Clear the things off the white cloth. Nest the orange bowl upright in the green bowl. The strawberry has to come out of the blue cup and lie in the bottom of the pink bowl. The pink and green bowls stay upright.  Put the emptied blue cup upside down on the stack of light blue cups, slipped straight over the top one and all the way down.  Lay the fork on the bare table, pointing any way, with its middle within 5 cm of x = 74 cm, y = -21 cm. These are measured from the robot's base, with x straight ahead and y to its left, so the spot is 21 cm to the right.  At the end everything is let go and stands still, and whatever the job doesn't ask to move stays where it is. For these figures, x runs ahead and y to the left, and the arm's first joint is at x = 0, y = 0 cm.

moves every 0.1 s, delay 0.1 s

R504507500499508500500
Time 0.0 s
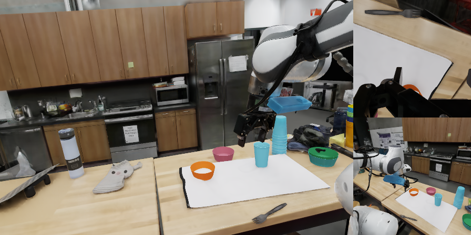C516 R553573395483598509413489451089e617498281

R508515501497515499500
R512522501496522499492
R514527502495526498492
R515529502496528498489
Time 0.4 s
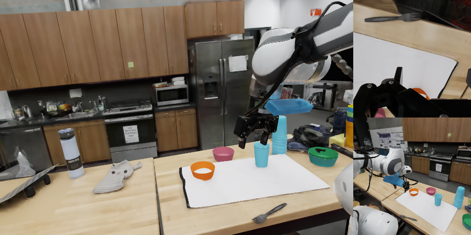C516 R555576395484598507408488463084e616497281

R514529502496528498500
R514529502496528498493
R514529502496528498500
R514528502496529499492
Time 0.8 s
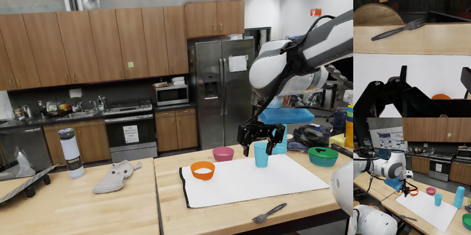C516 R559583396489599506401489488074e610496281

R514529502496529499495
R514528502496529499492
R515529502496529498500
R515529502496528498493
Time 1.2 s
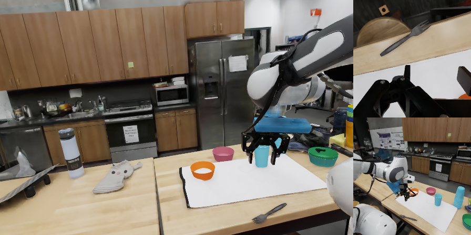C516 R563590396491600503402491515066e604494283

R515529502496528498500
R514529502496528498492
R514528501496529499500
R514528501496529499492
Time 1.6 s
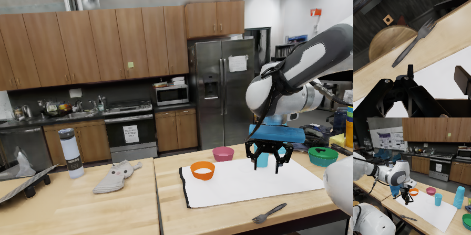C516 R567598396494600500409495541058e599491286

R514528501495529498500
R514529501495529498492e474490522
R514529501495528498500
R513529501495528498492
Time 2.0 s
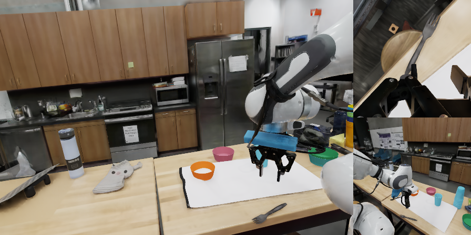C516 R570605396496600497423499564050e593488292

R513529501495528498500
R511530501496527498493
R510531500496526499500
R508530500497519499500
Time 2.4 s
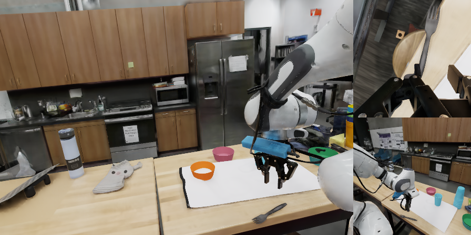C516 R574612397496600493442504581042e589485300

R506528499498512499500
R504525499499507500500
R503521499500505500500
R503517498500504500500
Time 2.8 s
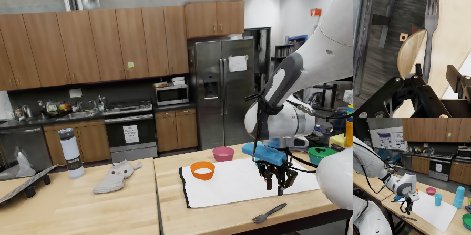C516 R575620397496600491451506587040e587483308

R503515498500503500500
R503514498
R503513498
R504513498
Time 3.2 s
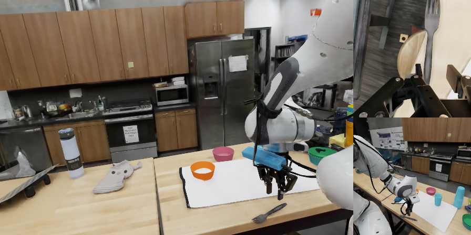C516 R575623397495599491452506587040e587482313

R504510498
R503507498
R503504498
R503503498
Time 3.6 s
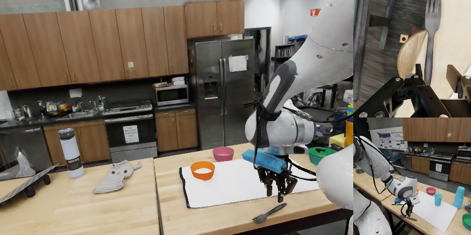C516 R575626397495599490452506588040e587481316

R503502498
R503502498
R503502498
R503501498
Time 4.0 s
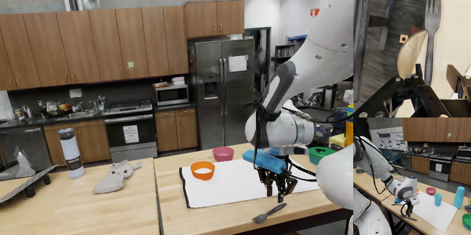C516 R576626397495599491453506588040e587481317

R502500499
hold
hold
hold
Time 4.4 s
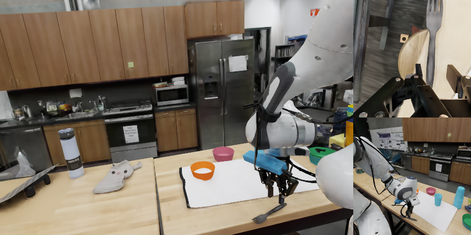C516 R576627397495599491454506588040e587481317

R500502500
R500505500
R500506499
R500508499
R499510500
R498511500
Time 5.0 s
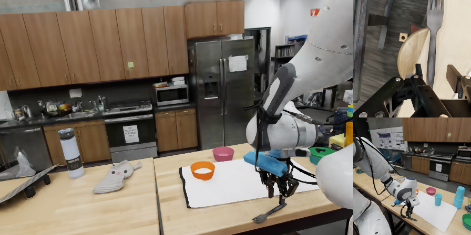C516 R577627397496600492454505589040e587481317

R498512500499501500500
R498513500
R498512500
R498513500
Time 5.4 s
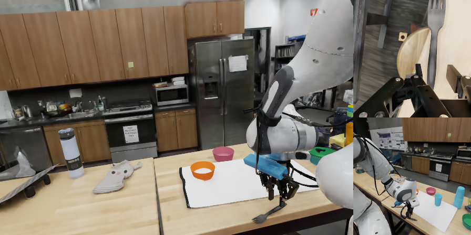C516 R577630397496600493454505588040e587481320

R497513500
R497512500
R497512500
R498513500
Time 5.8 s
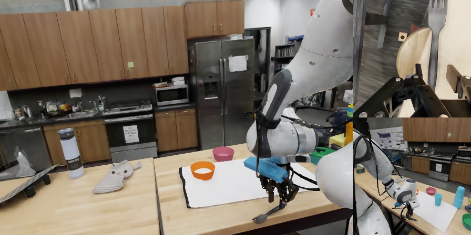C516 R577632397496600493454505588040e587481324

R498511501
R498512500
R498513500
R497512500
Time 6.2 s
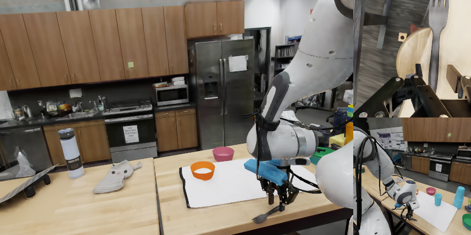C516 R577635397496600493454505589040e587481327

R497512500
R498513500
R498511501
R498512501
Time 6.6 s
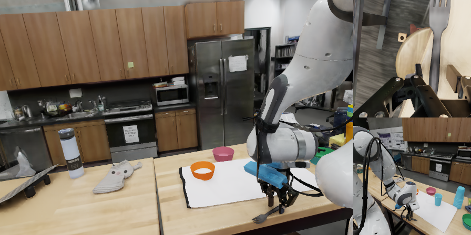C516 R577637397496600493454504589040e587481331

R498513501
R498512501
R500500500500500500500
hold
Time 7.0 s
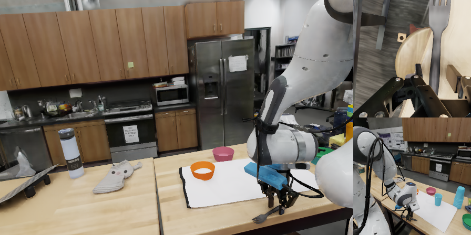C516 R577638397496600493455504589040e587481333

hold
hold
hold
R500499499
R500499499499500500460
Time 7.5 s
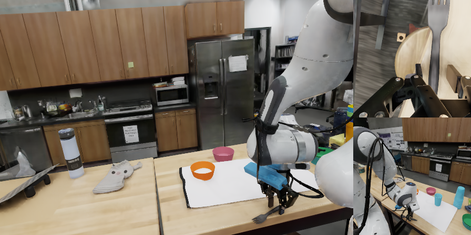C516 R577638397496600494455504589040e587481333

R500499499499500500460
R500499498499500500462
R500500498499500500472
R500500497499500500481
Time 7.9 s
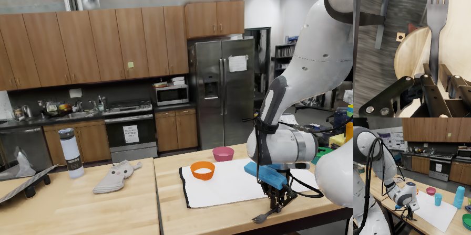C516 R577638397496600494455503589016e587481332

R500500497499500500489
R500500497499500500489
R500500498499500500489
R500500498
hold
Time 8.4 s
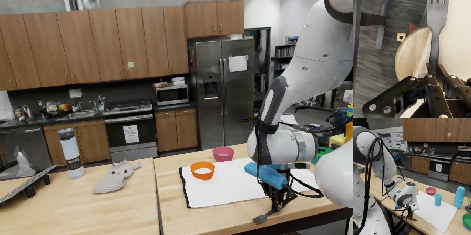C516 R577637397496600494455504589012e587481332

hold
hold
R500494500
R500487500
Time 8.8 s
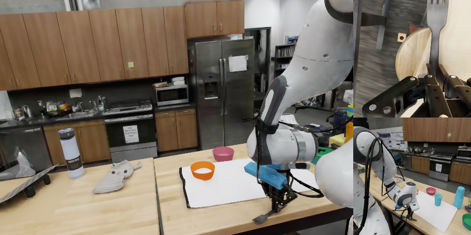C516 R577637397496600493455504589012e587481331

R500469501
R499452504
R499434506
R498421508504499500490
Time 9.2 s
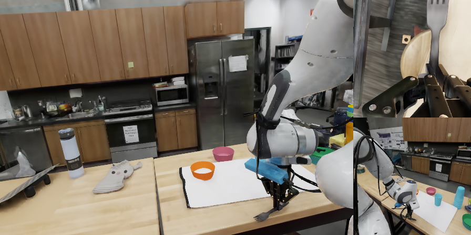C516 R577632395496599489455508589012e587481322

R499437508505500500490
R500458507505500500490
R502480505504500499490
R502493504
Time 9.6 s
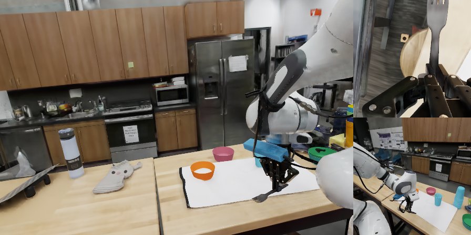C516 R576615396495600492455505589012e585485301

R501499504
R501500504
R501500505
R501500505
R501500505
R501500505
R500500504
R500500504
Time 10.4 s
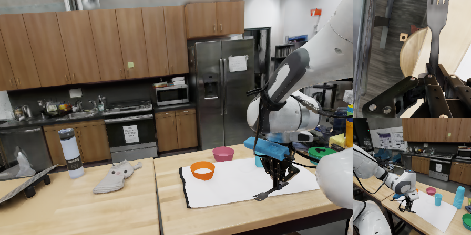C516 R577614396495600493455504589012e585486299

R500500503
R500500503
hold
hold
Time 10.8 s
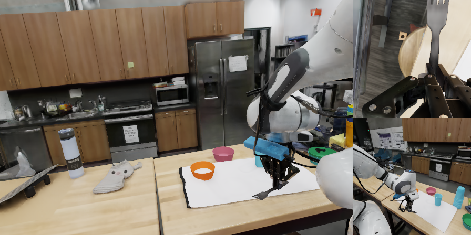C516 R577614397496600494455504589012e585486299

hold
hold
hold
hold
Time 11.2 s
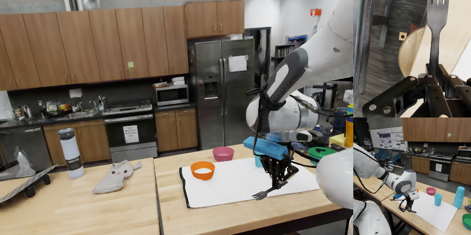C516 R576614397496600493455504589012e585486300

hold
R503491512500498500490
R505482525500497500490
R507477536500496501490
R508475541498495501490
R508476541496494502490
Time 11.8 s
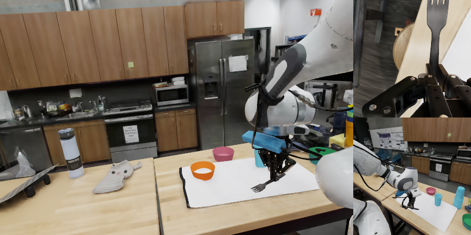C516 R578609405497600497453502588012e585485303

R506484528495494502490
R505486529495494502490
R505487531496493502490
R506485536496492501490
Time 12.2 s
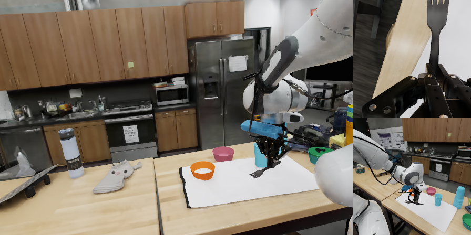C516 R580603416497600497451501587012e586482312

R504488527496493501490
R505490530495493501490
R505491533495493502490
R506490539496492502490
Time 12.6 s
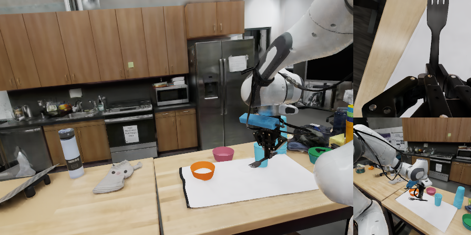C516 R582599426498600497447502585012e587481321

R504493529496494502490
R505496531496493502490
R505497533495493501490
R505496539496492501490
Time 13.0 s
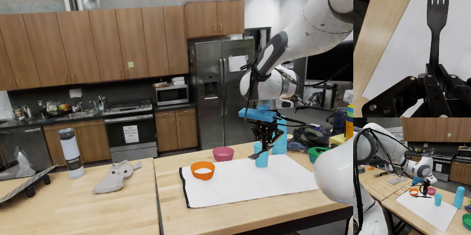C516 R584597437498600496444502583012e590481331

R503497530496493502490
R503499533496493502490
R504501535495493502490
R505500540496492501490
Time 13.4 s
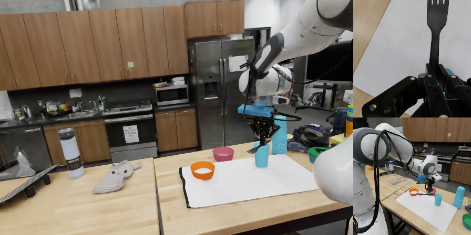C516 R586596449498600496440502580012e592482341

R502501531496493502490
R502502533496493502490
R503502535496493502490
R504500541496492501490
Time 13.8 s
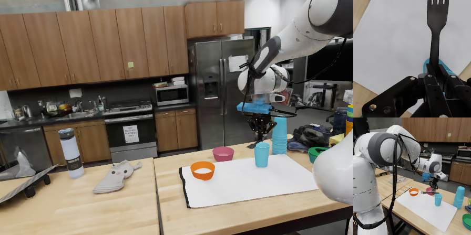C516 R588596460498600496437502578012e595484351

R502501531496493502490
R502501533496493502490
R502502536496493502490
R503501541496492501490
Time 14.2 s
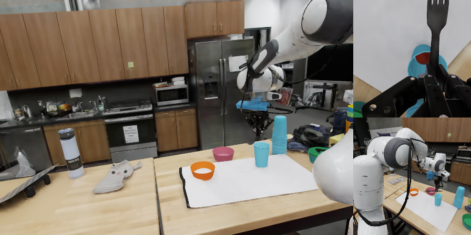C516 R590596471499600496434502575012e598488361

R500501532496493502490
R500503534496493502490
R500504536496493502490
R500504542496492501490
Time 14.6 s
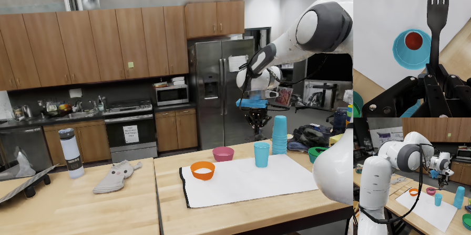C516 R593596482499600495432503573012e601493370

R498504532496493501490
R497507534496493502490
R497510536496492502490
R499511542497491502490
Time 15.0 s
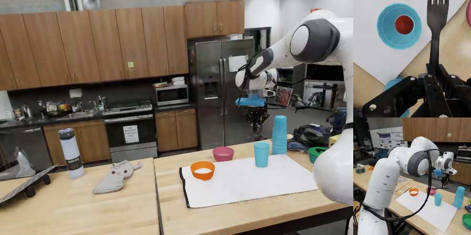C516 R595597493499600495429503571012e602501380

R497510532497492501490
R497517532497492501490
R497522532497491501490
R497526536497490501490
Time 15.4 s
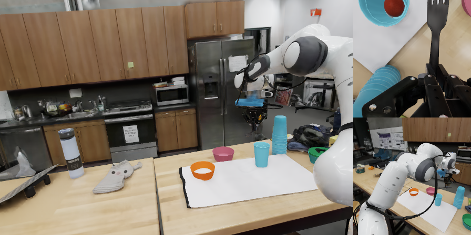C516 R597600504500600495426503567012e603510389

R496521527497492502490
R495528524497492502490
R495533521497492502490
R495539521497491501490
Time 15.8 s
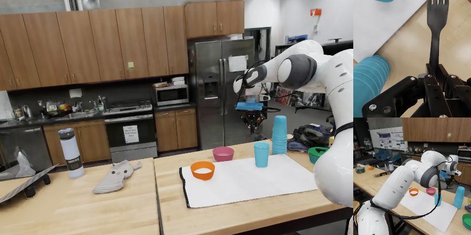C516 R598608513500600495423503564012e603521397

R494531515497492501490
R493535513497492501490
R492537511497493501490
R493538510497493501490
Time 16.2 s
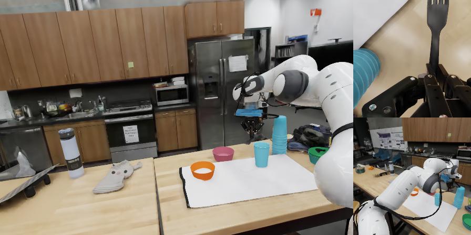C516 R599618518500600494420504560012e602532402

R493529506497494501490
R492527504498494501490
R492523501498495501490
R492521499498496501490
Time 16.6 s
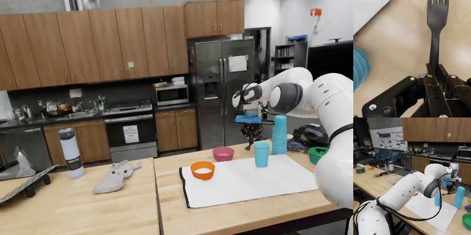C516 R599628521500600494419504559012e601542406

R492519499498496501490
R492517500498496501490
R491514500499496501490
R491513499499496501490
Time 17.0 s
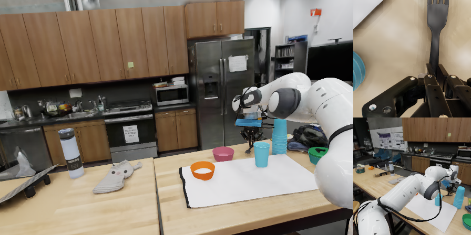C516 R599633521500600493419504558012e601546406

R491512498499496501490
R492512499499496501490
R492512500500496501490
R492510500500496501490
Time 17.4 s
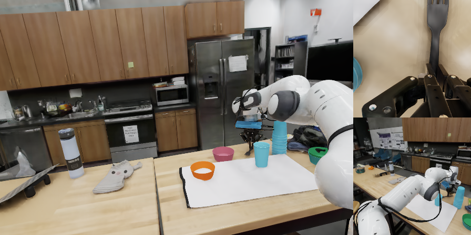C516 R599636521500600492419505558012e601548407

R491507500500496501490
R491504500500496501490
R491503500500496501490
R492503500500496501490
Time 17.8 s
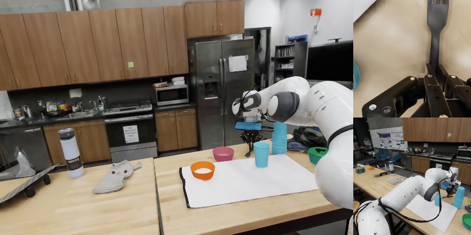C516 R599637521500600492419505558012e601549407

R492503499500496501490
R493503499500497501490
R494502499
R496502499
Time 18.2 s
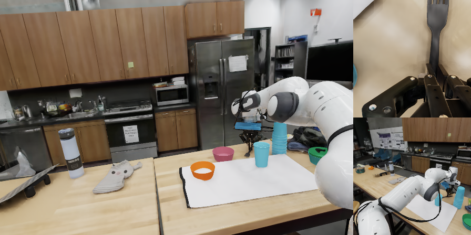C516 R598637521500600492417505556012e600549407

R497502498
R498502498
R498502498
R498502498
R498502498
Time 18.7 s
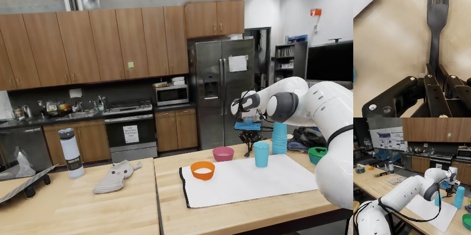C516 R598637521500600492417504555012e600549407

R498502498
R499501498
hold
hold
R499500498499500500531
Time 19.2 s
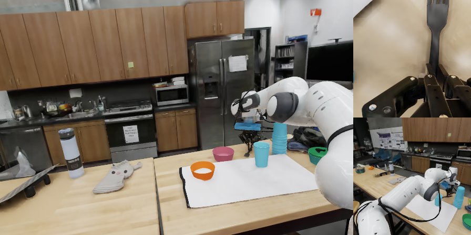C516 R597638521500600492417504556012e600549407

R499500498499500500531
R499500498499500500530
R500499499499500500521
R497482497499499500513
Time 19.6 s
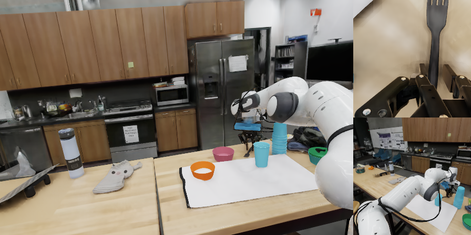C516 R597638521499600492417504556034e600549407

R494466495499499500505
R479451485500494499500
R466439473499489497500
R458443465499486496500
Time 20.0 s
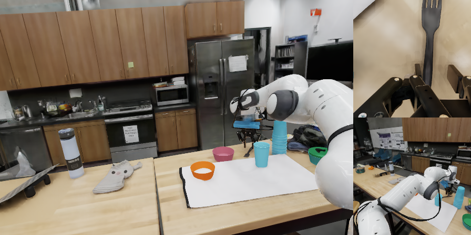C516 R594633521500600493416503554043e599545406

R457452461499484495500
R462464460500484494500
R476476467500487495500
R478482468500488494500
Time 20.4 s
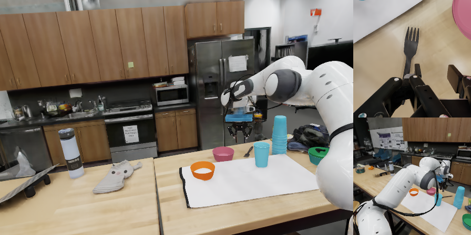C516 R580621513502600492409505542043e595529401

R477484470501489495500
R471484470502488494500
R475484476502490495500
R473483475502490495500
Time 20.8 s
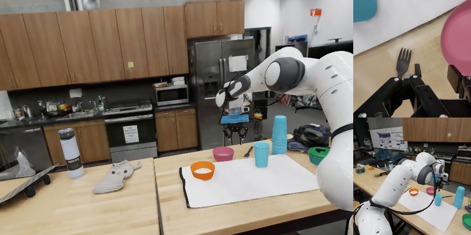C516 R572620505505599491406508533043e593520397

R471483475503490495500
R468484473503490495500
R474485478503492495500
R473486478504492495500
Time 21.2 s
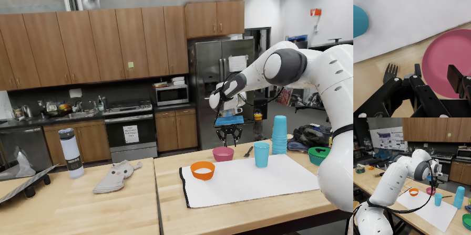C516 R562619497507599491404509525043e590514393

R472486478504491494500
R467487476504490494500
R473486481504492495500
R471486481504492495500
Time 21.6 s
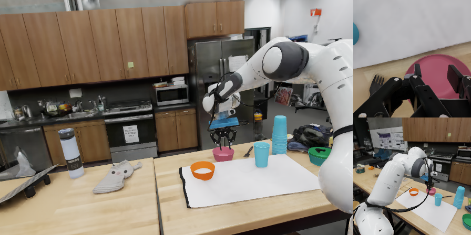C516 R552619490510599492402512516043e587510389

R470486480505492495500
R466486478505491495500
R472486483505492495500
R471485483505492495500
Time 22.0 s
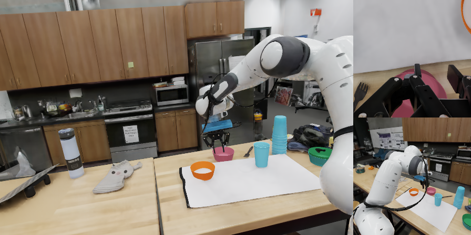C516 R543619482513599493401514508043e583508386

R469485483505491495500
R465486481505490495500
R471486485505492496500
R470486484505493496500
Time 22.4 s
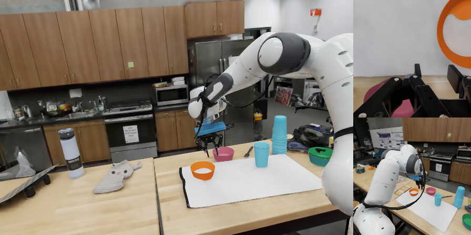C516 R533619475516599494401516499043e580506384

R469485484506493497500
R465485482506493497500
R471485486506494497500
R469485486506494496500e486492487
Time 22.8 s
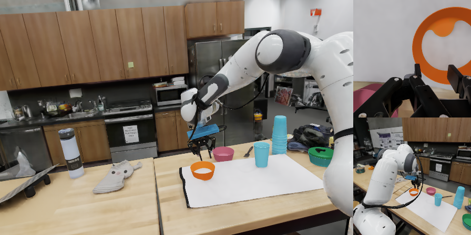C516 R523619468518598496402517492043e577504381

R468486486506493496500
R467486486506493496500
R471486488506493496500
R477486491505493496500
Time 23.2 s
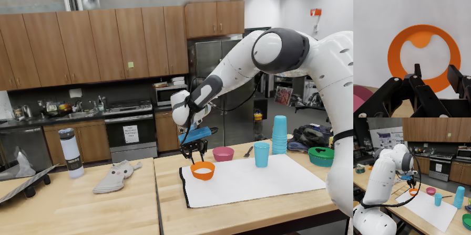C516 R513619461519598498403519485043e573504379

R482486494505493496500
R486486497505494496500
R488486498505494496500
R490486500505494497500
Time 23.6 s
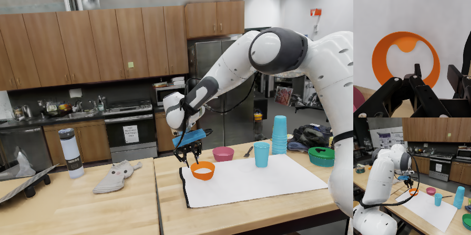C516 R507619457521598500404520480043e570504378

R491486500504495497500
R491485501504495497500
R491485501504495497500
R490486500504495497500
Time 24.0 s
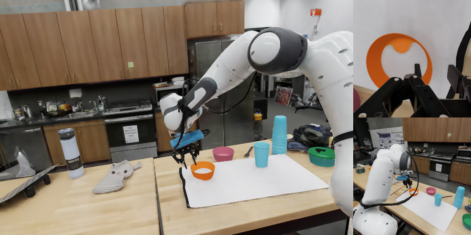C516 R505619455522598501405521476043e569504377

R493486502504495497500
R495486503504496497500
R497486505503497498500
R498486506503498498500
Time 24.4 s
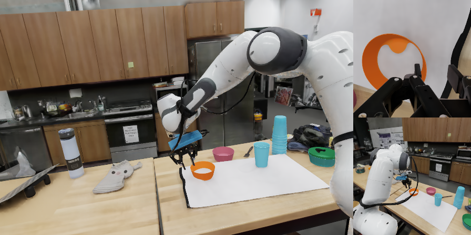C516 R503619454522597502406522474043e568504377

R499486506503498498500
R499486506503498498500
R499486505503498498500
R499488504
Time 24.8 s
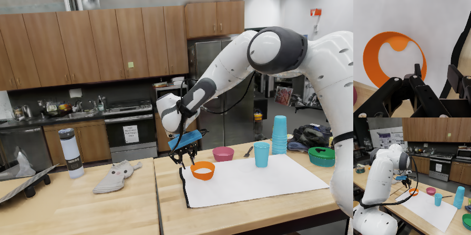C516 R503618454523597504407523473043e568504377

R500492503
R500497502
hold
R500503501
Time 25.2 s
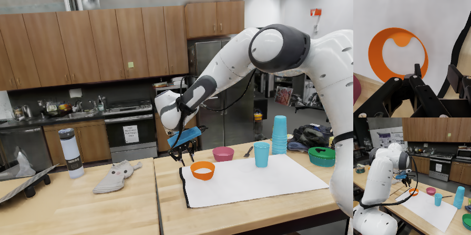C516 R503615455524597506407525472043e568503376

R499503500
R498503500
R498503500
R499503500
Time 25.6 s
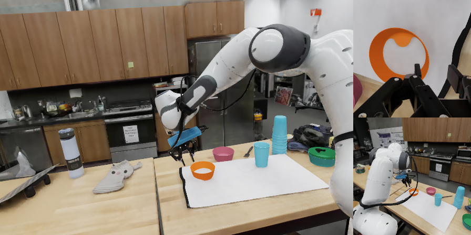C516 R503615455524597506407525473043e568503376

R499503500
R499503500
R499502501
hold
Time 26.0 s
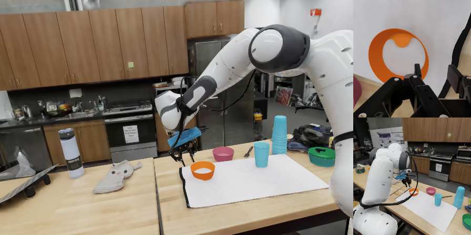C516 R503616455524597506407525473043e568503376

hold
R498499501
R499499501
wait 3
R502510503
R504520506
R506526507
R506529509
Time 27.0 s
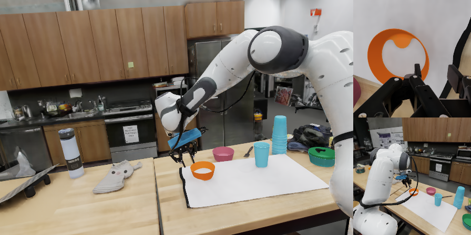C516 R503618455525597505407526472043e568504377

R505526509
R504522508
R503519507
R503517506
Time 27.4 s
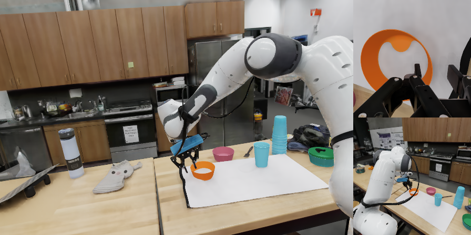C516 R505625456525597505407526472043e568507380

R502512505502500502460
R502508505502500502460
R502504504502500502460
R502502504502500501469
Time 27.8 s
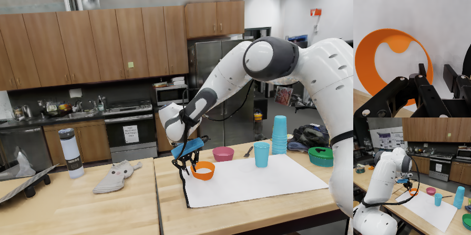C516 R505629457525597505407525472027e567508382

R502501503501500501478
R502501503501500501487
R501501502
hold
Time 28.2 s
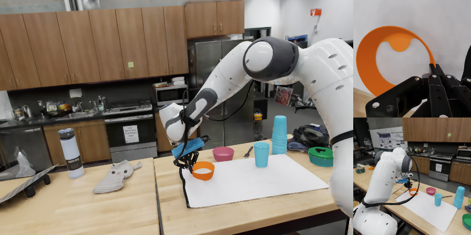C516 R506629458525597505407525473003e567508382

hold
hold
R501501498
R501501497
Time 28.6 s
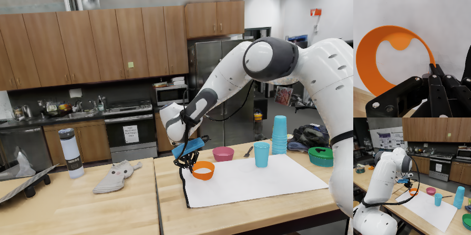C516 R506629458524597506407525473002e567508382

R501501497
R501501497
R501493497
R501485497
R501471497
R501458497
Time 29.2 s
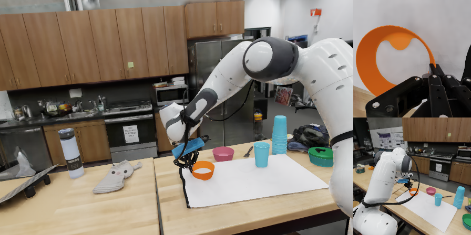C516 R505628459524597506407525473002e567508381

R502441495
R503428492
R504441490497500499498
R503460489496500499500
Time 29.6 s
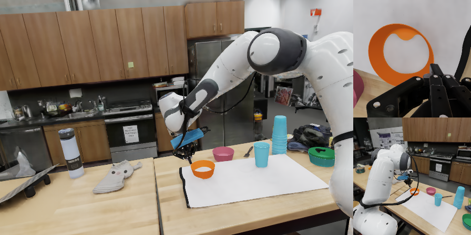C516 R505615461523597509406524474000e569504377

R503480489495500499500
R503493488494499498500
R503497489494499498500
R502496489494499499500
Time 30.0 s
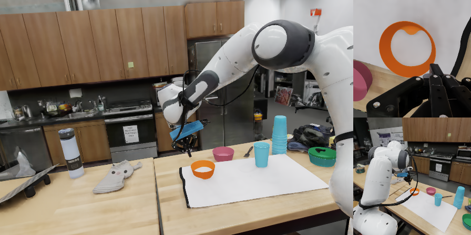C516 R505609460523597510407525475001e570501374

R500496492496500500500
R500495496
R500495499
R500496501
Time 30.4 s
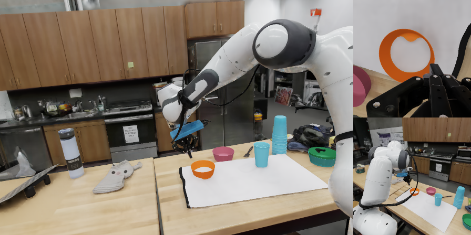C516 R506609458524597506407524473001e570501374

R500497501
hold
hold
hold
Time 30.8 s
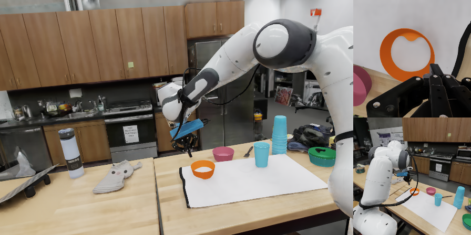C516 R506608458524597506407524473001e571501374

hold
R498510502500500499540
R496521504500500499540
R495531506500500499540
R494539508500500500531
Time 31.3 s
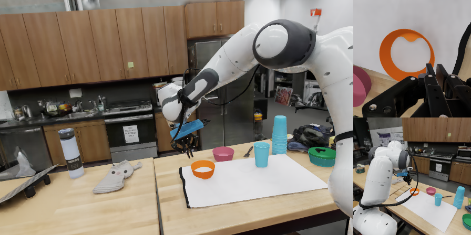C516 R506609458524597505407524473015e570501375

R494540511502500500522
R495537514503500500514
R497534515504500500506
R499531515505500500500
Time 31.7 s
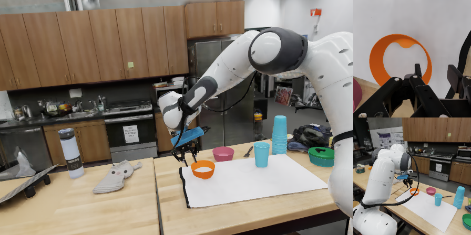C516 R506618457524597502407523472042e569505378

R499528514505500500500
R500527513505501500500
R501527512505501500500
R501527512505501500500
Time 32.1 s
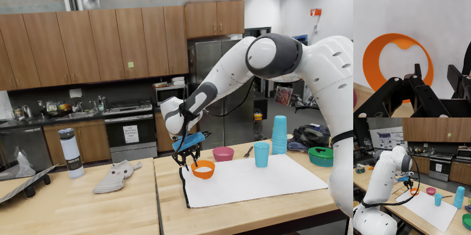C516 R507624458524597501407523472043e569507381

R500522511505500499460
R499517509505500499460
R498512509505500500460
R497509509506500500469
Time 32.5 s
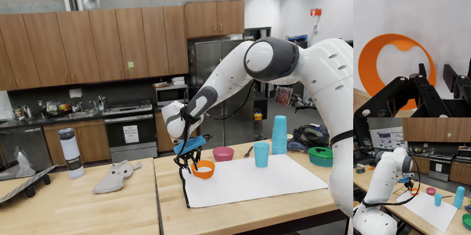C516 R507628458524597501407523472027e568509382

R497509509506500500478
R498509509505500499487
R499509505504500499500
R499509503
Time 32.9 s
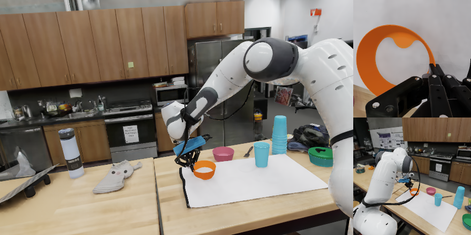C516 R507628460524597504407524473003e568509382

R499508503
R499508503
R499508503
R499508502
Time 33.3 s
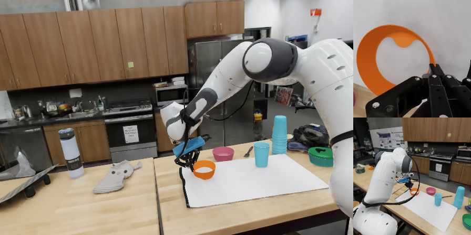C516 R507628460525597505407525473003e567509382

R499508501
R499508501
R500500501
R500492501
R500478501
R500464501
R500444500
R501429497
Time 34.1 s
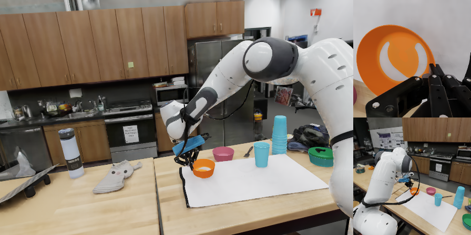C516 R506626462524597507407525474003e568508381

R503440493
R503457489496500500498
R504476488495499500498
R504489487494499500498
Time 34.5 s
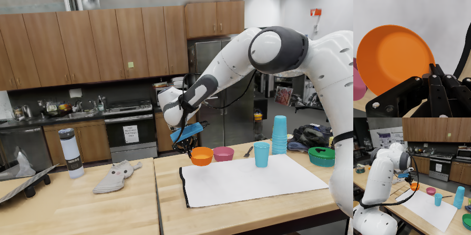C516 R506611464524597511407526475002e569503377

R504493487494499500498
R504493488494499500498
R503493490495499500498
R502492494
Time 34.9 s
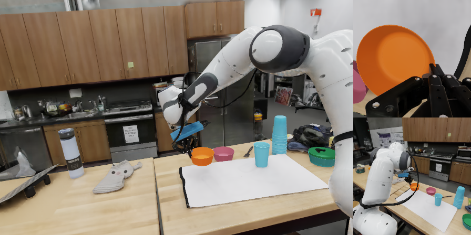C516 R506611462524597507407525474002e570503377

R501493497
R500495499
R500498500
hold
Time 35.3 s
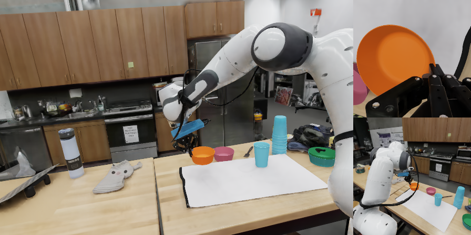C516 R507609460524597505407524473002e570502376

hold
R500502501
hold
R500502501
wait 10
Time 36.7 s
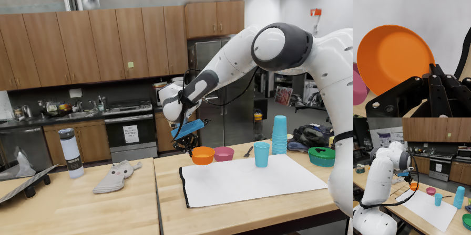C516 R507609460524597505407524473002e570502376

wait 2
R513490502
R527481502
R546469502
R562459499
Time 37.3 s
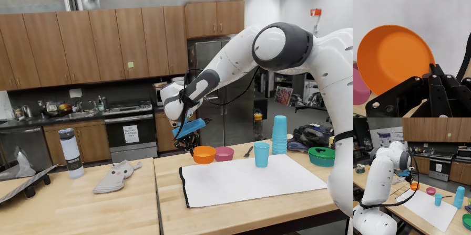C516 R510608462524597505407524473002e572501376

R564459494
R561463490
R555470487
R540480486500499499498
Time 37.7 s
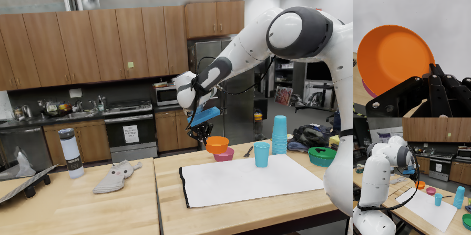C516 R527597465524597505407524474002e579495370

R538485487
R540487489
R545486491
R537487493
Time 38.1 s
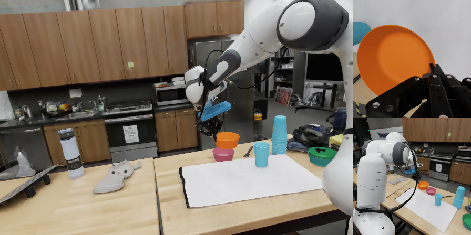C516 R539593464525597504407526474002e582491364

R538488494
R539490494502498501498
R544491495
R536492495
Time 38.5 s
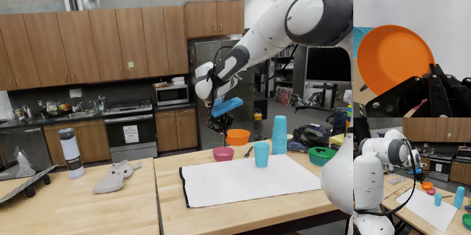C516 R551591465526596503407526474002e586488360

R537494495
R538495495502498501498
R543496495
R534496495502498501498
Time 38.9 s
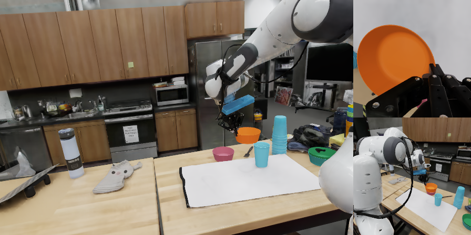C516 R563590465527596503407527474002e588487357

R536496496502498501498
R537496496502497501498
R542496496502497502498
R534496496502498502498
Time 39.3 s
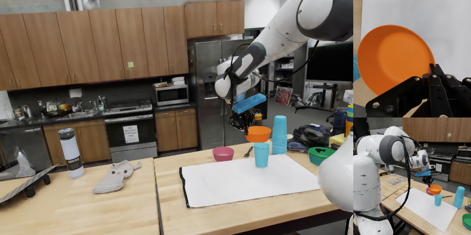C516 R575590465527596503407527474002e590486355

R536496497502498502498
R536497497502498501498
R541497498502498501498
R533497497502498501498
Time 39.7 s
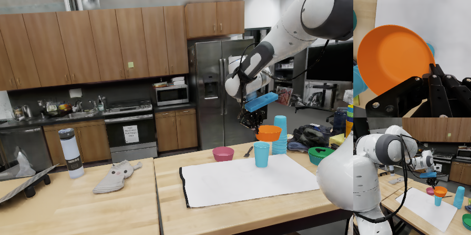C516 R587590466527596502407527474002e592485353

R534499498502498501498
R536500498503497501498
R540501498503497501498
R533500498503497501498
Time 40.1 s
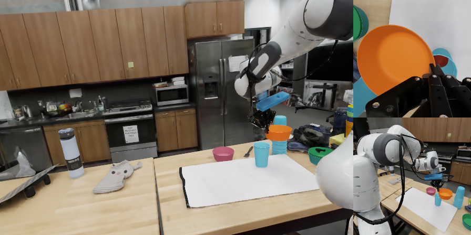C516 R599591466527596502407526474002e594485353

R534502498502498500498
R535505499502498500498
R538507500502497500498
R533507501503497500498
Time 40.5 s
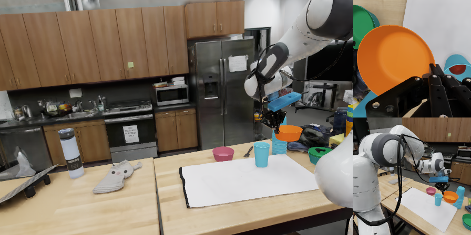C516 R611592466527596502407526475002e596485353

R529509502502497500498
R524510503502497500498
R520511504502497499498
R517510504502497499498
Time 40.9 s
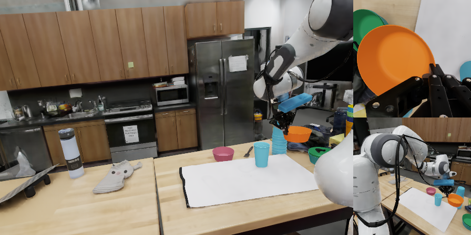C516 R620595466526597502407526475002e598485353

R515509504502497499498
R513507504502497499498
R512506504502497499498
R511505504502497498498
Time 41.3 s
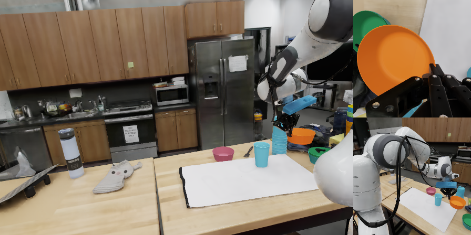C516 R624597466526597502407525475002e599486355

R511504504502497498498
R511504504502497498498
R509503504502497498498
R507502504502497498498
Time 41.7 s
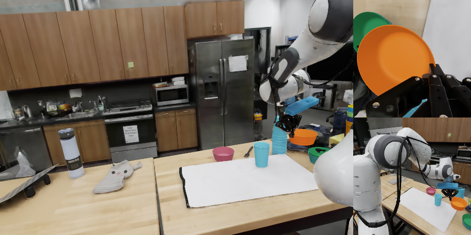C516 R627599466525597502406525475002e600486356

R505501505502496498498
R503500505502496498498
R502501503502497499498
hold
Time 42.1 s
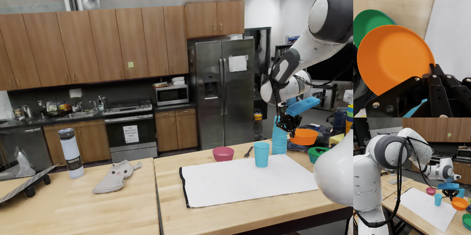C516 R628599467526596503407526474002e600486356

hold
hold
hold
hold
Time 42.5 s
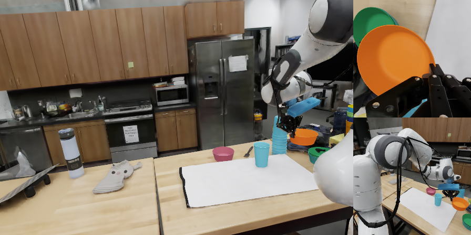C516 R628599467527596505408527473002e600486356

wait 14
R514504499
R529508499
R530508499
R537512501
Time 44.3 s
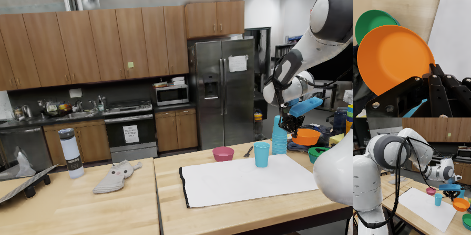C516 R632599466527596504408527473002e601486356

R540516503
R544519504
R535518505
R533524506
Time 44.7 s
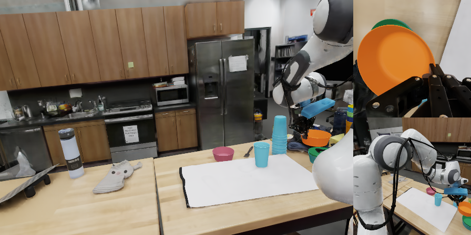C516 R643602465527596505407527473002e604487357

R529527508
R523524509
R517527510
R512528510
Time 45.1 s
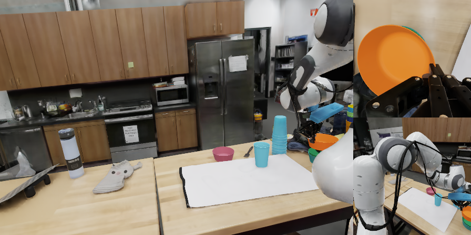C516 R650607464526596505407526473002e606488360

R509527511
R508525510
R508522509
R508519509
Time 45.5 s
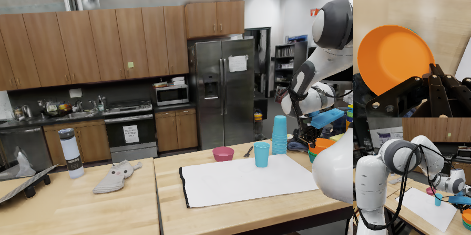C516 R651614464525597505407525472002e608490363

R508514509
R508514508
R507516507
R507519507
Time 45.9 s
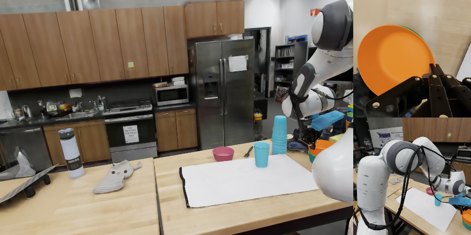C516 R651615465525597505408526472002e608491364

R506521507
R506520506
R506518506
R506513507
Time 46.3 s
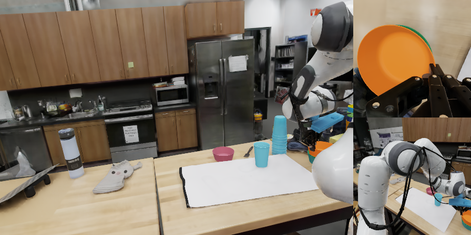C516 R651618465525597505408526471002e609492366

R506508507500502498498
R506506507500502497498
R505505507
R503504507
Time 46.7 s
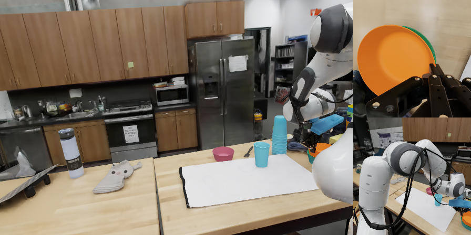C516 R652620465526596505408527472002e609492367

R501503506
R501501503
hold
hold
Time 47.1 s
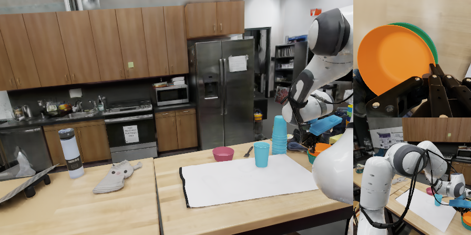C516 R653621467527596504408528473002e609494369

R500498498
R499498498
R499499498
R499499498
R499499498
R499499498
R499499498
R499499498
R499499498
R499499498
R499499498
R499499498
R499499498
R499499498
R499498498500500501524
R499498498500500501524
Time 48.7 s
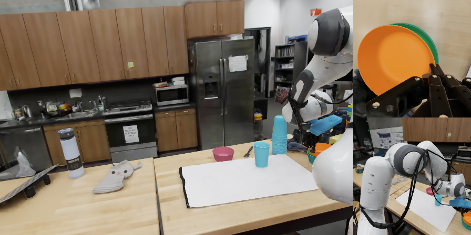C516 R653621467528596505408528473003e609494369

R499499498500500501523
R499500498499500501514
R495488498499500501505
R491476497
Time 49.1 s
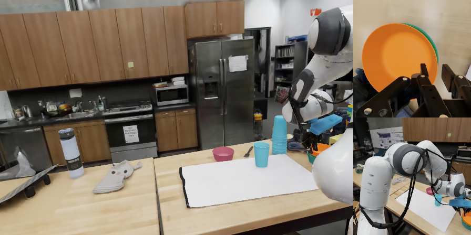C516 R653620467528596505408528473027e609493368

R482466497503503500500
R474460497508505499500
R464462495513510498508
R458466494517513496508
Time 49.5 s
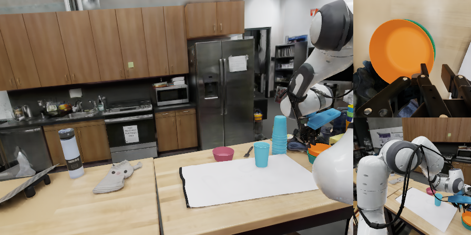C516 R649611467529595508408530477027e606490363

R456469495521514495512
R456471495523514494505
R457473495524514495509
R458474496524515495505
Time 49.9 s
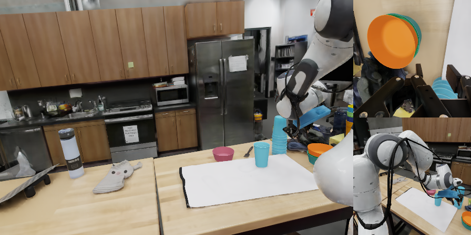C516 R637602466537590522408539496040e601485352

R456477497524515496509
R455478499524515496505
R454481500524515496509
R455483499524515495505
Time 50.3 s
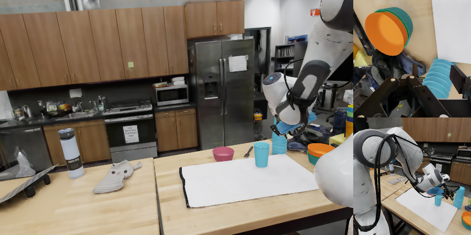C516 R624595465546581536411542518049e597482343

R455485499523516494510
R455486500523516494506
R468489501517512495505
R468491502517511495505
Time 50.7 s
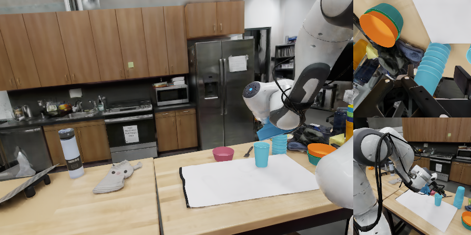C516 R610592464555570546417540540059e594482340

R467493503517511495505
R470495503515509496505
R463500504516510496505
R459504505517511496505
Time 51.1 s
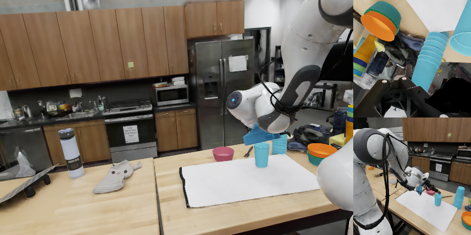C516 R600590462563559550424536554065e591482340

R465507507514509497500
R462511511516510496505
R461514513518512496505
R461520514521514495509
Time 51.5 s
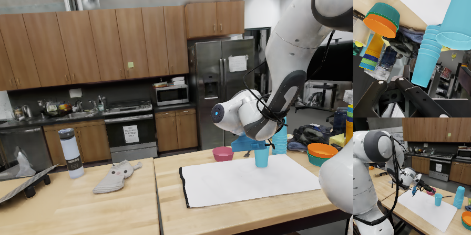C516 R591590459571548552432529567072e587483344

R459527515521514495505
R462535515521514495509
R466542515521515496505
R473547516520514496508
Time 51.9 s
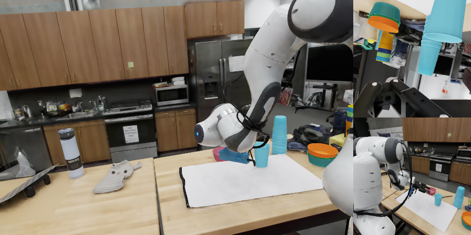C516 R582593459580532550443516581082e581488358

R478548515517513496500
R482545515514511497500
R488535514509508498500
R493529514505505499500
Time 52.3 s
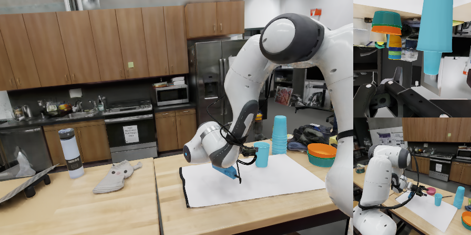C516 R577603459587520546453503588089e574499374

R496525512502503500500
R498522511e488519515
R498520509e488517513
R497521508
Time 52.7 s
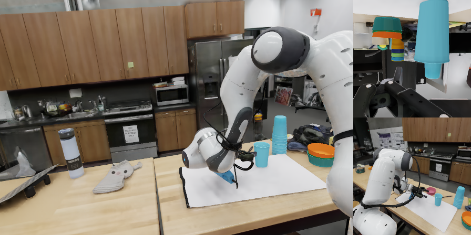C516 R577608461588518544455500590089e572504379

R496523507
R496524507
R497524508
R496521508
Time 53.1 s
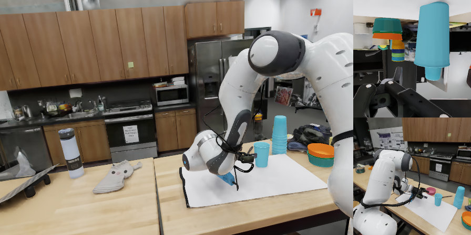C516 R577610461588517544456500590089e571505380

R496518508
R495516508
R495515508
R495515508
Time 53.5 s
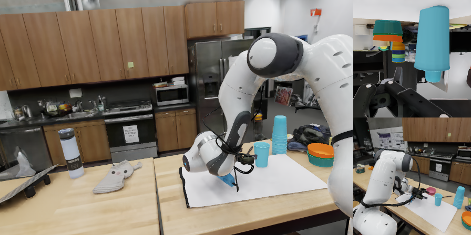C516 R577611461589517543456500590089e570506381

R495515507
R496514506
R497511505
R498506503
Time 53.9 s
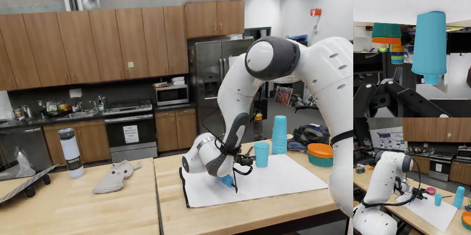C516 R576614463588518543456500590089e569508382

R499502502
hold
R500497499
R501498499
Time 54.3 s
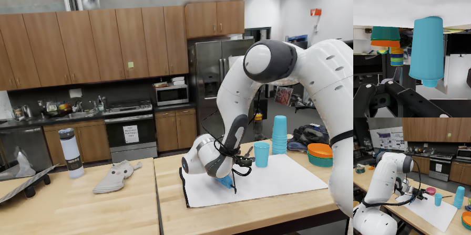C516 R576616464588519543456500590089e569509383

R501498498
R501498498
R501498498
R501498498
R501498498
R501498498
R501498498
R501498498
R501498498
R501498498
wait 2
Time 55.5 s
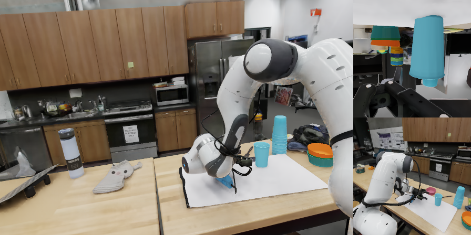C516 R576615463588518543456500590089e569509383

hold
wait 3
R512501507
R524502514
R536502520
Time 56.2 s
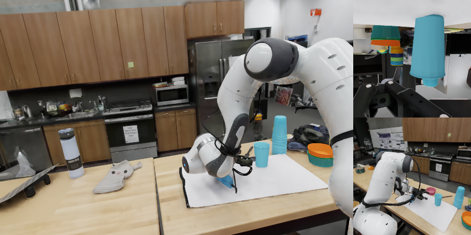C516 R577615464588519543456500590089e570508383

R543502523
R544501523
R541500521
R532499517
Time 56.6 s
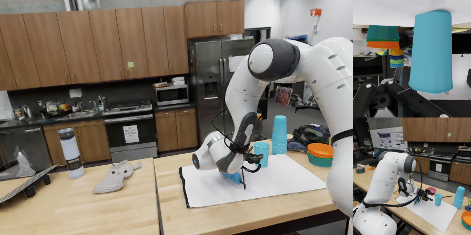C516 R589616470589519543457499590089e574508384

R525498514
R518498511
R514498509
R509498507499499498460
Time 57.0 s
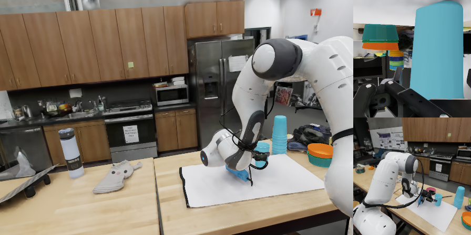C516 R597616474589519542457499590088e577508385

R505498505499499498460
R503499504499499499460
R501499503499499499460
R501499503499499499460
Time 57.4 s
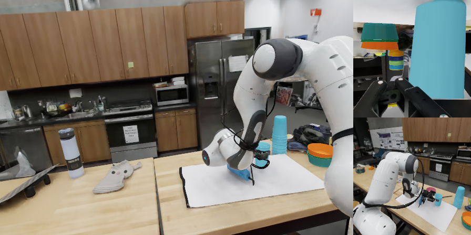C516 R599616474589519542457499590071e578508385

R502499503499499499460
R502500502499499499460
hold
hold
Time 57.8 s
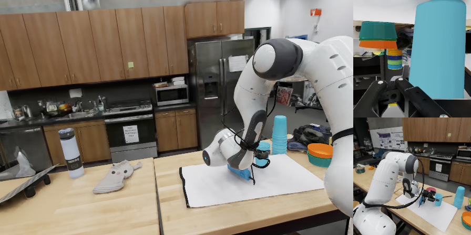C516 R599615475588518543456500590071e578508385

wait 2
R499495500
R499490500
R499483500
R499477500
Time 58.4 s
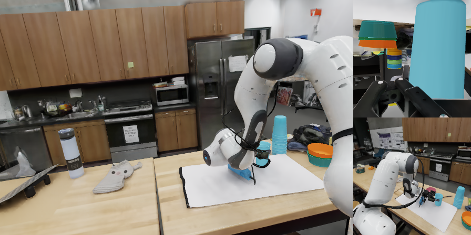C516 R599615475588518543456500590071e578507385

R499465499
R499456497
R499465495
R500477493
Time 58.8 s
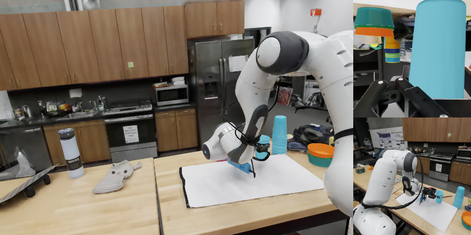C516 R599606477588516544455500589071e579504381

R500491491
R500500491499503502490
R500503493499503502490
R500502494499503502490
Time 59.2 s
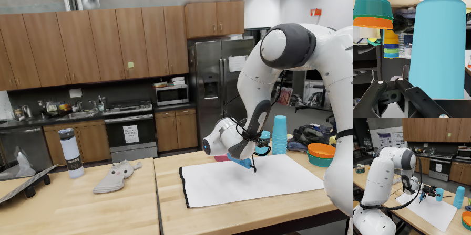C516 R599601477588516545454500589071e580500378

R499501495499502502490
R499500497
R500499498
hold
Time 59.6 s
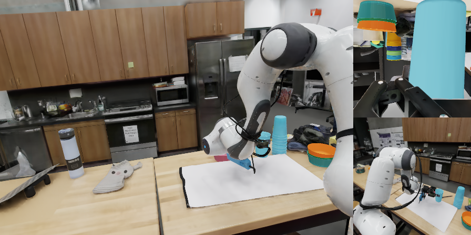C516 R599602475588518543456500590071e580500378

hold
hold
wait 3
R494502503494495498490
R489504506488490496490
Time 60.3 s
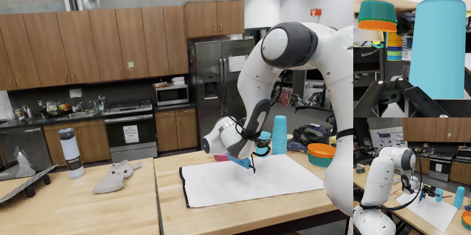C516 R599602475588519543456501590071e580500378

R484505508484485494490
R482504511482482493490
R482504512482481493490
R482504512481480493490
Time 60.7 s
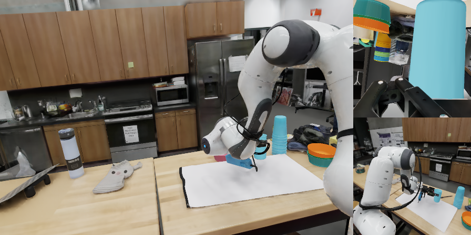C516 R594605477583524550446517582071e580499376

R482503512481480493490
R483503512481480492490
R483503512481480492490
R482503512481480492490
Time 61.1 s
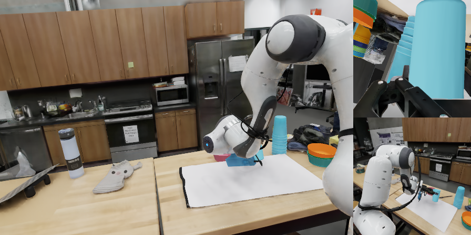C516 R589607479575531559434536566071e582497374

R482504512481480492490
R482503512481480492490
R482504512481480492490
R483504512482480492490
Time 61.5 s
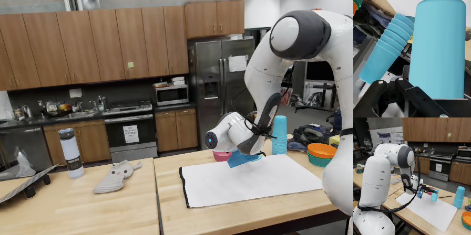C516 R583609482566540564426552543071e583495372

R483504513482481493490
R483505513482481493490
R483505514482481493490
R482505515482481492490
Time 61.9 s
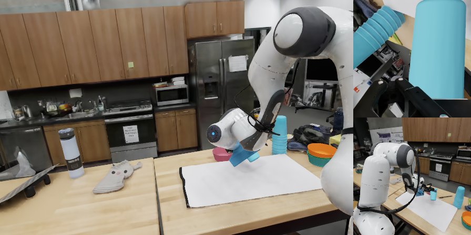C516 R577612483556550567424563517071e585494371

R482505516481482492490
R482506517481482493490
R484507517480486492490
R486507517481488490490
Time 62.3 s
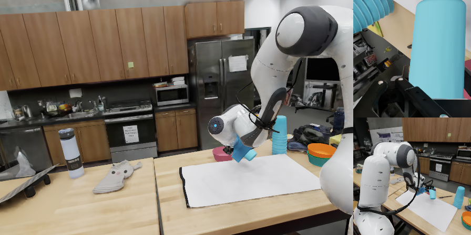C516 R571613485547559566428569489071e587494371

R488509518480493486490
R488512518480497484490
R489515519480500481490
R490516519481501479490
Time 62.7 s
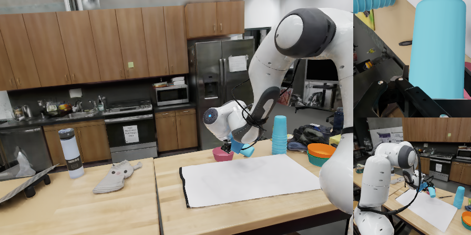C516 R568612487548566558439573468071e586495373

R491516518483502480490
R492515516484502482490
R494514515485503483490
R496512514486503484490
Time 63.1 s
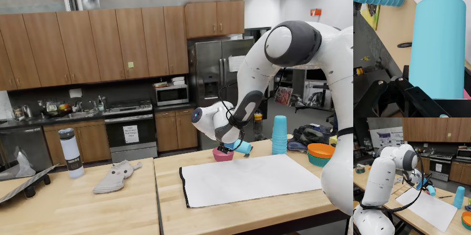C516 R565613490559565548453576455071e582501379

R496511513486503484490
R496511512486503484490
R496512511486504484490
R495513510487504484490
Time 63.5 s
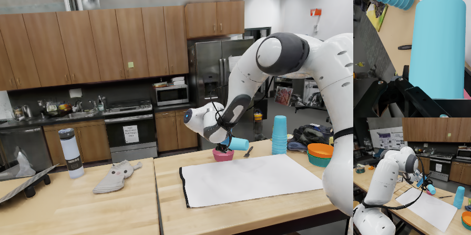C516 R564613493568562540464575445071e578507384

R495513509487504484490e471542525
R496513508486504483490
R496511508486504483490
R497510509486504482490
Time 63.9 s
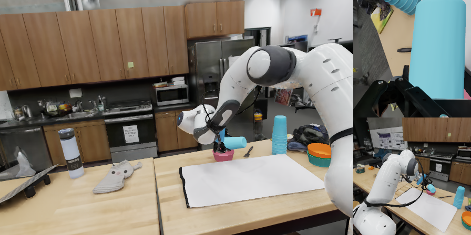C516 R562614494576557533474571435071e573514389

R496506510486504481490
R495503510485504480490
R494501510484504480490
R493500509484504479490
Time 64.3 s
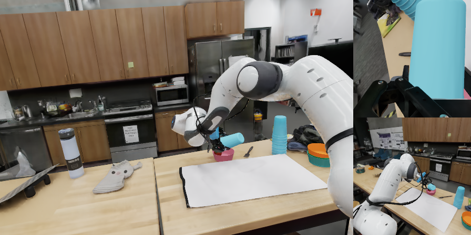C516 R561612496584548525486564425071e567523392

R495503506489504484490
R497507504495504489490
R499508502499504492490
R502506500500504493490
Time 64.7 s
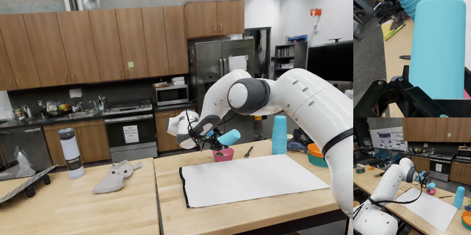C516 R558611498589542520492556417071e561533395

R503504499501504494490
R502504498501503494490
R500505498501502495490
R499504499501502496490
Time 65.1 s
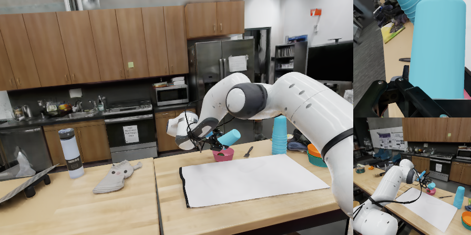C516 R559612498590539518492556417071e560536395

hold
R501499502
R502498502
R502497502
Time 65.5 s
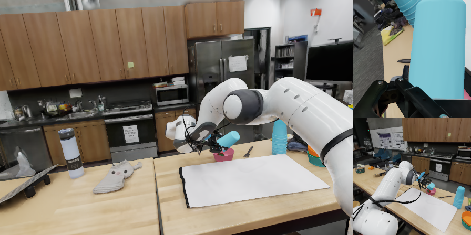C516 R559613498592536517493556418071e558540396

R502498500
hold
hold
hold
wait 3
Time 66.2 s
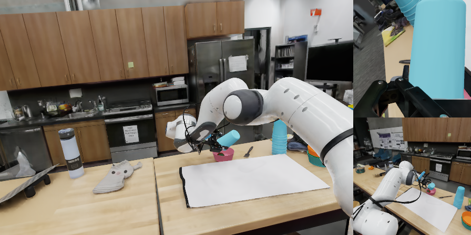C516 R559613498592536517492557418071e558540396

hold
hold
hold
hold
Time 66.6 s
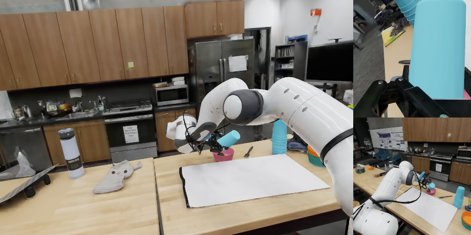C516 R559613498592536517493557418071e558540396

hold
hold
hold
hold
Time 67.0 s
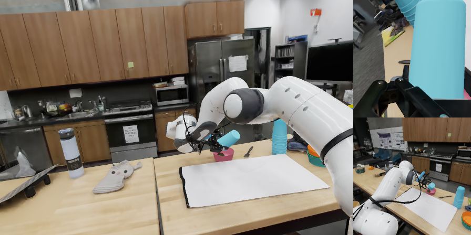C516 R559612498592536517493556418071e558539396

hold
R499502501
R499502501
R499501502
R499501502
R503487499498497496490
R508472496495495492490
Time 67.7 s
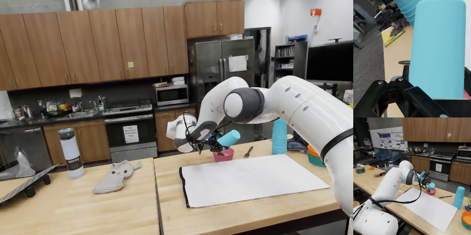C516 R559612498592536517493556418071e558538395

R519460488491492487490
R530452480487491482490
R541457474487491481490
R547465470487492481490
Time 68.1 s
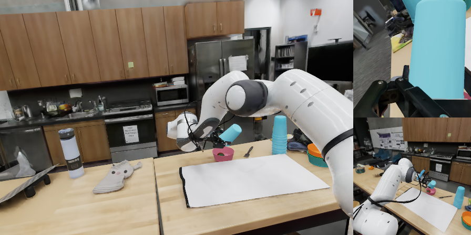C516 R563604496594528522505551414071e560531394

R549473470488492483490
R549478470488492484490
R548480472489492484490
R547481474489491485490
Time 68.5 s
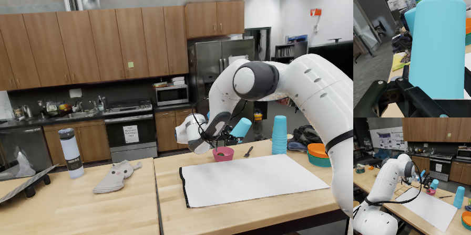C516 R576597489596514526518540410071e565519389

R546482475489491486490
R545482476488491487490
R545481477488491487490
R544480478488491487490
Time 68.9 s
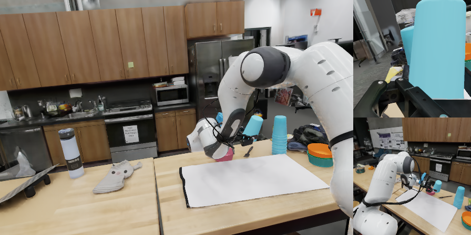C516 R590594481595502532530528409071e569511385

R544480479489492487490
R540481481489492488490
R529484487492494492490
R524484491493495493490
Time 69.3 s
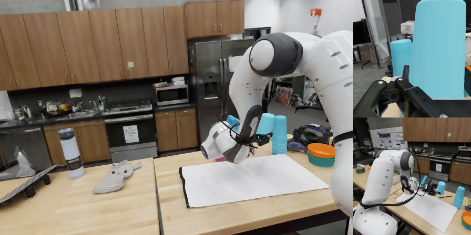C516 R603591474592492539539515409071e574504380

R520484494494495494490
R518485497494496494490
R517486499494497495490
R514487501495497496490
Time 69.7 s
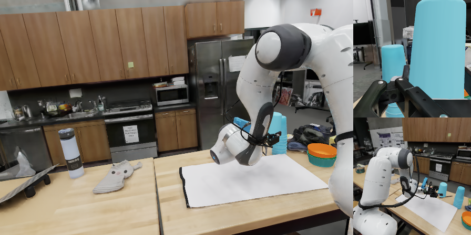C516 R609589470589488543544508411071e576500376

R512487503496498497490
R510487504497498497490
R509487505497498497490
R509487506497498497490
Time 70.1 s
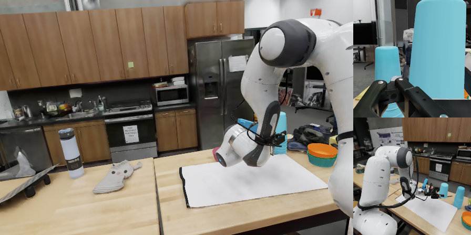C516 R613588467588486546546503411071e578498374

R509488506497499497490
R506488508
R504489510
R501489511
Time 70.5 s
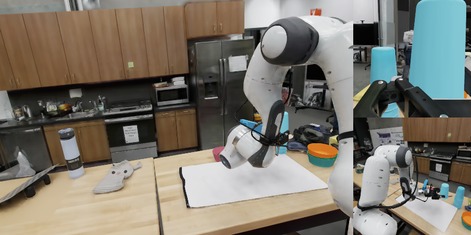C516 R615588466587485547548501412071e579497373

R501489512
R501489512
R501489512
R501490511
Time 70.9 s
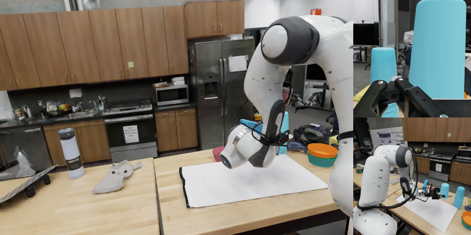C516 R615587466587484547548500412071e579497373

R500493509
R499497506
R498500504
R498502501
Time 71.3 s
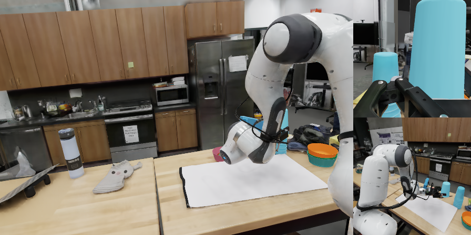C516 R616584468587485547548500412071e579496372

R498503500
R499503500
R499503500
R500503500
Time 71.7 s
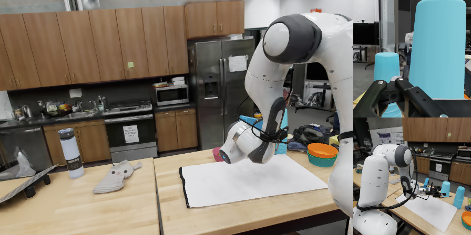C516 R615584469587485547548500412071e579496372

R500503500
R500502500
hold
hold
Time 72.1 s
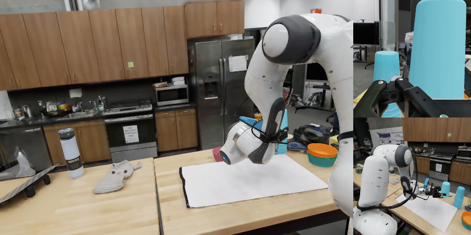C516 R615585469587485547548499412071e579496372

hold
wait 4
R504489505
R507478511
R513463522
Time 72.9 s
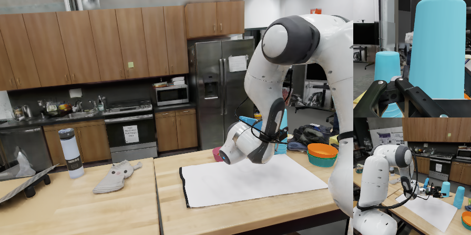C516 R615585470587485547547500412071e579496372

R518452531
R522457539
R525468542498498502490
R522481537498498502490
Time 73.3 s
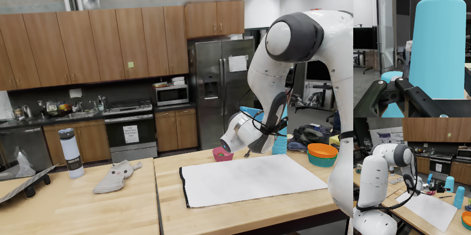C516 R620574478587483545546501411071e581495371

R521492536498498502490
R519498538497498501490
R518504540497498500490
R517506539497498500490
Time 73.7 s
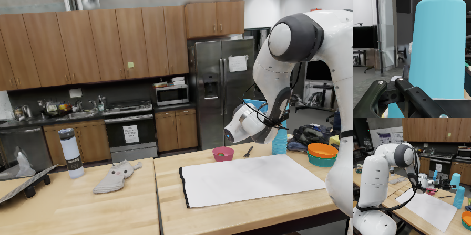C516 R626569488588485546546502411071e584495373

R515508535
R510507526
R508506522
R506505520
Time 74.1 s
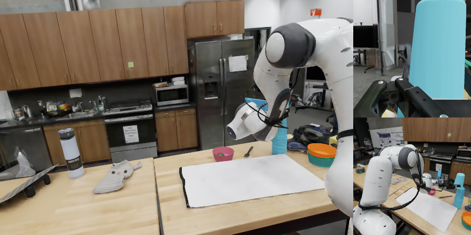C516 R630570495588485545546502411071e585499377

R506504519
R506504518
R507504517
R506504516
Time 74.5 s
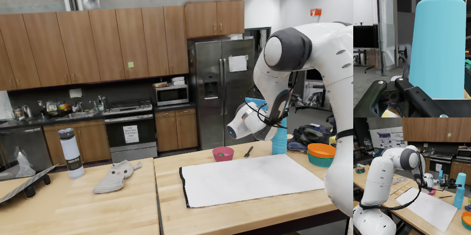C516 R631571499588485545546502411071e585501379

R506504516
R505504515
R504504512
R503504509
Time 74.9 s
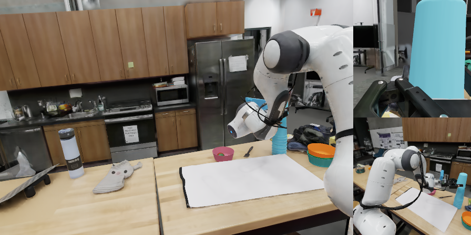C516 R633571502588485545546502411071e585502381

R502504507
R502503507
R502503506
R502502505
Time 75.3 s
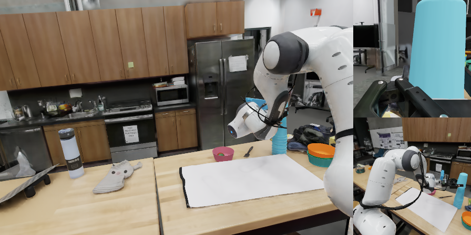C516 R633571503587485546547501412071e585502382

R501502503
R499501502
R498501501
R498501500
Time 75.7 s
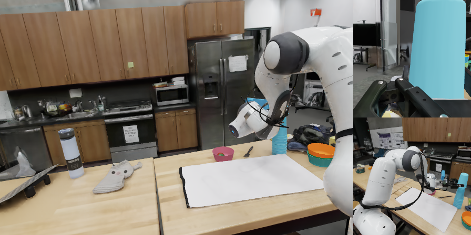C516 R634572504587486547548500412071e586502382

hold
hold
hold
hold
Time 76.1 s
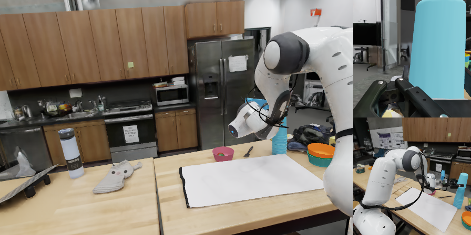C516 R633572504587486548548500412071e586503382

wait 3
R500507498503501500490
R500515497505501500490
R500524497505501500490
R500530497505501500490
R500532497504501499490
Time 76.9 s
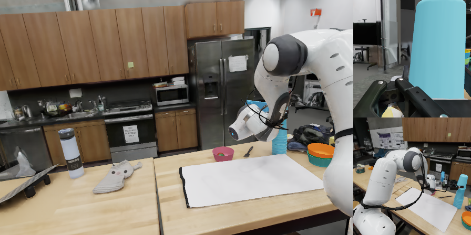C516 R633576504587486548548501412071e586504384

R500532498504501499490
R500531499504501499490
R500529499504501499490
R500519499504502498490
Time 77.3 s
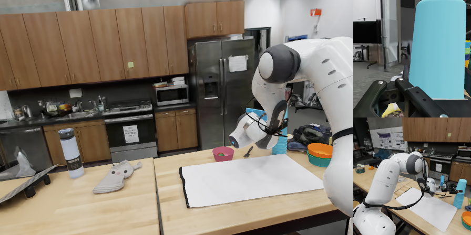C516 R633587503587487548548501412071e585509388

R500515499504502498490
R499513499504501499490
R499513498503501499490
R500512498
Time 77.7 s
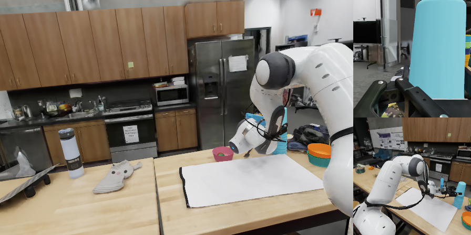C516 R633593504587486548548501412071e584513391

R500511498502501499490
R500506498
R500505497
R500505497502501499490
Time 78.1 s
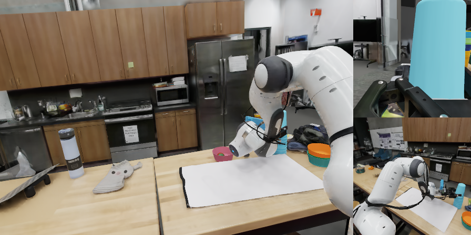C516 R633597504587487548548500412071e583516393

R500506497
R500507497
R500505498
R500503498
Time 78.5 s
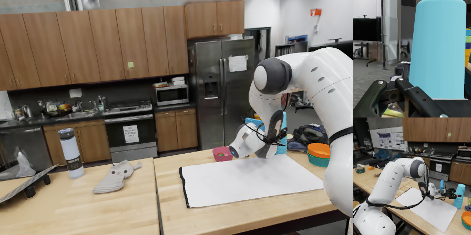C516 R633599504587487548548499412071e583517394

R501500497
R501498497
R501498496503501499490
R500498496
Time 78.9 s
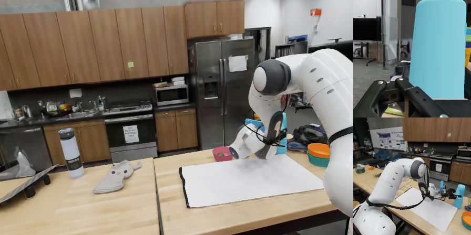C516 R633600504587487548548499412071e583518394

R500498497
R499499497
R499499498
hold
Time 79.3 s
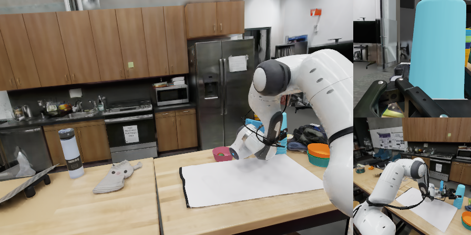C516 R634600504587485547548500412071e583518394

hold
hold
R499500499499500500518
R499499499499500500518
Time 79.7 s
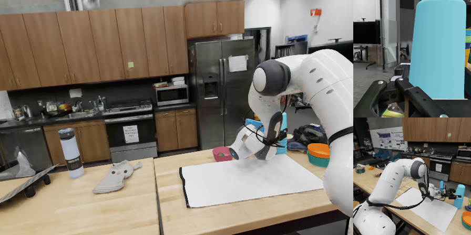C516 R633600504587485547548501412071e583518395

R500499499499500500518
R500499499499500500513
R491496494499500500505
R482493489
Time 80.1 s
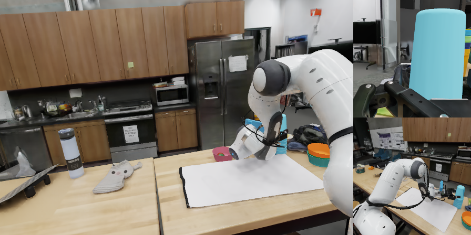C516 R633600504587485547548501412089e583518394

R472489484
R467485478
R465476474
R466467473
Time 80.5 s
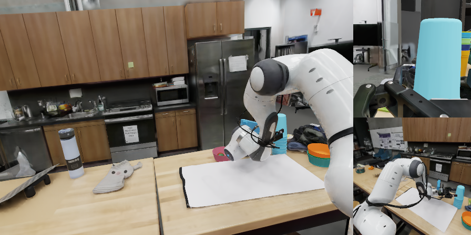C516 R625598502586483548548501413089e580517393

R466456471
R467448470497501501500
R478460475497501502500
R489475480497501502500
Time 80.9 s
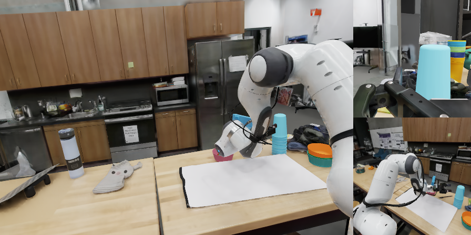C516 R614587497586483547548502412089e577510387

R500489485497501501500
R505497489497501500500
R505500492497501500500
R504500493
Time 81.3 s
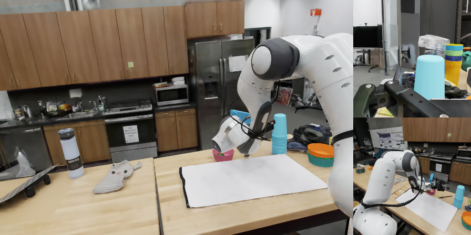C516 R611582494587484547548502412089e577506383

R504498495
R503497496
R502497498
hold
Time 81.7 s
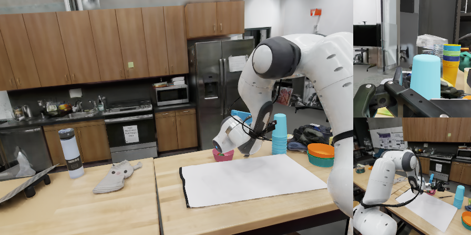C516 R613582492587484547547500412089e577505382

hold
R499503501
R499504502
R499503502
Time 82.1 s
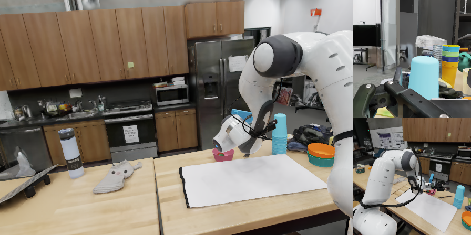C516 R613581492587484547547500412089e578504382

R499503502
R500502502
R500502502
R500502502
R500501502
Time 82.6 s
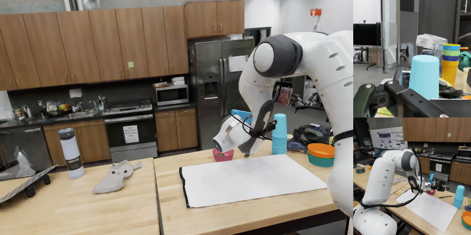C516 R612582492587485547547500412089e578504382

hold
hold
hold
hold
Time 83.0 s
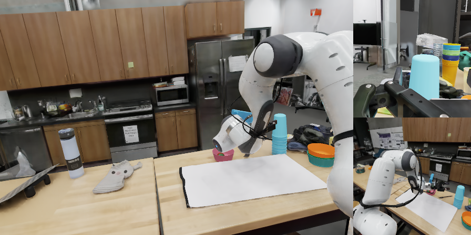C516 R612582492587485547548500412089e578504382

hold
hold
hold
hold
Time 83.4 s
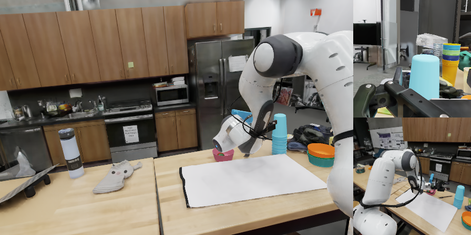C516 R612582492587485547548500412089e578504382

hold
hold
hold
hold
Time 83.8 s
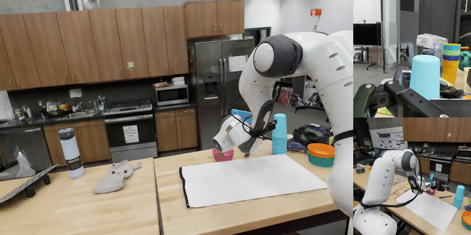C516 R612582492587485547548500412089e578504382

done
